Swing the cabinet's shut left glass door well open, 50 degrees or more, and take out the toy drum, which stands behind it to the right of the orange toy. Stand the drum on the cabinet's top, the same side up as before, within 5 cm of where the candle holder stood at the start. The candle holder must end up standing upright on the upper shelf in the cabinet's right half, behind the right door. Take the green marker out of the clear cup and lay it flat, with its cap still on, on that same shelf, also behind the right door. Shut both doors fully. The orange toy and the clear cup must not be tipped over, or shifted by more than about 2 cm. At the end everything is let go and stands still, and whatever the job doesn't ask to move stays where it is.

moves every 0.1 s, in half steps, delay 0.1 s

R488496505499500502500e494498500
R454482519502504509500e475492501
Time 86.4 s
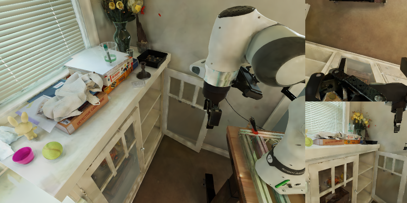C541 R552606346505600500487500401088e665521330

R400462541503508519500e445484506
R339438573504512530500e406478510
R284416607506518539500e368474520
R328436590505514528500e385478519
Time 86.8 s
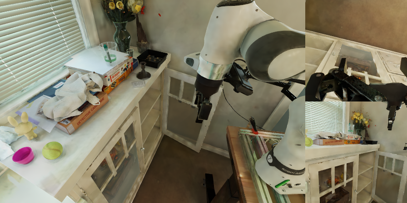C541 R535599353490599502483500402088e659519331

R304432613506516531500e360482528
R273422644510518540500e341492538
R317434618508516531500e371496533
R298426649511518536500e353508545
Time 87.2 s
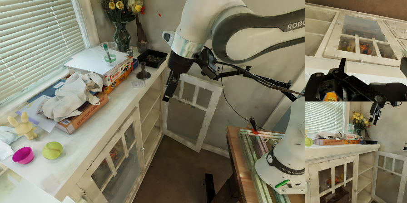C541 R508588370472596507474500403088e643517334

R280420679513520543500e339522558
R326434646511516534500e371520548
R321434671515518537500e360534559
R318430689518520542500e356548567
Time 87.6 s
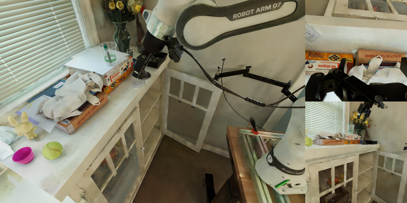C541 R485580389456589515467499406088e627519340

R360442649514516533500e388542555
R365444662514516533500e385554564
R373444663515516535500e391562568
R381440665517516538500e396568569
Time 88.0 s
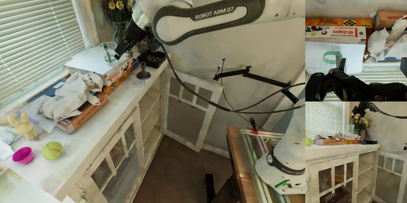C541 R466572412443578526459500409088e612524347

R400452647516514533500e411566563
R425466608512510524500e431554550
R448476563507506514500e454538533
R465478530504502509500
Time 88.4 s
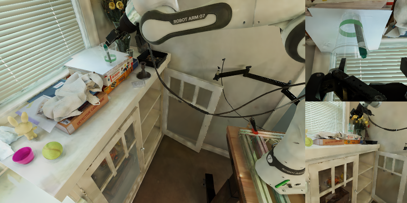C541 R454567433434566535453501412088e601531355

R478478513502502507500
R485480508
R490484508
R492488508
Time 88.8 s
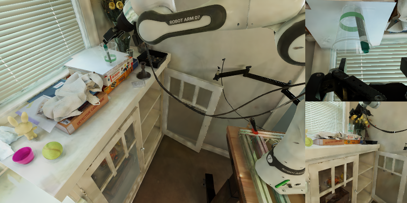C541 R452565434433565536453500412088e599533356

R492492508
R494496509
R497500505
hold
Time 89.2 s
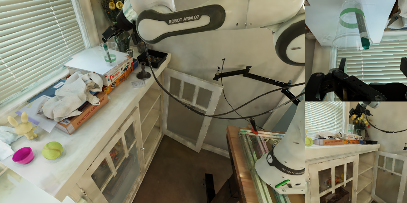C541 R451564435432564537452500412088e598533357

hold
hold
hold
hold
R487514511500500500460
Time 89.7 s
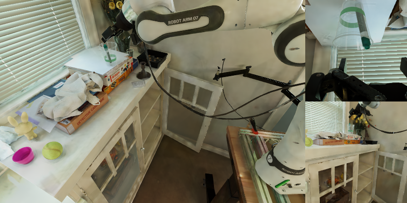C541 R451565435432564537452500412088e597534357

R474526520500500500460
R464534526500500500460
R459534528500500500462
R460528524500500500472
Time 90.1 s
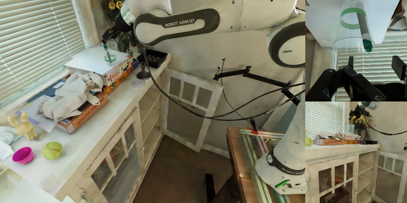C541 R449568437433564537452500412061e595536358

R468518520500498500482
R474514514500498500492
R479512509
R484512506
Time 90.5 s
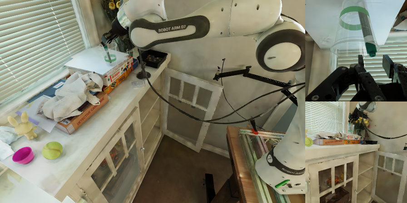C541 R444572440433564537452500412038e591541361

R484512504
R484514504
R486514505
R489510503
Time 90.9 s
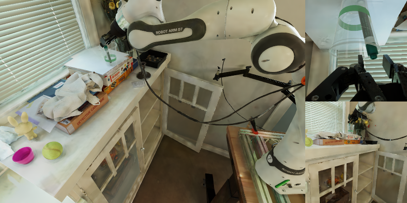C541 R442573441432564537452500412038e589543362

R493506502
R496502499
hold
R499500496
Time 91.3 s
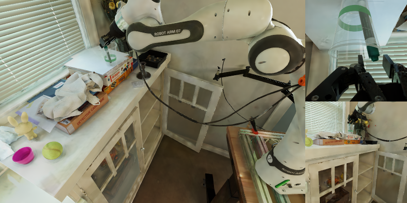C541 R442574442432564537452500412038e588544362

R499502496
R499504498
R499504498
hold
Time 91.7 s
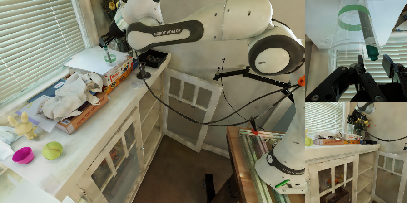C541 R441574441432564537452500412038e588544362

hold
hold
hold
hold
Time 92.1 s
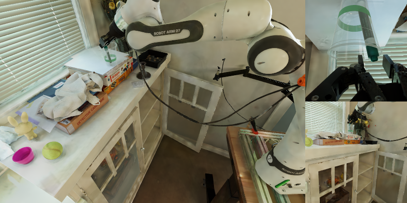C541 R441574441433564537452500412038e588545363

R501500498500500500462
R501500498498500499462
R501500498498500499465
R501500498500500500475
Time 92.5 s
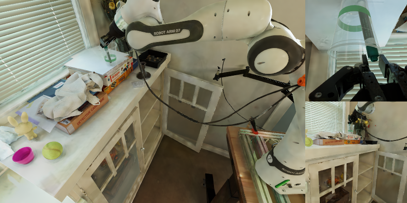C541 R441574441433565536453500412018e588545363

R500500500500500500482
R500500500500500500482
R500500500500500500482
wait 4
R500478500
R500458500
R502430499501500504490
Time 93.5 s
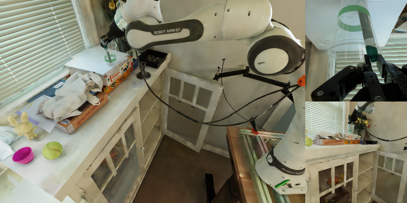C541 R441573441433565536453500412018e588545363

R504412499502500507490
R510396501506500510490
R517384498508500510490
R525374499507500512490
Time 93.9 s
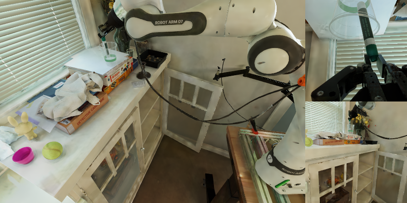C541 R441558442429560538453500412018e588544362

R529368500507500512490
R527408501504502507490
R522448502
R514484502
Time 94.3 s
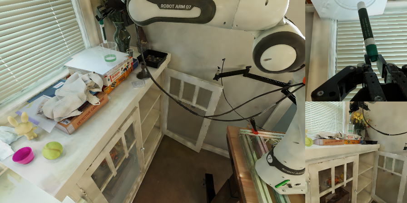C541 R443543441426555540453500412018e590542361

R512500503
R509502505
R509502505
R510502503
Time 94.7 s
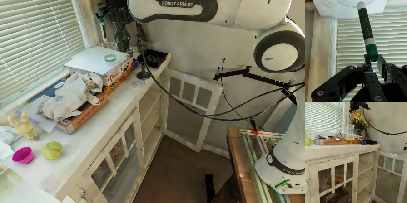C541 R443542441426554540453500412018e590541361

R508500502
R506500500
R505500497
R505500497
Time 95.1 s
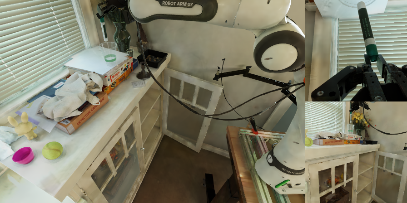C541 R444542442426555540452500412018e591541361

R505502497
R505502497
hold
hold
hold
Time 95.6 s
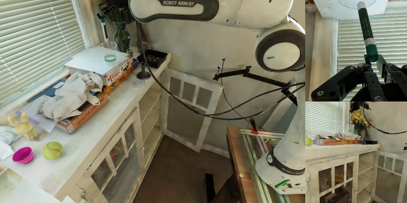C541 R445542441427555540452500412018e591541361

hold
hold
hold
R526494495507496498490
R555488490512494493490
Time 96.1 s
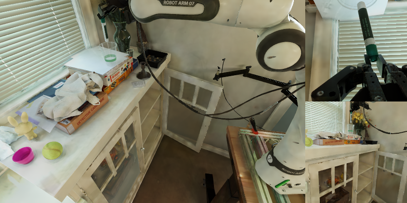C541 R445542441427555540452501412018e593539360

R583484483518490488490
R575486483515490490490
R584492479518488488490
R589500478519484484490
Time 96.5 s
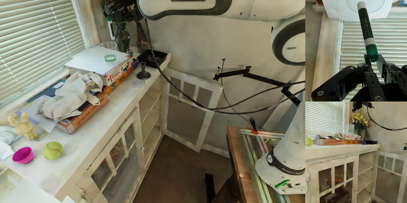C541 R453540440428556541454507411018e599533358

R597506477521482483490
R576506481518486486490
R574520481518484486490
R571536482519482482490
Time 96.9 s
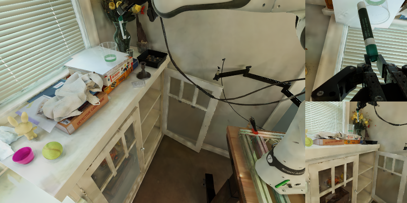C541 R467540439431559542461518410018e611526352

R576550485522480479490
R556538490518484486490
R552544493516484486490
R549554497517482484490
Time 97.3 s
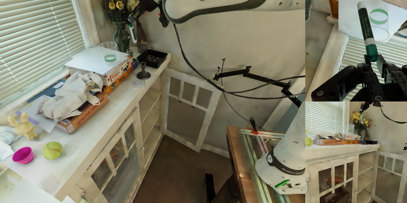C541 R477548437434562542469528409018e618522349

R550566499517480482490
R535548501514484487490
R533550501513484489490
R532554503514484487490
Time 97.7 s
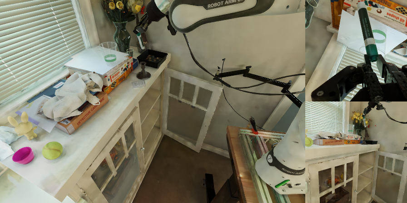C541 R484558438438566542478536409018e622521347

R538564504514482485490
R528546505513484489490
R529548508513484489490
R533552509514482487490
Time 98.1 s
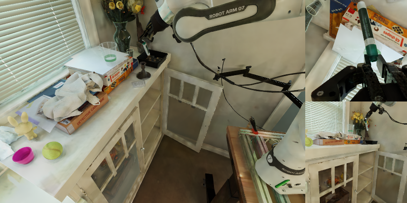C541 R489569438441570541487542410018e624520346

R537562510514480485490
R528544510511484491490
R528544510511484491490
R528548510511484491490
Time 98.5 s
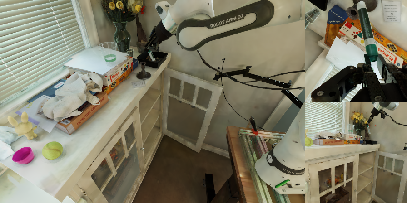C541 R495580438445573540497547412018e625520346

R532558511512482487490
R524542511510484492490
R524546513510484492490
R524550513511482491490
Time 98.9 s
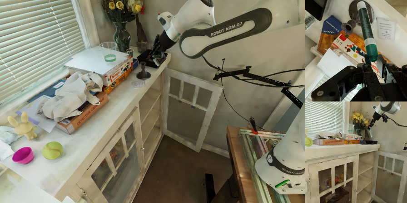C541 R500589439448575539506549413018e626519346

R529560514511482489490
R519542513508486494490
R516546517510486494490
R516552519510484492490
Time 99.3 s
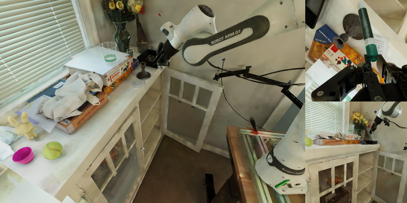C541 R507600439451578538516551416018e626520346

R519566522511484491490
R508550523508486494490
R507556527510488494490
R505560528510486494490
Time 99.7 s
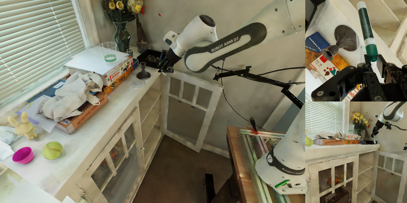C541 R512610439454580538524552418018e625520347

R509572529510486492490
R503556528509488496490
R502560530509488496490
R502564532509488496490
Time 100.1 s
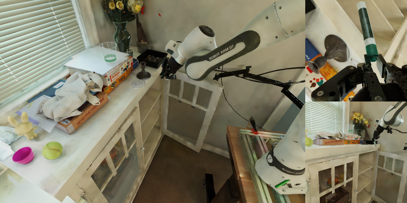C541 R516621440456582537532553421018e622521350

R506574533510488494490
R500556531509490496490
R497560532509492496490
R499564533509490496490
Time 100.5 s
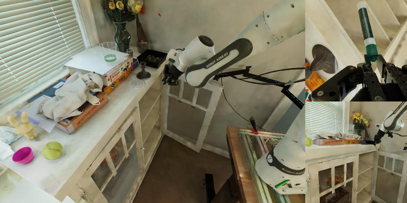C541 R519631441458583537537553424018e619522353

R503576536510490494490
R499560535509490496490
R497564534509490496490
R497568534509490496490
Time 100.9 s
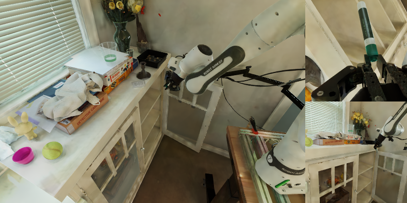C541 R522643442460584537542553426018e615525357

R499580533512488495490
R496562532509490496490
R497568532509490496490
R498572537511488497490
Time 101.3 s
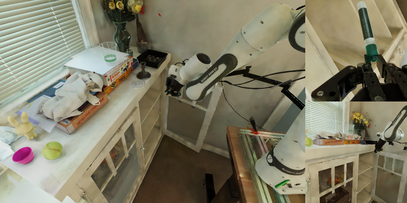C541 R525654443462585537546552428018e610529362

R502580540512488495490
R498564537509490496490
R498570537509490496490
R498572539512488495490
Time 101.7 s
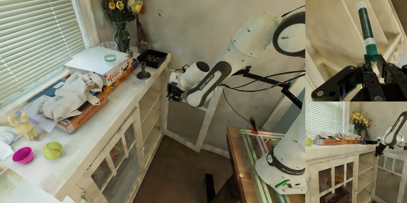C541 R528665443463586537550551430018e606534367

R499582543512486495490
R492566544511488497490
R492572545512490495490
R491576547512488495490
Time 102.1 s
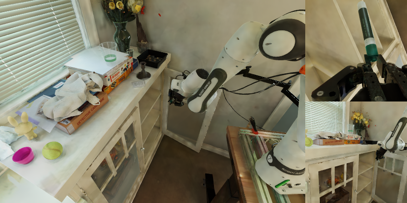C541 R532674444465586537554551433018e602538371

R495586548512488493490
R488570544511488497490
R486576546511486497490
R483580547512484495490
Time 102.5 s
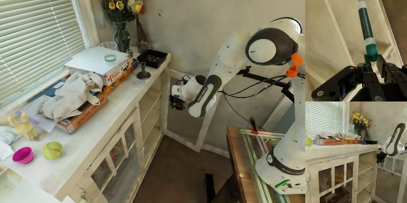C541 R535685445467587537559549436018e597545375

R486592552514484493490
R485574550514486495490
R473578555516482496490
R462582558516478496490
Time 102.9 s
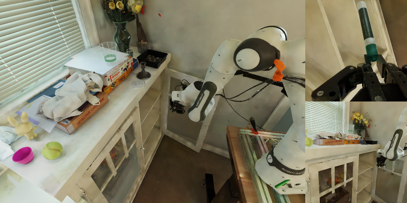C541 R537697448469587537565548441018e592554380

R454590562518474495490
R460574557518478496490
R446570562519474497490
R432568567524470496490
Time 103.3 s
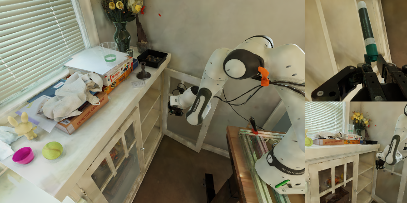C541 R534707452468587538572548449018e588564384

R423564570524468496490
R409560575528464497490
R401554577528462497490
R401548575527464499490
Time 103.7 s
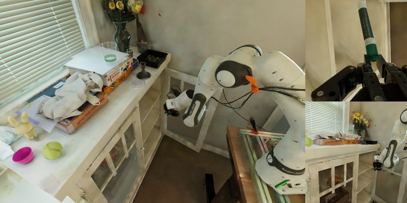C541 R527713457466585540579549462018e585573386

R397540574527464499490
R395534573529464500490
R396530571527466499490
R393530573528466497490
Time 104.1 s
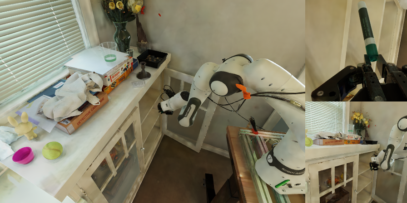C541 R514717465459581543584551483018e582585387

R391530572528464497490
R394530571528466497490
R403530567527470501490
R415532562522474502490
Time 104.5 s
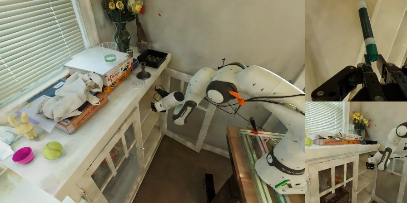C541 R501719472455578544587549502018e582596389

R426530552520478503490
R437526547517482505490
R447522544515486504490
R455518537514488504490
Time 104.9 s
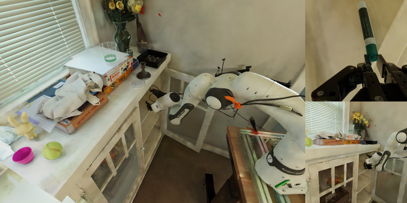C541 R494722476452575545587548513018e584607391

R463520529509492505490
R470520525507494504490
R477522523507496504490
R482524522507498504490
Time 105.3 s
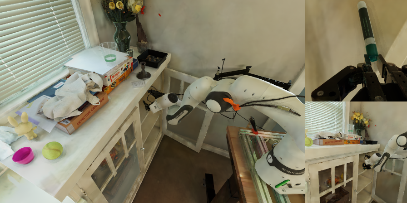C541 R491723478451574545586548516018e586613391

R484524521505498503490
R485520519505498503490
R487512517505498505490
R491508518505498505490
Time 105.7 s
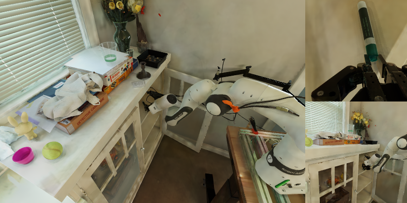C541 R489726478450574545586548516018e587617391

R493506517505498503490
R494504515
R494504515
R492500514
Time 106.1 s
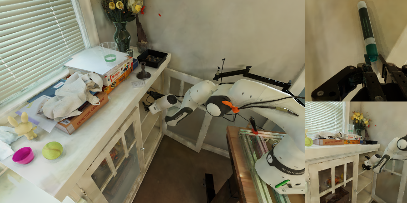C541 R490727479450574545586548517018e588620391

R488492513505500505490
R488488513
R490488508
R492488506
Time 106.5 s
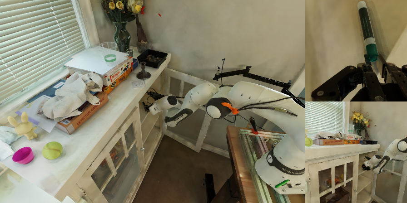C541 R489728480449573546586549518018e589623391

R495490505
R498492501
R498496499
hold
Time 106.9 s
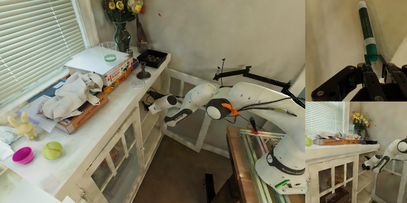C541 R488727481448572547585549519018e589624391

hold
R501496496498500499540
R499492496498500499540
R523486477497500497540
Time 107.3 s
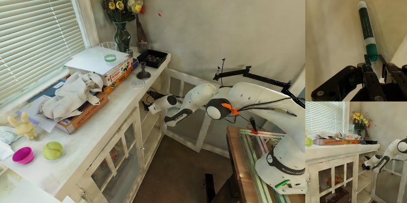C541 R488727481448572547585549519027e589623390

R544478458495502497538
R557476449493502496529
R576468442482514497519
R589458439473524501510
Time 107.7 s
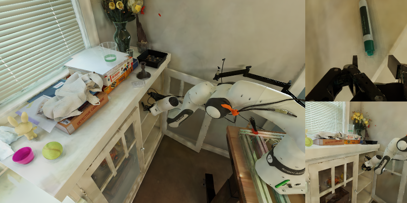C541 R491726476447571546585549520058e586618390

R588456443473526501500
R591450438468532504500
R594446430463536507500
R595442424461542508500
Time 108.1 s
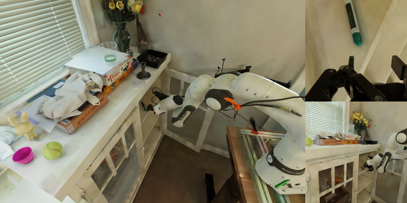C541 R500722471451576543584553503065e583601390

R595436418458544509500
R589426416460546512500
R583416417459546514500
R573400422461548514500
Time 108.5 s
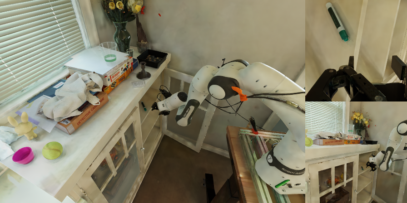C541 R510716464455580540579556477065e584586389

R567388427462548517500
R558372433464548517500
R551362435467548516500
R541348441467548516500
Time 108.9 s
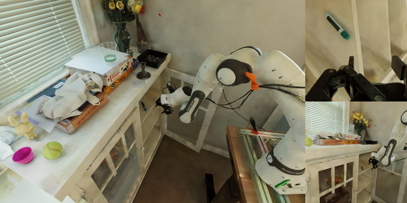C541 R514701458455581538565559452065e589569388

R532340444467548516500
R527332447469548516500
R526330451471548517500
R526332451471546517500
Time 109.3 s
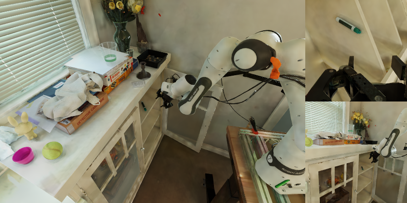C541 R512678456454581538545558432065e597552382

R526334451470546519500
R525336453470546519500
R527338455470546519500
R526342457472546519500
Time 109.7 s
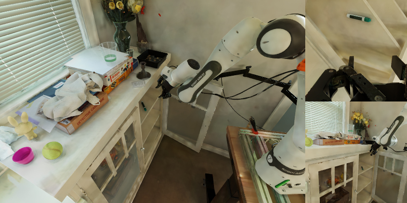C541 R510654453453580538522552417065e606537373

R524346459472546519500
R520358464474546520500
R515368467474546520500
R509388475475546522500
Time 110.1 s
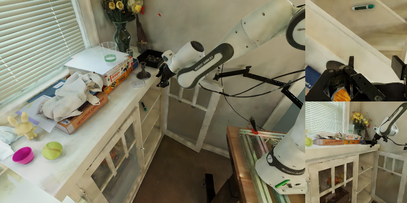C541 R509631451452579539498543410065e614528363

R503402482475546524500
R493420494476546527500
R487432503476546529500
R480448513478544529500
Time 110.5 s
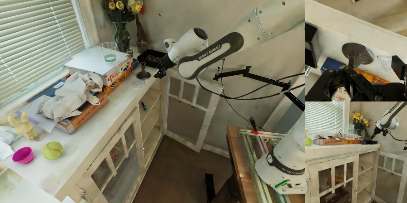C541 R507618450450576541476533409065e617525358

R474460520477544531500
R471470523480540530500
R470478525482536528500
R470486525487530525500
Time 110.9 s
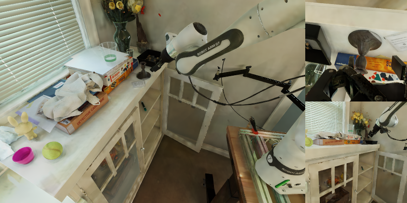C541 R503611453447573544454518413065e616525357

R478494519491522518500
R481496518493518517500
R484496514494516515500
R484494514494516515500
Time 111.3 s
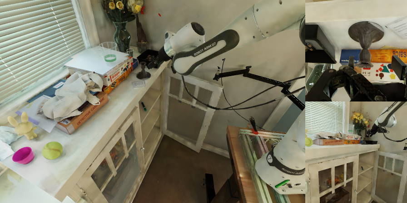C541 R499609455446570546444510418065e614526358

R484494514494516515500
R484492514494516515500
R484494514494514515500
R489496511495512511500
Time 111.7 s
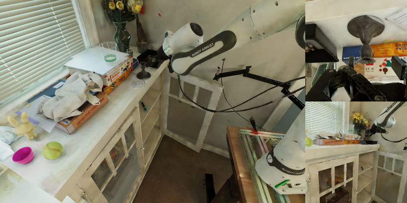C541 R497608457444568548437503422065e612527359

R493500511498508508500
R496500507498506506500
R499500504
hold
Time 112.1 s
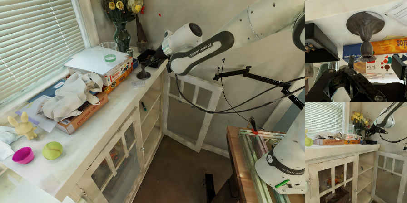C541 R496608458444568548436501423065e611527359

hold
hold
hold
hold
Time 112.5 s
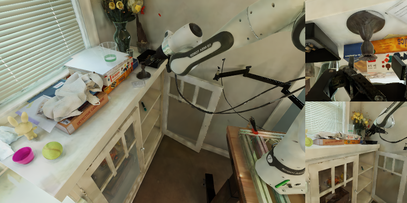C541 R496608458444567549435500424065e611527359

hold
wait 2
R489518511
R477534523
R477530523
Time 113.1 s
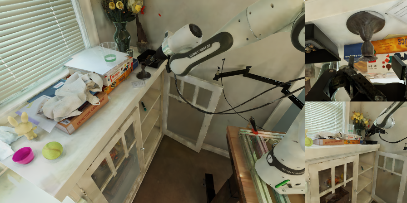C541 R496609459444567549434500425065e610528360

R469534531
R466532534
R466528534
R473520530
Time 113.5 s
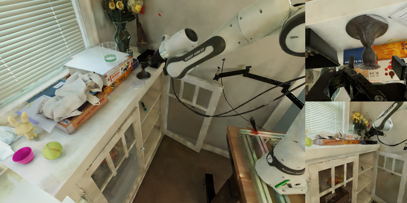C541 R492615462444567549434500425065e606531363

R476516527
R479512525
R481510524
R482510522
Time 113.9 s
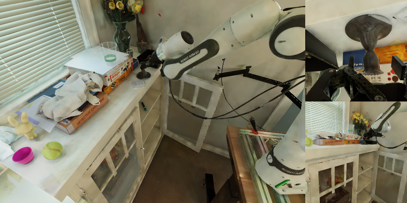C541 R490617464444567549434500425065e603534365

R482512520
R482512520
R482512520
R487506517
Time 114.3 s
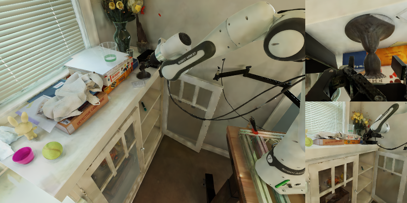C541 R488620466444567549434500425065e601536367

R490502514
R493498511
R494496509
R496496507
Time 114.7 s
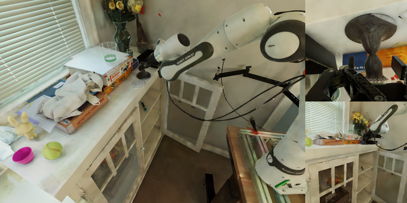C541 R487620467444567549434500425065e600537368

R496498507
R498500506
hold
hold
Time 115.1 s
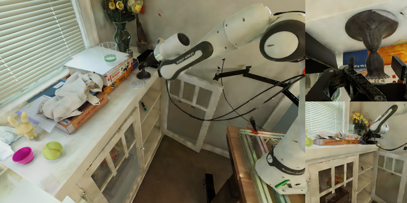C541 R486620468444566549434499425065e600538369

hold
hold
hold
hold
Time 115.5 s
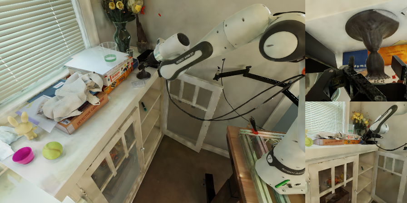C541 R486620468443566549435500424065e600538369

R502502499499500498460
R502502499499500498460
R502500499499500498460
R501500498500502500460
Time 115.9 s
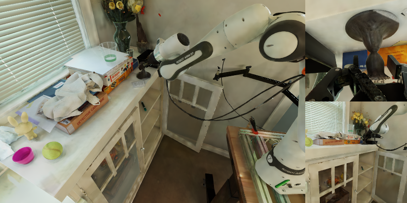C541 R486620468444567549435500424042e600538369

R501500498500502500460
R502500499500502500467
R501500498500502500475
R501500498500502500475
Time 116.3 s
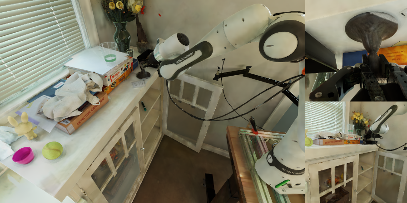C541 R486620468444567549435500424024e600538369

R501500498500502500475
hold
hold
hold
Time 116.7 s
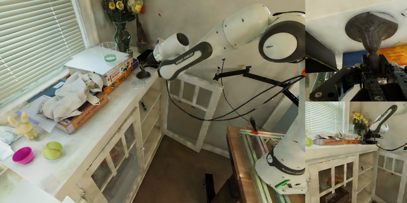C541 R486620468444567549435501424024e600538368

hold
R512474495
R519450491
R519450491
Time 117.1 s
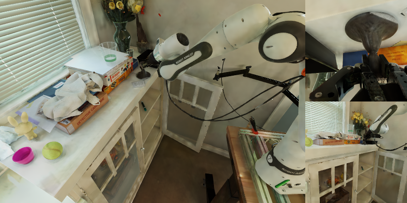C541 R486619468444567549434501425024e600537368

R520456489
R518472488
R516486488
R515492490
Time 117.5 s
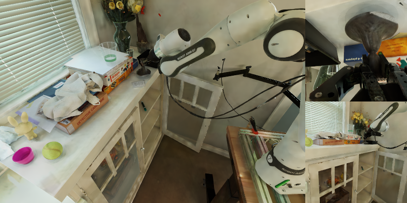C541 R487615468444566550434500425024e601536367

R513492489
R513490491
R510490494
R507494496
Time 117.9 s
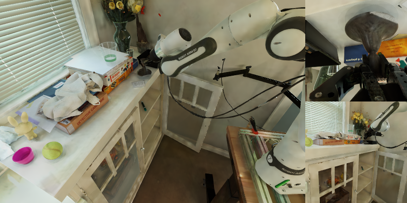C541 R488614467444567549434500425024e602535366

hold
hold
R497502503
R495502503
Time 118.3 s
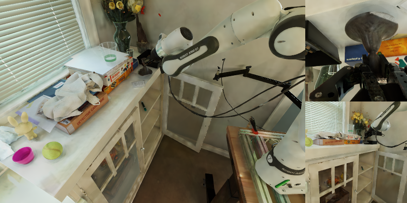C541 R489614466445567549434500425024e603534365

R495502503
R495502503
R495500503
R495500503
R495500503
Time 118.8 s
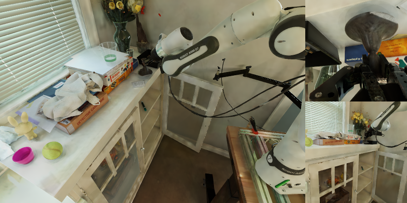C541 R489614466445567549434500425024e604534365

R497500503
R522494489499500498490
R547486473
R569478459495502495490
R568478456495500495490
R579474447496502493490
R586472442496502493490
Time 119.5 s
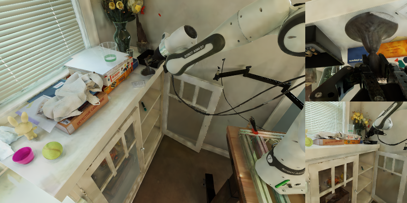C541 R495612464446569549433500425024e608530362

R596474437494502492490
R581480445493504494490
R584492442493504494490
R587506441493506494490
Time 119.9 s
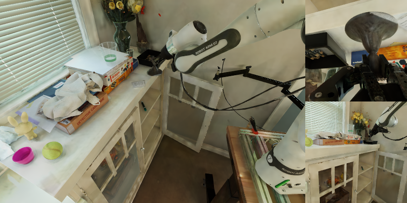C541 R506608457449572547434502425024e616524356

R594518436491506494490
R579544447491506495490
R561564457490506497490
R544580468490506497490
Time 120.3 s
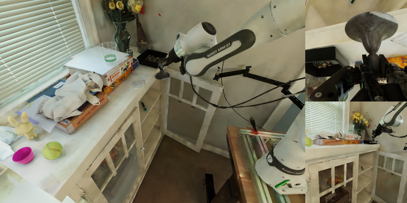C541 R516612452452575546433503426024e622522352

R526560480494506500490
R512564493495506503490
R501572502497506503490
R495586509497506503490
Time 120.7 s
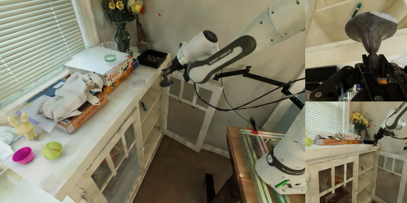C541 R520623448456578543432502426024e621522352

R493572511498506506490
R492576514498506506490
R492580514499506504490
R493588517497506503490
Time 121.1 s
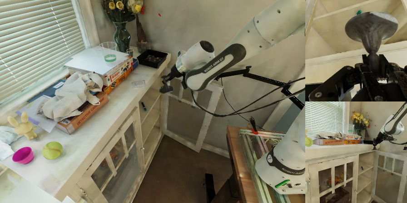C541 R520635448457580542432501427024e616525357

R491568516
R490572520
R487574524499504504490
R487586524
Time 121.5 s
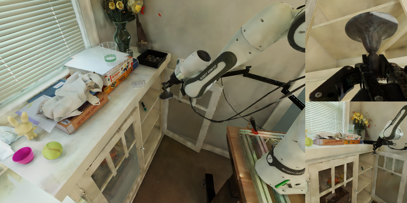C541 R521648448458581541431500428024e610529363

R487568524499504502490
R485574525
R483578524501504502490
R483586526501504502490
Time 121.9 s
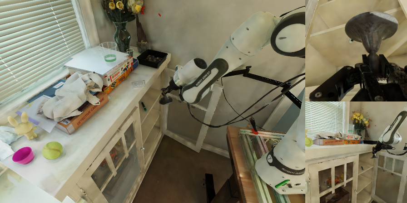C541 R521658448459582539431500428024e606534368

R485570525
R478574527
R474578528
R467586528503502505490
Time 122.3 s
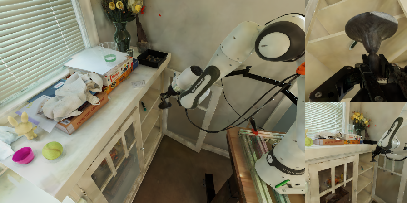C541 R520670449460583538431500428024e600541373

R472570528
R461570529505500505490
R454572533506498508490
R445578535506496508490
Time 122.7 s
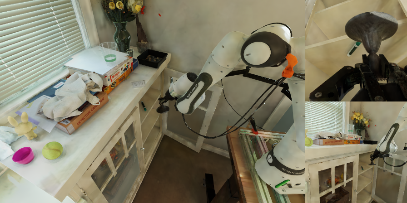C541 R516681451459583537431499427024e594550379

R454564531507496506490
R445562535508494508490
R434560536512492509490
R424562537513490512490
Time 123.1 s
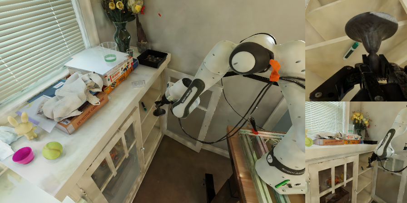C541 R509691453457582537433498426024e590560383

R437552533512492509490
R431552533512490509490
R424550535513488512490
R411550538515486514490
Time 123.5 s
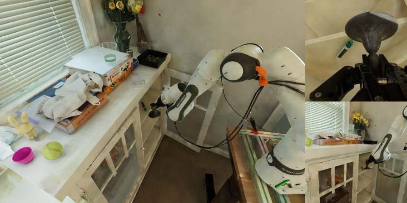C541 R502697455453580537436498423024e587569386

R429540535513490512490
R427544534513490512490
R420546534513488514490
R410548534515486514490
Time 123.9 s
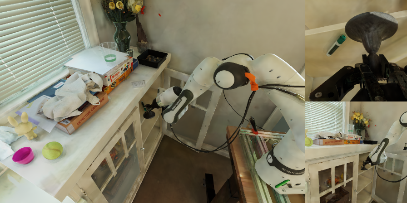C541 R492702458448577537440499420024e585580388

R427542532513488514490
R433546532511490511490
R438544529509490511490
R441542527510492509490
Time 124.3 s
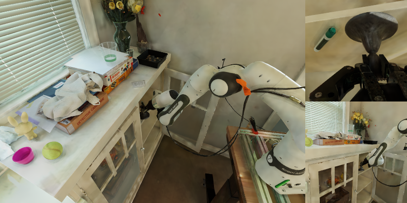C541 R481708461441572537445498416024e584594391

R446538525510492509490
R453534520509494506490
R458530516509494506490
R468524512507496504490
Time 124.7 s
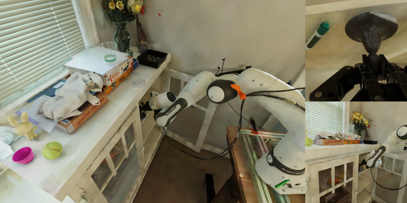C541 R475711463438569537448499415024e585604391

R477524508505496503490
R482526505506496502490
R484530504506496502490
R485532502
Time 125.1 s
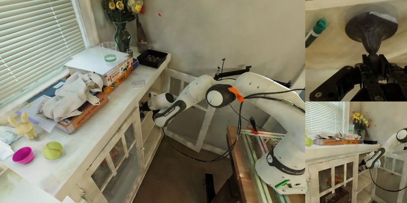C541 R473713465437568537448499414024e585610391

R485530500
R488524499
R490518497
R491514495
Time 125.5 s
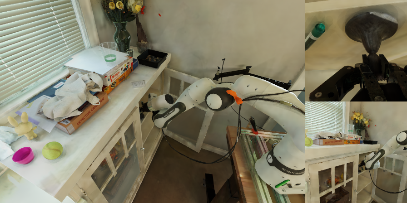C541 R472716465437568537449499414024e585614390

R493512496
R493510494
R493508494
R495504495
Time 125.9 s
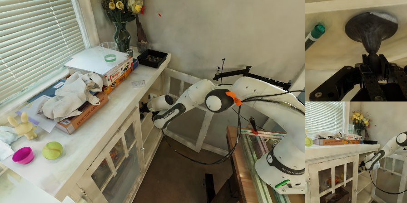C541 R471717465436567538449500414024e585616390

R497502495
hold
hold
hold
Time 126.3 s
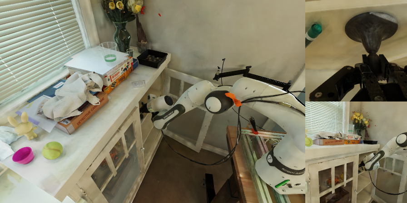C541 R471717465436567538450500414024e585617389

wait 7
R504502501498500499521
R504502501498500499521
R504502501498500499521
R502500501498500499514
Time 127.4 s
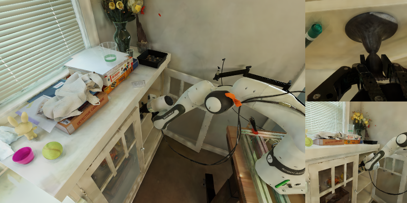C541 R471717465436567538450501413036e585617389

R502500499498500499505
hold
hold
hold
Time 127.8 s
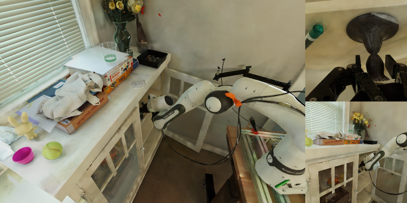C541 R471717465436567538450501414045e585617389

hold
hold
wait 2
R524486488497500495500
R551476479496502493500
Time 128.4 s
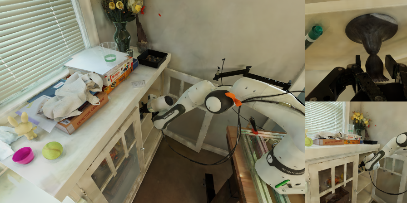C541 R471717464436567537450500414045e585616390

R574462470495502488500
R571462476494504490500
R582454479491508489500
R591450479491512487500
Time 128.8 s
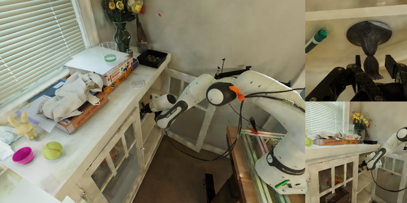C541 R478714461439571535451501413045e586603392

R601444478489514487500
R582452481492512490500
R597436487489516487500
R615422496488520484500
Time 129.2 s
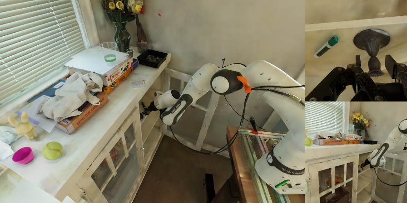C541 R489709459445576533449501414045e588587393

R633408505485526479500
R647398509482528476500
R643386516481534478500
R637380521480540480500
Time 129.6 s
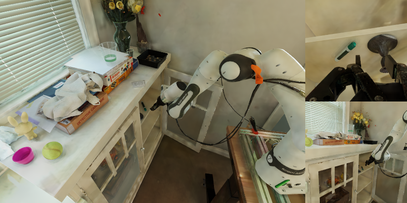C541 R507697461457584533440501420045e593569390

R621376535483548485500
R604374545487554488500
R578376556491558494500
R556378561492560498500
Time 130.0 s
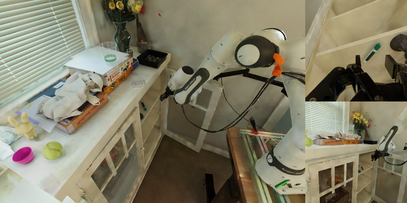C541 R526681469472589535424502435045e598552383

R538384566496560501500
R530388572497560503500
R525392583499560504500
R521394593501560504500
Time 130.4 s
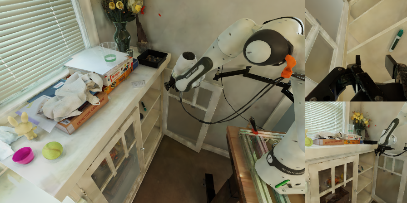C541 R535667477484591539410503456045e598544376

R516410595503556505500
R510424594505550505500
R504440586504544507500
R503456590509540506500
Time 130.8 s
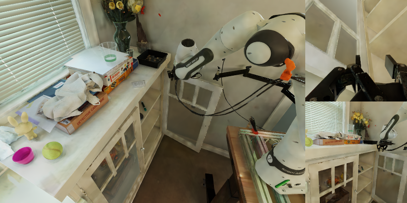C541 R544653490496591541401503484045e598543374

R503470598511538507500
R503478604511536505500
R488486584509526505500
R487490586512526503500
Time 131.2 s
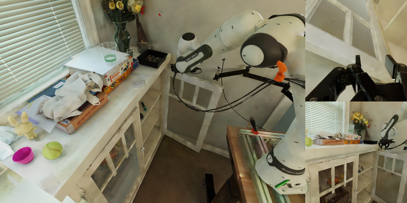C541 R551650500502590543400503500045e597545375

R490494591514526504500
R499494603514530504500
R491494589514524504500
R490494592514524504500
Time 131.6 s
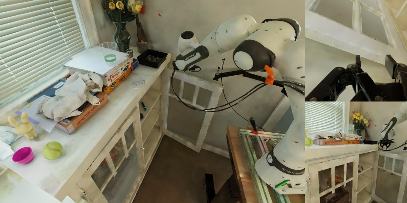C541 R558649511510588546401503515045e595551379

R491494595514524504500
R495494602514528504500
R486494589514520504500
R483514587514520504500
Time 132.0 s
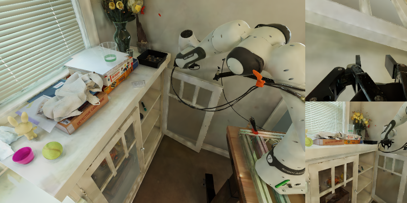C541 R564649519516587547404503526045e593556384

R479534584514520504500
R471534571512514503500
R460548556510508503500
R452558539509502505500
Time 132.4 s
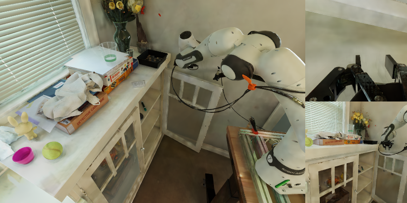C541 R569653528521585548407503536045e593565389

R447566527507500504500
R444570522507498506500
R439550519509496506500
R438530516510496509500
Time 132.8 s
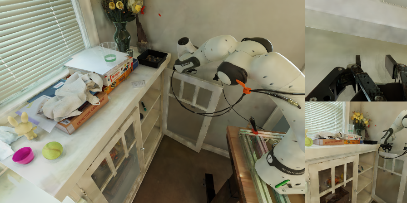C541 R569664529524585547408506538045e591572392

R439512512510496509500
R438500506508494508500
R439494502508494508500
R440494498508494508500
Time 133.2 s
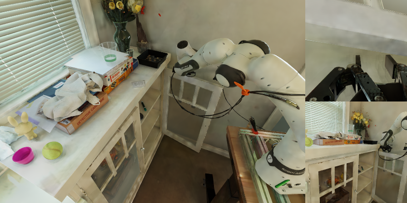C541 R568666529524585547407505537045e591574392

R444496493508492508500
R448496486506492508500
R452494479506488508500
R456490472504486507500
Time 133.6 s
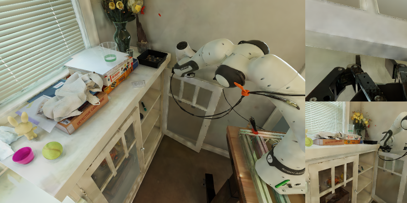C541 R566668528522584549407504536045e590573391

R458486464502482507500
R459486452500478506500
R455488442498474506500
R453488436498470506500
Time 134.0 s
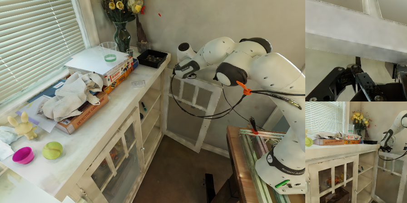C541 R567667525519584551405503530045e590569389

R449492420497464505500
R446496407497458505500
R440498391495452505500
R435498381495448505500
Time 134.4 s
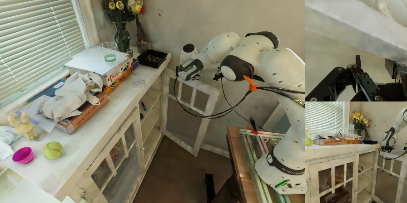C541 R566666518510584553401502516045e591562386

R500500500500500500500
R500500500500500500500
R500492515
R488492513
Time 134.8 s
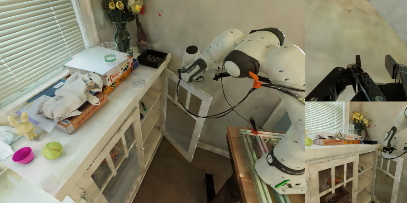C541 R570668515511586550401504515045e593559385

R477490510
R470490511
R470490511
R470490511
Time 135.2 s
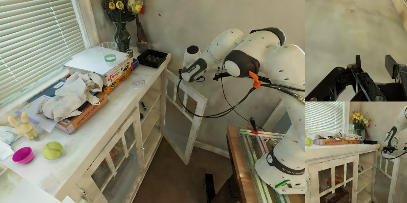C541 R571669515512586550401504516045e593559385

R470490511
R475492510
R485496510
R494500509
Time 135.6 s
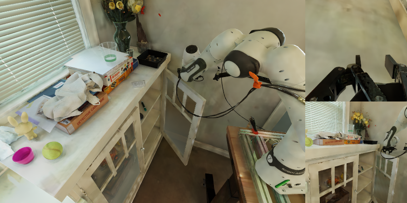C541 R567667515510585551401503515045e592559385

R500504506
R503506505
R503504503
hold
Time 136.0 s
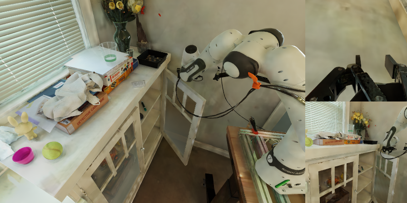C541 R567667516510585551401503515045e592560385

hold
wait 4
R501498480499496502500
R500498461499492502500
R501498442499486504500
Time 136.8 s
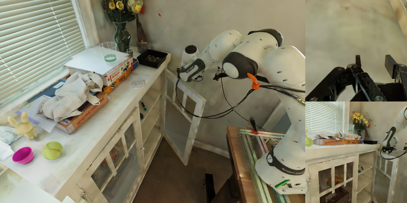C541 R567668516510585552401503515045e592560385

R504496424497484503500
R506490415497480503500
R508486409495478505500
R502484416495478503500
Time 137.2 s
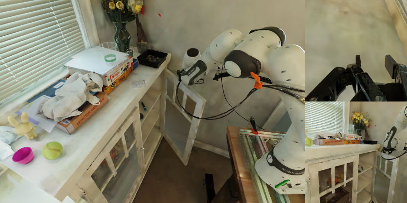C541 R566669509506585553401501510045e592556382

R498484425497478503500
R491484433498476501500
R488488439498476501500
R485488440498476499500
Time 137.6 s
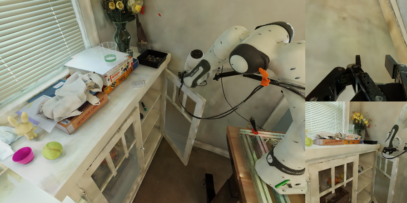C541 R566669503502585552400500504045e594552380

R484488444500476500500
R483488441500474500500
R477490438498472499500
R471492430498470499500
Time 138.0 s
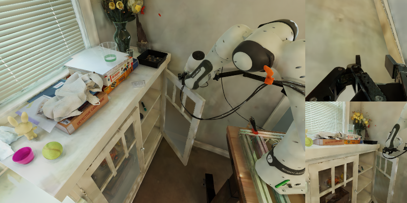C541 R563668499498584554400500496045e595549378

R466494427498468499500
R460496419498466499500
R455498415500464500500
R449498412500460500500
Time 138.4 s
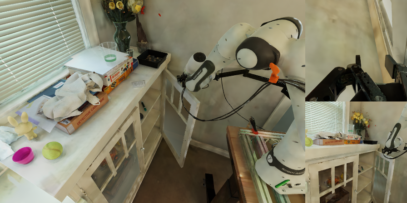C541 R558667493492584554401500485045e596547377

R448498409500458500500
R445500406501456498500
R443500406502456499500
R435500404504454501500
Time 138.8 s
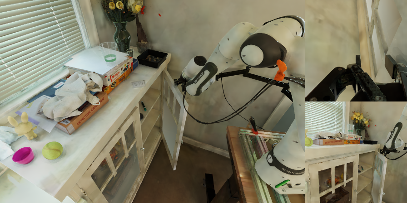C541 R549668484483583553405500470045e597545376

R430498405504454501500
R449498420502462501500
R444502423502462499500
R439504426504460499500
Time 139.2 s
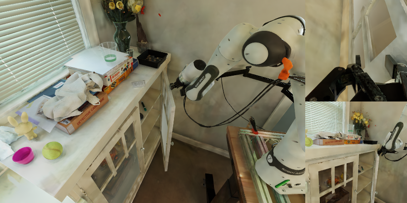C541 R540668477474581552410499456045e598544375

R445502435504464501500
R434498447507462504500
R425498457509458505500
R434498470509462505500
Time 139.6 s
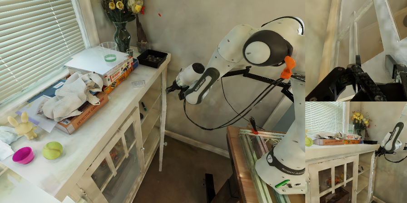C541 R530670468466581548418499442045e598545377

R421498479509462506500
R409498486509460506500
R415498492509464506500
R412498497511466507500
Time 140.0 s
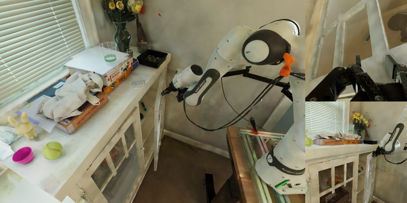C541 R520671465457579544428499431045e599547380

R417498500511468507500
R423498502509470506500
R431496502508472508500
R445494504507476506500
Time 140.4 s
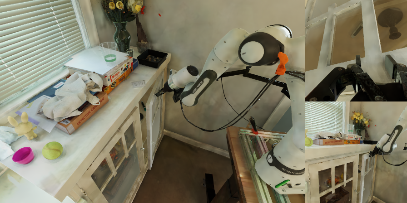C541 R510671465451577540435499424045e600552385

R455494504507478504500
R462492504507480504500
R464492503506482502500
R466492501506482502500
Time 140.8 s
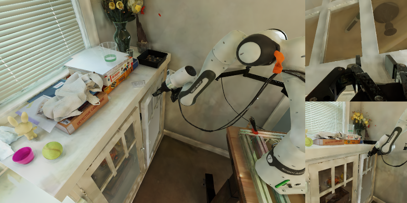C541 R506672466447576539439499420045e601555389

R467492499506484502500
R467492499506484502500
R472492497504486501500
R478492496504486501500
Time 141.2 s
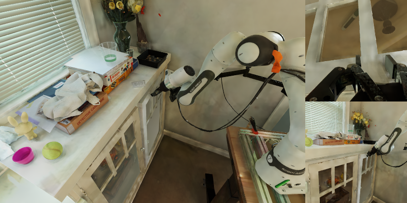C541 R503672466446575537442498418045e602557391

R485490496504488501500
R488490497504490499500
R491490495504490499500
R489488493504490499500
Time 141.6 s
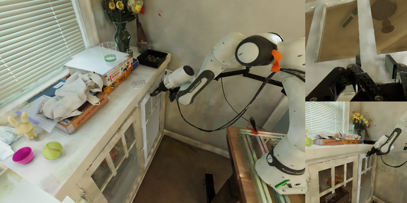C541 R502672466445575536444498417045e603558392

R491490495504492499500
R496492499504494499500
R498496499
hold
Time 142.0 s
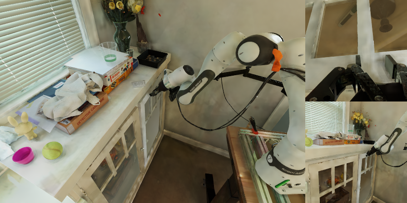C541 R501671466444574536447500415045e603558393

hold
hold
R512500470495502495536
R524500442491504489536
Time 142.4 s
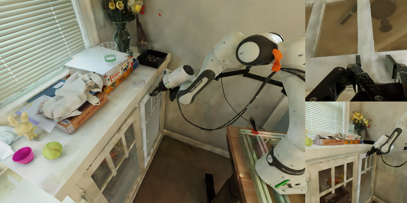C541 R501671466444575536447501415048e603558392

R535502416488506484534
R538496421490508485524
R536496414490510485515
R532500411491510487506
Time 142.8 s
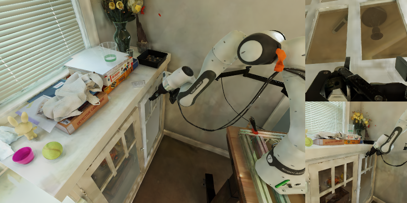C541 R501673458447578532449501414079e601555389

R527508400491510489500
R527504422492510492500
R514508425493508494500
R505510429496506499500
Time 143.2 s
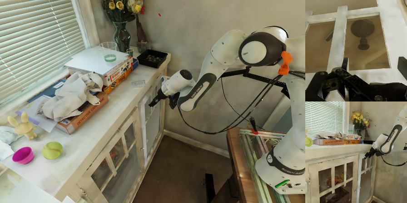C541 R501676445451582530450501414081e597551382

R494516422498504501500
R497510435497506503500
R491514433497506503500
R489516435499504504500
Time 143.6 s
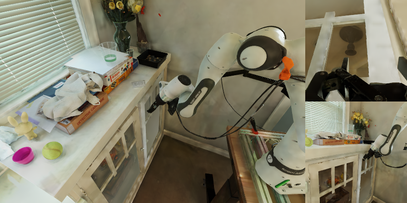C541 R498679433451583528452502412081e591550375

R482522429498504506500
R488520445498504506500
R485524442498504506500
R482526443500504506500
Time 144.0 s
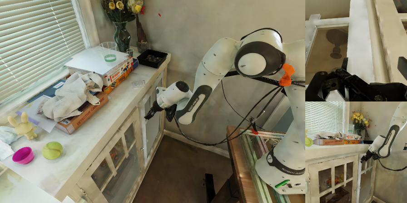C541 R493682423450583526455501411081e586552370

R478530436500502506500
R484522450500504506500
R476522458500504506500
R470520473502504507500
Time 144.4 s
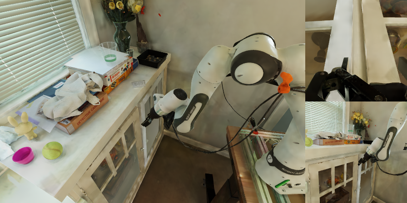C541 R489687412448582524458500409081e581555365

R467518483502506507500
R461516500502506507500
R459512514504506507500
R462508525504508507500
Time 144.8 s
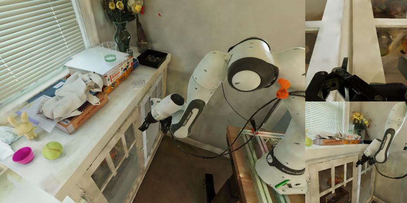C541 R484689408447581524459500409081e577558363

R472506526502508507500
R477506525502508507500
R482504522501508504500
R482504522501508504500
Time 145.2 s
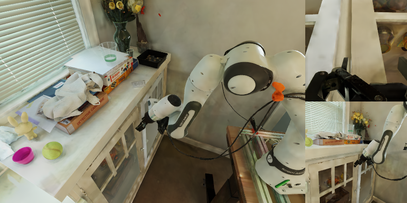C541 R480690410446580525459501409081e575561363

R482504522501508504500
R482506522501508504500
R484506521499510504500
R490506520499510504500
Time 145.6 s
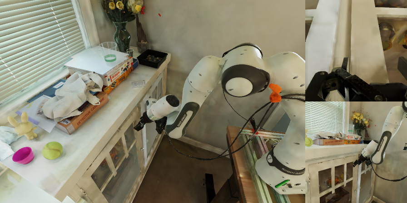C541 R477690411445579525459501409081e575562363

R495504517499510502500
R498504514499508502500
R501502513498508501500
R503502513498508501500
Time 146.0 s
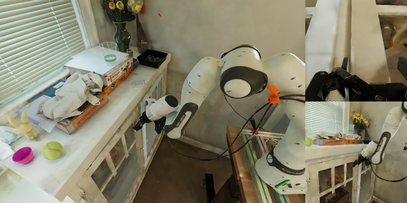C541 R476691412444579526459501409081e574564363

R503502511498508501500
R503502511498508501500
R502502507499506502500
hold
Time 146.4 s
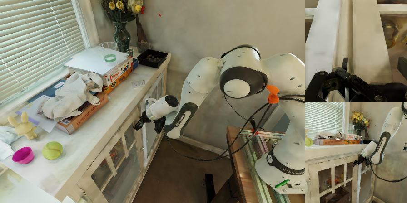C541 R476691413445579527457500410081e574564363

hold
hold
R499496498
R499496498
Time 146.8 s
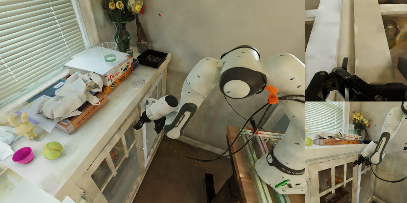C541 R476691414445579527456500410081e574564363

hold
hold
hold
hold
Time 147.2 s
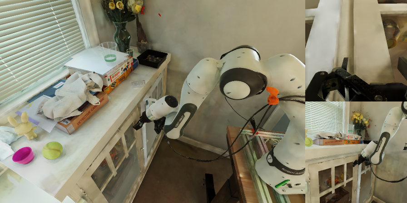C541 R476691413445579527456500410081e573564363

hold
hold
hold
hold
R502502499498500499460
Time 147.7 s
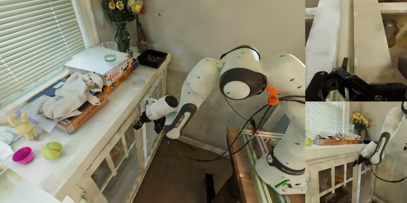C541 R476691414444578528456500410081e573564363

R502502499498500499460
R502500499498500499460
R502500499498500499460
R502500501498500499460
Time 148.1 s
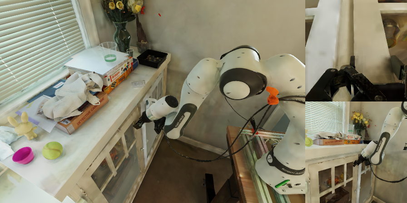C541 R476691413444578528456500410061e573564363

R502500501498500499460
R502500501498500499460
hold
hold
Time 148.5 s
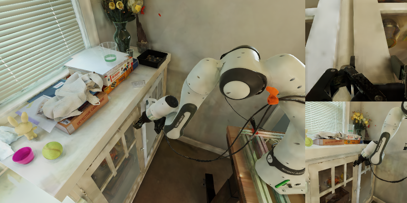C541 R476691413444578527456500410061e574564363

hold
hold
R512500495501502496490
R520500489501504496490
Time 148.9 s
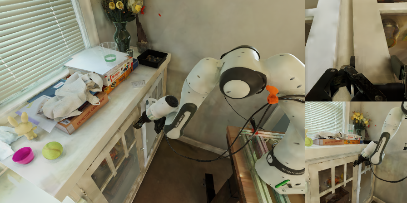C541 R476691413444578527455499410061e574564363

R537500479500510494490
R553500471498514493490
R571500459498520491490
R584500450496522491490
R595500441495526488490
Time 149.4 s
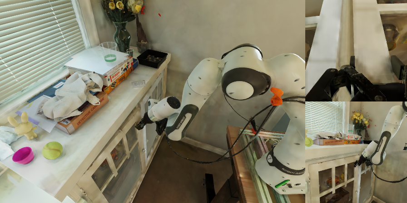C541 R481691411447580529451499413061e574561359

R601500434495528488490
R579500447496522491490
R580500443496522491490
R581500439494522490490
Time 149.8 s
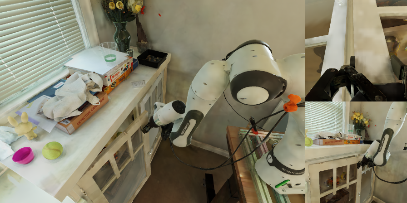C541 R493691404454583533441499419061e574556348

R568500446496518493490
R570500442496520493490
R568500442496520493490
R566500441496520493490
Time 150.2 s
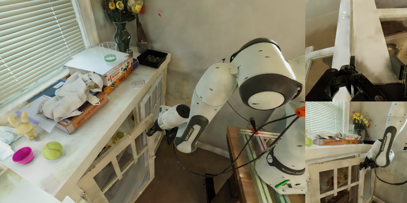C541 R501691397459584535434499425061e575552341

R552500452496516493490
R545500456496514493490
R539500463496512493490
R537500464496510493490
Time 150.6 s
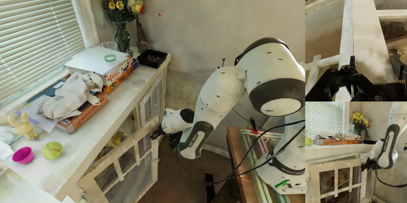C541 R506691392463585537429499430061e576550334

R534500466496510493490
R531500469498508493490
R529498470498508493490
R526498472497508495490
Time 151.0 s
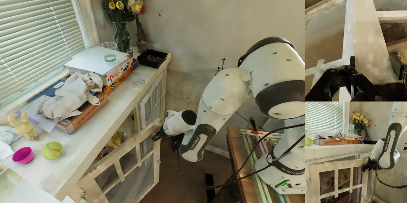C541 R509691390465586537427499432061e576549332

R526498472497508495490
R523498475497506495490
R520498479497506495490
R517498482497504495490
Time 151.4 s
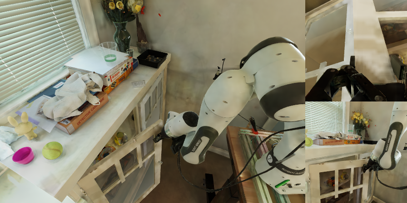C541 R511691388466587537425499434061e577548329

R514498485499504496490
R514498487
R512498487
R511498489
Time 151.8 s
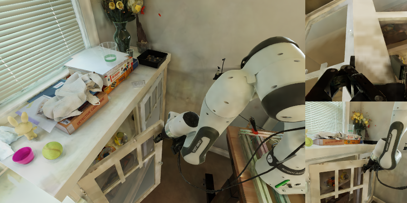C541 R512691387467587537425499434061e577548328

R509498490
R505498495
hold
hold
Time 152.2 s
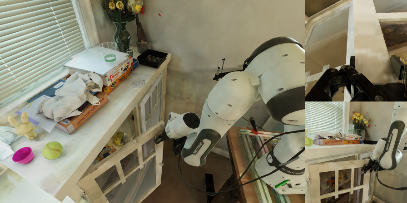C541 R513691385469587537423500436061e578548327

R497498503
R497498503
R497498503
R497498503
R497498503
R497498503
R497498503
R497498503
R497498503500498500521
R497498503500498500521
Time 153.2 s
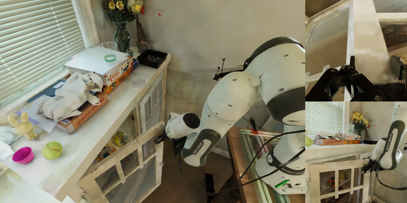C541 R513691385469587537423500436061e578548326

R497498503500498500521
R497496503499500502515
R495496503499502502506
R495496503
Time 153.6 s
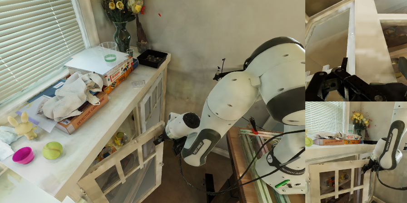C541 R513691386469588537424501434082e578548326

R496496501
R496498501
R496498499
hold
hold
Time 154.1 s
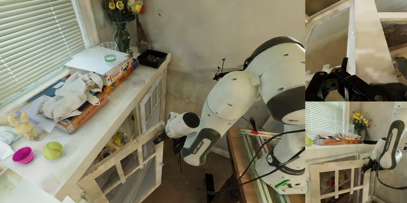C541 R513691386469587537424501435082e579547326

hold
R517480476498498499500
R534460451
R540428436497484497500
R542404429495472497500
R533392439495458495500
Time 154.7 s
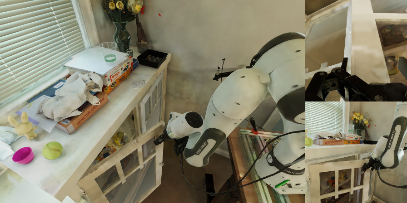C541 R514684380466587535428500431082e584541325

R524386450495450495500
R517386461495444495500
R514388464495442495500
R507388465495440495500
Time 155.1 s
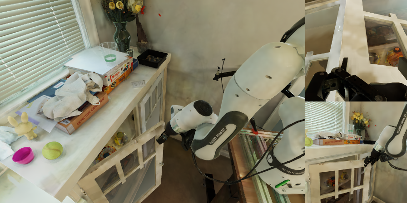C541 R513669375460588525447500415082e599529330

R503388468495440495500
R482406489496452493500
R463422507496464493500
R444440522496474491500
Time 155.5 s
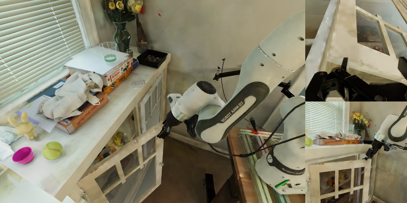C541 R511655373458590514467500406082e613522338

R429466535499488489500
R418488544499496487500
R414504551499502487500
R428518543501504488500
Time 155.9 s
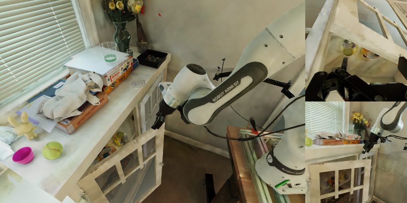C541 R503646378461592510472498404082e615521340

R423530546501504488500
R417536546499506487500
R407536552497508487500
R417562540499506489500
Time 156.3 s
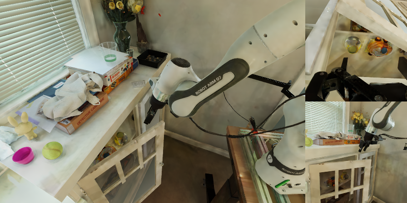C541 R495645385466594510470499405082e607525340

R431590525498504491500
R452594510500500494500
R467606499500498494500
R475610493
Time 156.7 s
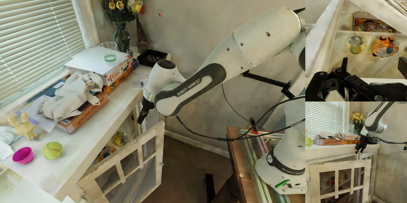C541 R488654389471595509467499405082e596531341

R479588494
R487570486
R496554478503496503500
R502536469501494502500
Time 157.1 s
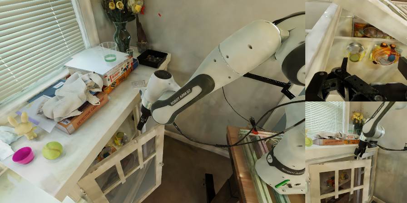C541 R487663387472596509468500405082e591535341

R511528466501494502500
R521524460
R528520456502494501500
R539516446502492501500
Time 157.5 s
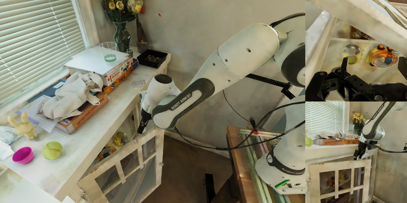C541 R488665384472595509470500405082e590535340

R549512434501488498500
R561512419499484498500
R568510409499480496500
R570510401501478496500
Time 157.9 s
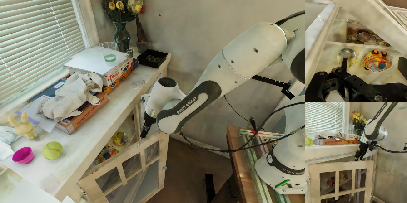C541 R493666376472596507474499403082e594532338

R571508397501478496500
R559508419501482496500
R555506418501482496500
R553506419503482497500
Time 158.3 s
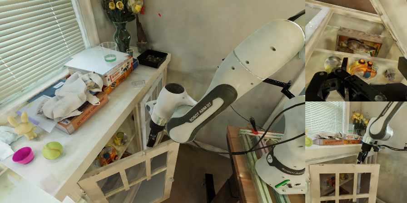C541 R500666363474597503483499401082e599529336

R546504430502484499500
R544504421502484499500
R544504414502484499500
R539506424502486499500
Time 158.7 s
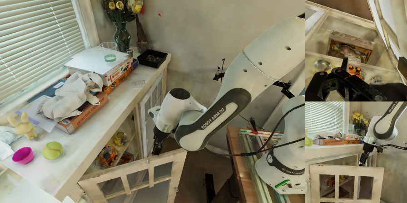C541 R505666353476597501493500400082e603527334

R537506417501488498500
R536506414501488498500
R515518444501498502500
R499532475500508506500
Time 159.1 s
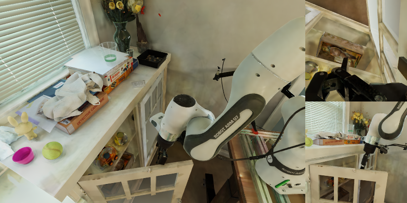C541 R508666343477597500499499400082e605526333

R478544519502520509500
R466556551503528511500
R455566569503534511500
R458560555502528509500
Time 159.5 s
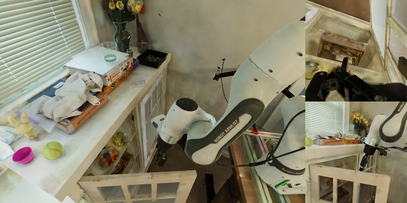C541 R506669346472596502490500400082e601527332

R450562553502528509500
R446562556503530511500
R440564562503532511500
R451558551504526509500
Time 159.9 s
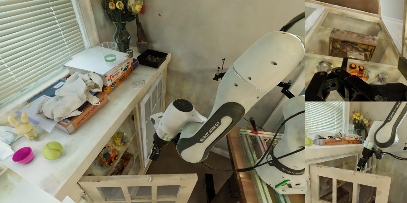C541 R500674356469595507477500403082e594532333

R449562552504526509500
R446564556505526512500
R440568562505526514500
R450562549503522511500
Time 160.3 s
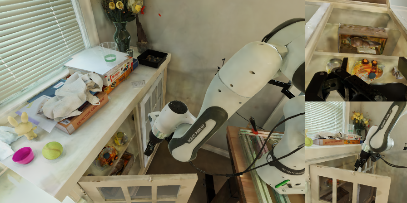C541 R494679364466593512467500406082e587538335

R449568550505518514500
R444570553506518516500
R441574559506518516500
R450568547505514514500
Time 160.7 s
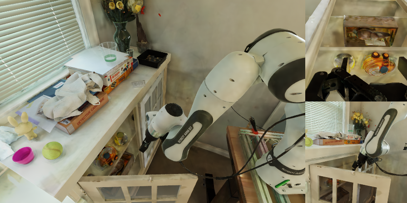C541 R488685373461591517460500408082e580545338

R448572548507510514500
R443574549508508517500
R438578554509506519500
R449572542508504517500
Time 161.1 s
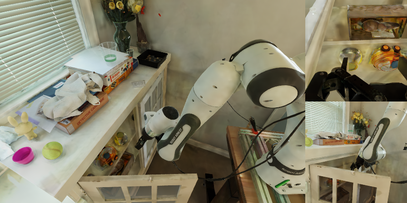C541 R481691381456587521457500410082e574554343

R447576542508500517500
R443580543509496519500
R438580545509494521500
R448574538508494517500
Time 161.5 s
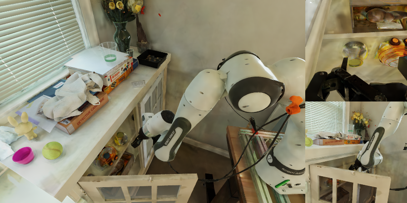C541 R474698388449583524457500410082e569564349

R453572535508494517500
R458564526507494514500
R460560518507494514500
R465556513505494512500
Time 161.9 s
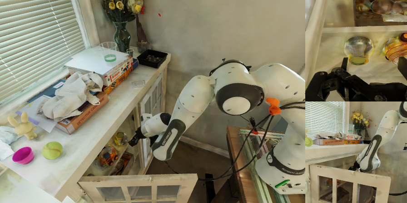C541 R469703394445579526458500409082e567573354

R470550511505494512500
R476546506506496510500
R481544503504496509500
R484542500504496507500
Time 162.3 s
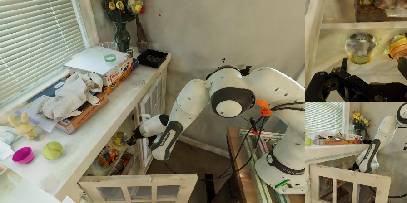C541 R465707397441576526459500409082e566580357

R484542500504494507500
R485542500504496507500
R488538497504496507500
R493536494503496505500
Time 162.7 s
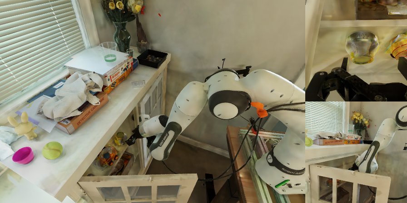C541 R463708399439575527460500409082e565583358

R497534489503496505500
R499530487
R499528487
R500530485
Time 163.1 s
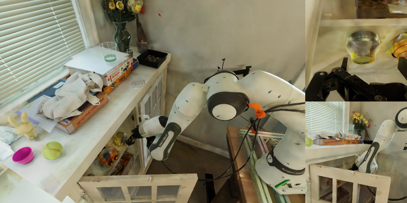C541 R463709399438574527460500408082e565586359

R501528488
R502520494
R499510498
hold
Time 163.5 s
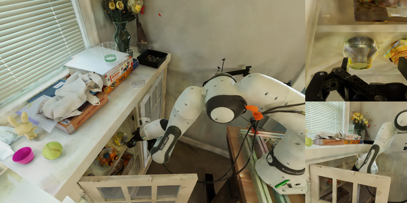C541 R463713398437573527461500408082e565588359

R498494501
R499492502
R502496501
R504498499
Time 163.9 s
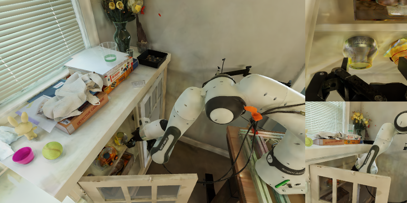C541 R462713398437572527461500408082e565590359

R504498499
R504498499
R504498499
R505498497
R505498497
R486506513500500500500
R467514528501500502500
R449522542503502505500
R439528548502502507500
R448532540502502507500
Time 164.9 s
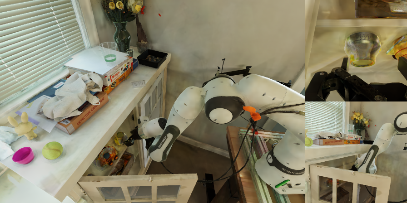C541 R459712401436572527461500408082e565591360

R450534532502500507500
R454532525503500505500
R455528521
R460524516
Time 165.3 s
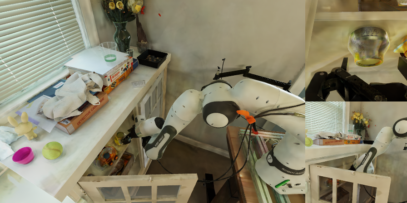C541 R454715406435571528460500408082e565598361

R463520513
R468520512
R470518513
R470518513
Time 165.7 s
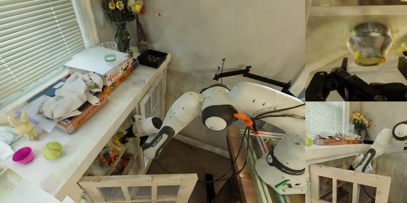C541 R450716407435571528460499408082e565603361

R470518511
R475518508
R480518505
R485516502
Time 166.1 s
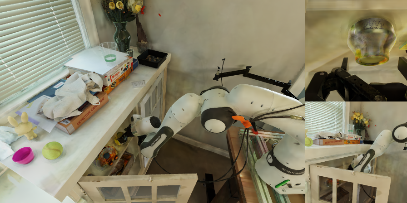C541 R448716409435570528460499408082e565605361

R488516499
R490514499
R490514497
R492510498
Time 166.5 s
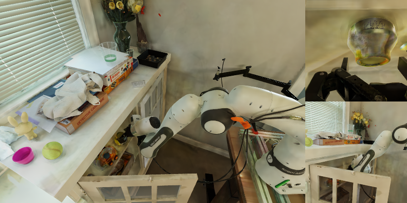C541 R447717409435570528461500408082e565607361

R492508498
R494504498
hold
hold
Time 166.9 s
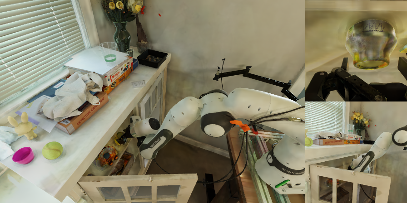C541 R446719409434570528462501408082e565609360

R501496502
R504498501
R504498499
R504500499
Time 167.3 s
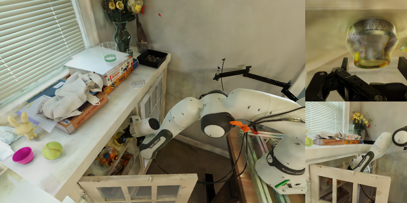C541 R446718409434569529461500408082e565610360

hold
hold
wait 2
R504500499500500500460
R504500499500500500460
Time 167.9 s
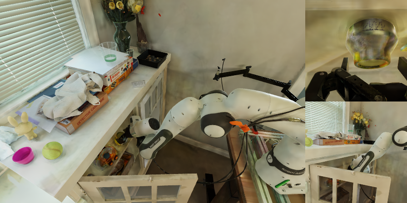C541 R446718409434570529460500408080e565610360

R502498499500500500460
R502498499500500500460
R502496499500500500460
R502498499500500500460
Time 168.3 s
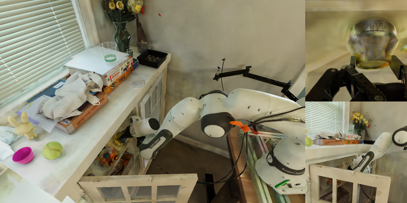C541 R446719409434570528460500408060e565610360

R502498499500500500460
hold
hold
hold
hold
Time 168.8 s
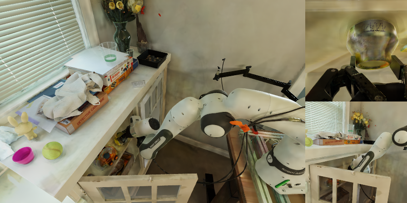C541 R446719409434570528460500408060e565609360

R508486494
R514474487
R512474487
R507478489
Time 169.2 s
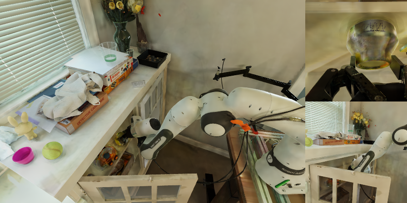C541 R448717408434570529460500408060e565607360

R503484495
R501490498
R500492500
R498494499
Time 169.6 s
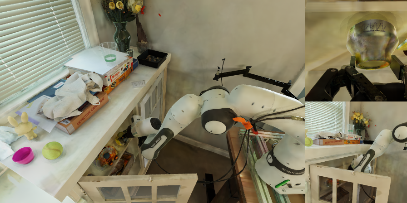C541 R449716407435570529460500408060e564604360

R496496499
R496498499
hold
hold
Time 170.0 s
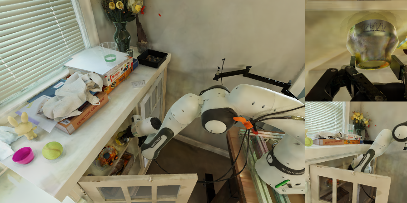C541 R449715407434570529460500408060e564603360

hold
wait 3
R522492487497500495490
R545484471496502491490
R568476456493502486490
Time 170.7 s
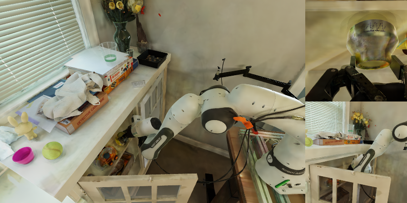C541 R450715406435570528460500408060e564600359

R596454445493502481490
R618434441491504479490
R638418440491506479490
R651410441489506478490
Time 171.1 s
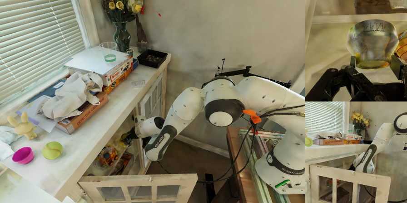C541 R459710400439574527458499409060e564589358

R620430456493504481490
R622430456493504481490
R624426457492506483490
R630412463492506483490
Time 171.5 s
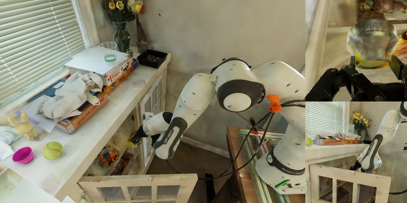C541 R474700394445579526456499410060e569569355

R631394469492506483490
R623376490493506488490
R615366504495506488490
R597360526496506491490
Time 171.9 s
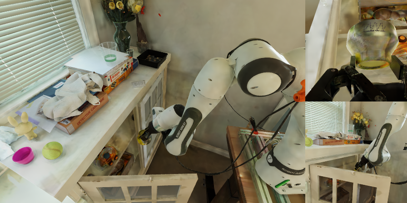C541 R489687391450582526453499412060e578551352

R582358541495504495490
R563358552499502498490
R550360561501500498490
R541364569502498499490
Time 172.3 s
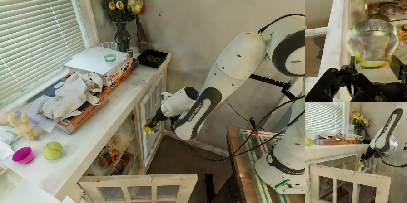C541 R500664400451583528448498415060e595534350

R536364572502496499490
R534366573504496501490
R533364575506496502490
R533366577506496500490
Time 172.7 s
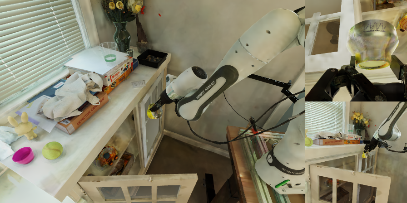C541 R504644411449581530446497416060e609525348

R532366575506494500490
R529366576506494500490
R524364581506496502490
R512368594506498502490
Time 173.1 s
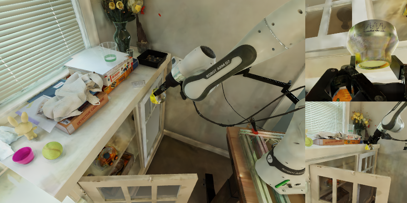C541 R509626422448579532445498416060e621521346

R501374604508500502490
R481404607508502502490
R467434607508502502490
R455460604508502502490
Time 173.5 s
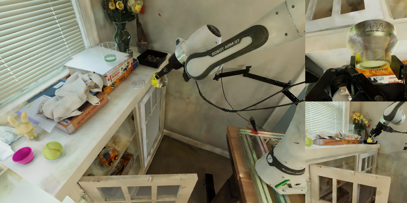C541 R511611433446576535443498418060e626519345

R439490604508504502490
R428512605508504502490
R419524607508506502490
R432522589508502500490
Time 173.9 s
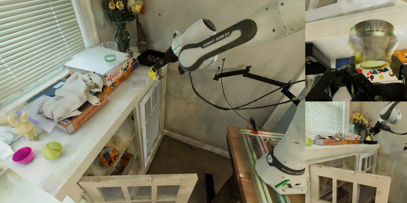C541 R505608445445574539440497420060e620522350

R428524588510504501490
R424526589510504503490
R421526593509506505490
R432522581507504504490
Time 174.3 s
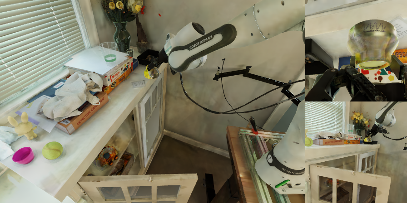C541 R498612453446573542438499422060e610526355

R434524575507504504490
R441522567507504504490
R444520562507504504490
R448520556507504504490
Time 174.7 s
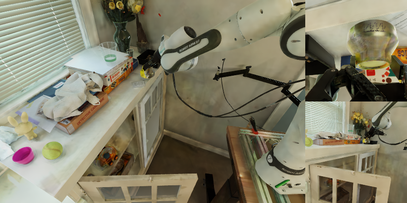C541 R493616459446572544436499423060e604531359

R453516552505504503490
R458512547505504503490
R466512541
R472514536
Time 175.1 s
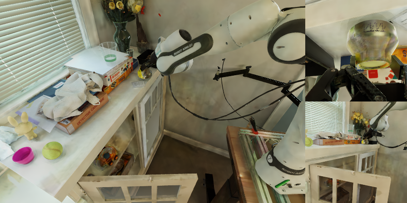C541 R489619463446571546435500424060e600534361

R477516531
R478518529
R478516527
R477510525
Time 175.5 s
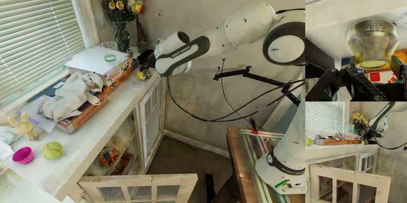C541 R489622464447571546435500424060e598536362

R477504523
R479502523
R480502521
R480502521
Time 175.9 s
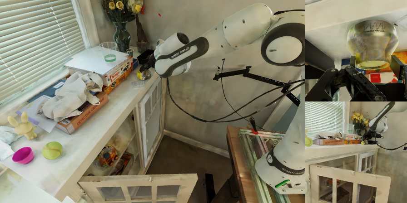C541 R488622465446570547434500424060e597537363

R482502520
R486502515
R492502508
R497502503
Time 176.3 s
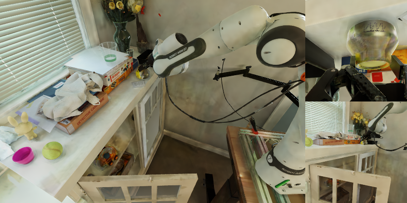C541 R486622467446569548434500425060e596539364

hold
R503502497
R505502495
R505502495
R505502495
R505502495
R505502495
R505502495
R505502495
R505502495498498499523
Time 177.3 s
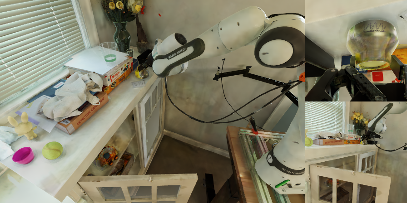C541 R485622468446569548434500425060e595539365

R505502495498498499523
R505502495498498499523
R503498497501498498516
R501494498502498499507
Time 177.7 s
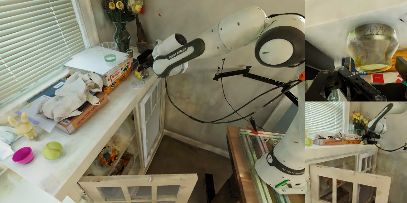C541 R486623467446570547434499425083e596539365

R501490498
R501490498
R501492498
R501494498
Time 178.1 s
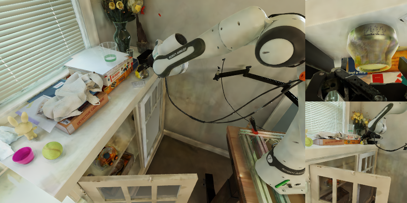C541 R486622467446569547435500424083e596539365

hold
hold
hold
R533474478497500497500
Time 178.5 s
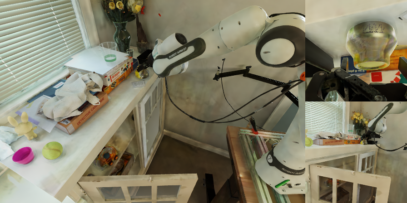C541 R486622467445569547435500424083e596538364

R562446455495500497500
R568444425493498494500
R563456403490496491500
R555474388490494491500
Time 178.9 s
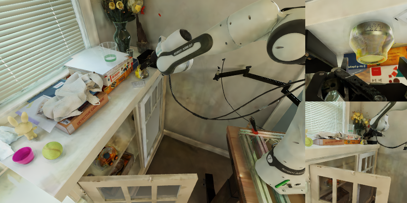C541 R491616463446570547435501424083e601533360

R540492413491496494500
R529508417491496494500
R521518416491496494500
R516522409491496494500
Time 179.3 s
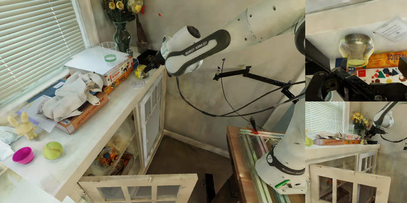C541 R497615448447574542439501421083e609526353

R510516426493498494500
R510512424493496494500
R511510422493496494500
R511512412493494494500
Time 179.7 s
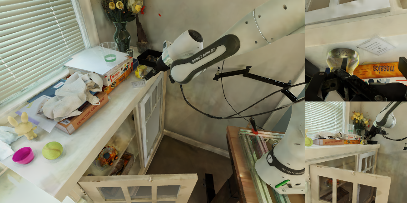C541 R498619436449577538442501418083e613524349

R509506428493496496500
R510506426493496496500
R511506422493496494500
R511510414493496494500
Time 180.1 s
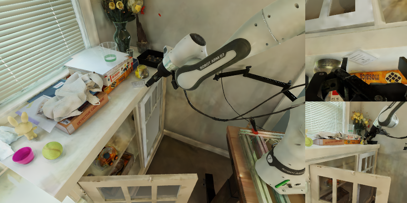C541 R499621424450580533446501416083e617522347

R509506430495498495500
R507506427495498495500
R508506425495498495500
R508508417495496495500
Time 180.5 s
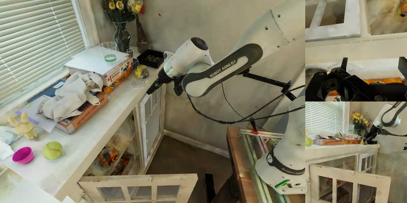C541 R501624412451582530449500414083e621520345

R506504433497498495500
R507504429497498495500
R506504425495496495500
R506506415495496495500
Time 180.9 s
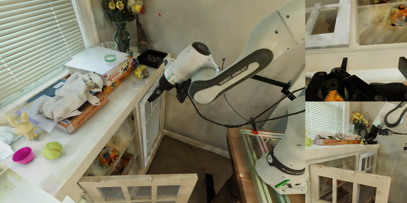C541 R502627400453584526452500412083e624519344

R504502431497498495500
R505502429497496495500
R505504427497496495500
R504506416498494493500
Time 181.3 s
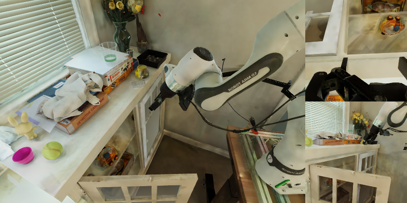C541 R503629388455586522456500410083e627519342

R501502434497496495500
R502502432497496495500
R503504428497494495500
R503508418498492493500
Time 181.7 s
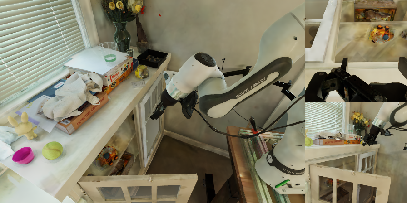C541 R505632377456588518461500408083e628518341

R502504432499496496500
R500504430499494496500
R501504428499492496500
R503506420500490494500
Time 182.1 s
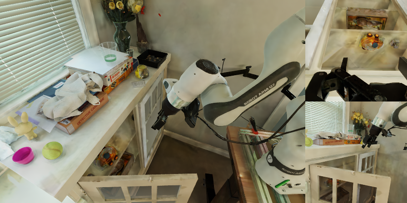C541 R506634366458590515466500406083e629518339

R501504436499492496500
R500504432499492496500
R501506428497490495500
R500508415498488493500
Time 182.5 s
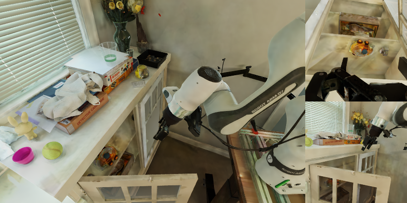C541 R507637353460591511474501403083e630518338

R498504431497490495500
R498504429497488495500
R499508427497484495500
R500512417500480494500
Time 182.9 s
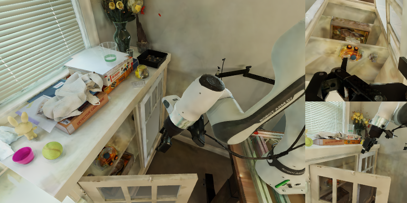C541 R509640342462592507481500402083e629518337

R497508433499484496500
R495510428499484496500
R493514426500482494500
R494518415500478494500
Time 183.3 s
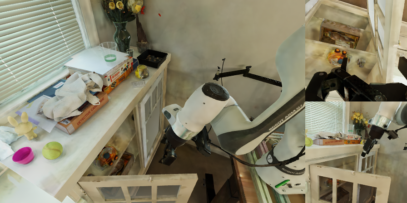C541 R511642330464593503491500400083e629518335

R490516431500482494500
R489520427500482494500
R487520424500480494500
R489522412500478494500
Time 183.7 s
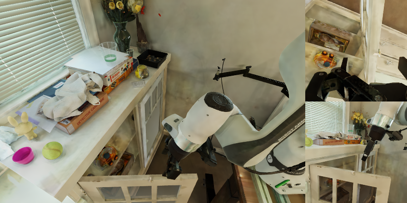C541 R513644319467594500502500400083e628518334

R484518427500482494500
R481524426500482494500
R477528423502482494500
R477532417502480494500
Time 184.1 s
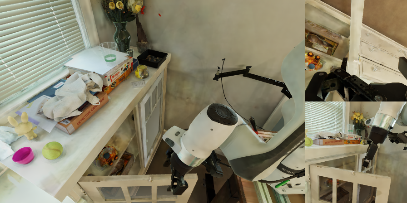C541 R515648308469595496513500401083e625519332

R476552421500482494500
R473570433500486494500
R467560454499492498500
R463570469
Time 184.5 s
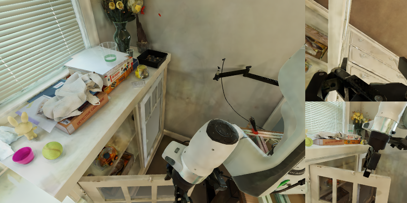C541 R517655299474596495521501402083e619520329

R460576481
R461564498499502504500
R463552513498506506500
R465530524498510508500
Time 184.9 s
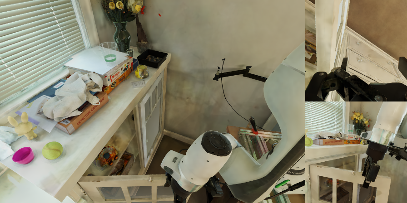C541 R517663298474596494522500402083e612523327

R467514528497514510500
R473504532497514510500
R479502534498514508500
R482502543497516510500
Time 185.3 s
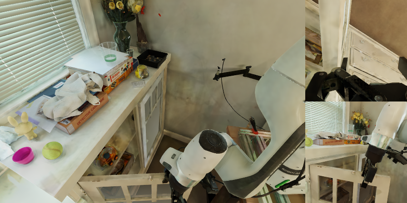C541 R515666304472596495518500402083e609524328

R483500549497518510500
R484500560497520512500
R484498566499522512500
R482496576499524512500
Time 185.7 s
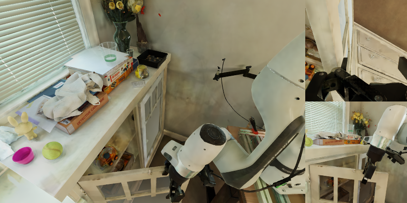C541 R514667313468595497510501401083e609524329

R479496584498526514500
R472496588498528514500
R469498591498528514500
R470500564497522512500
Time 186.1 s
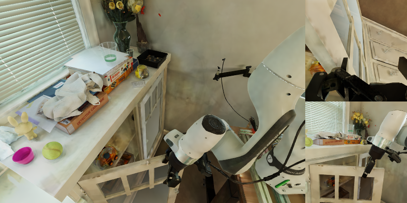C541 R513666327463593502498501400083e609524330

R464504565499522512500
R459506568499522512500
R455508567501520513500
R447508575500520515500
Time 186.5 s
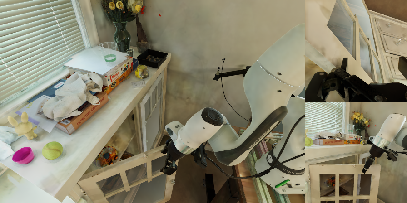C541 R512666336459591505489500401083e607524331

R436508582502522515500
R428508590502522515500
R435508572503518511500
R430510574503518511500
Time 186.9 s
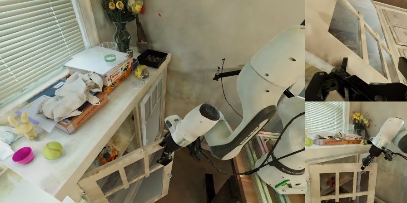C541 R508666348455589509480500402083e603526331

R423510577503518513500
R415512583502520515500
R426512567501516513500
R420516567503516513500
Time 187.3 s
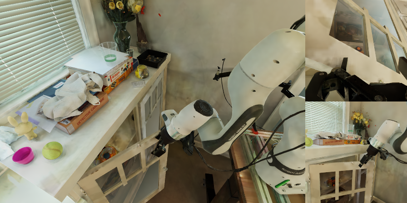C541 R502666359452587514473501404083e598529332

R411516567503514513500
R405518570503514513500
R415518556501512513500
R410518558501512513500
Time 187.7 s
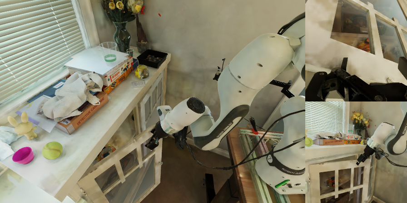C541 R494666368450585518468502405083e593533334

R403520559501512513500
R396522563500512515500
R407522552501510513500
R406524549501510513500
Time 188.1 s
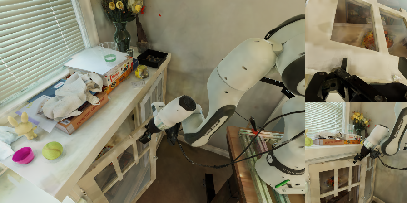C541 R487667375448583521465502406083e588537335

R406526543501508513500
R407524537500508515500
R412524534499506512500
R421524531499506512500
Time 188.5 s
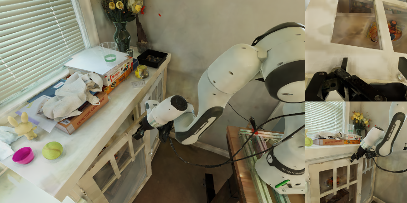C541 R478668382445580525462503408083e582543337

R434522523497506510500
R441520519497506510500
R445520512497504510500
R447518511495504509500
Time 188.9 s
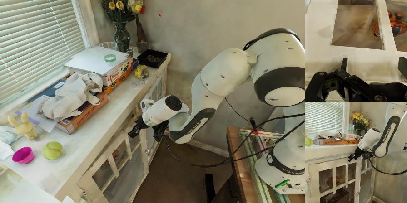C541 R473669385444579526461503408083e579546338

R450518509495504509500
R452518510496504507500
R451518512496504507500
R456518509496504507500
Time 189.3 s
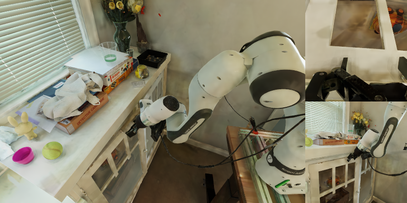C541 R470669387443578527461503408083e577548339

R461518506496504507500
R468518504497504505500
R471518500497504505500
R471516498497504505500
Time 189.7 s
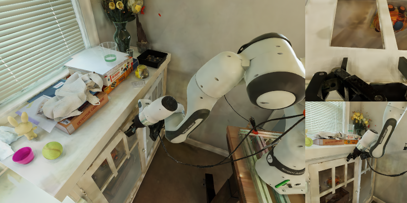C541 R469670387443577527460503408083e576550339

R471516498497504505500
R475514500497502505500
R481510501
R489506503
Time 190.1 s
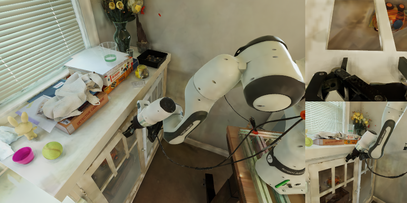C541 R466672387442577527459501409083e575551339

R495500503
hold
R502496499
R505496497
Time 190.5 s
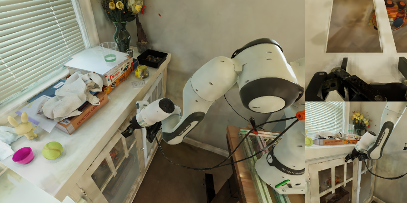C541 R464672388441576527459500409083e574553340

R505496497
R505496497
R505496497
R505496497
R505496497
R504496499
R538472490499500496500
R570448479496498493500
R600426469497498489500
R621414460495496486500
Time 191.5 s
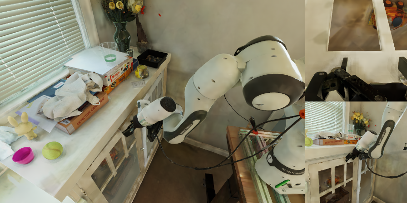C541 R467669387441576526458499409083e577549340

R634410455496494482500
R643412456497494481500
R615438467498494483500
R583464477499496487500
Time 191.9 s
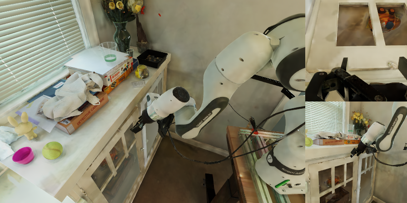C541 R481657382444579524459498409083e590536339

R552488485501496490500
R533502494502496492500
R521508499504496493500
R516506502506496493500
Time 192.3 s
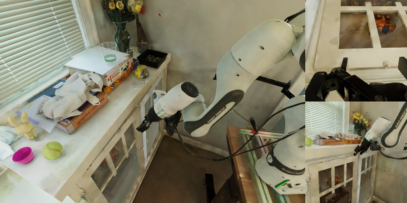C541 R488653380446581522459497409083e598530339

R512502503503496495500
R506498502
R501496502
R501496502
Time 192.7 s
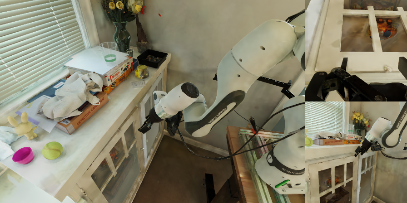C541 R489654380447582522461500408083e598530339

R499496504
hold
hold
hold
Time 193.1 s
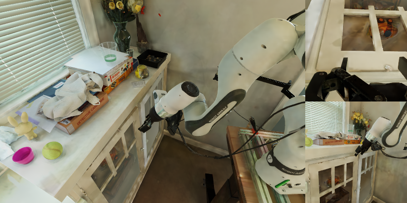C541 R489653380447582522461500408083e598529339

hold
hold
hold
hold
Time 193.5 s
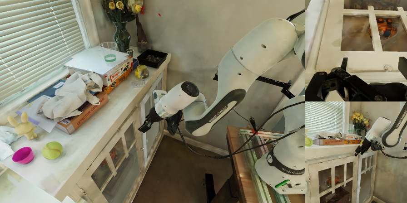C541 R489653380447582522461500408083e598529339

hold
hold
hold
hold
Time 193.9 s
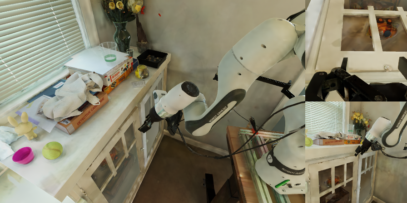C541 R489653380447582522461500408083e598529339

hold
hold
hold
hold
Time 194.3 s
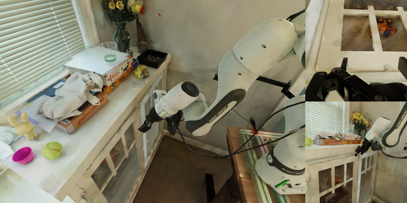C541 R489653380447582522461500408083e598529339

hold
hold
hold
hold
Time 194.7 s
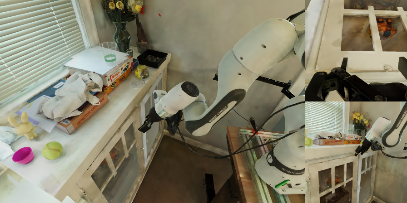C541 R489653380447582522461500408083e598529339

done
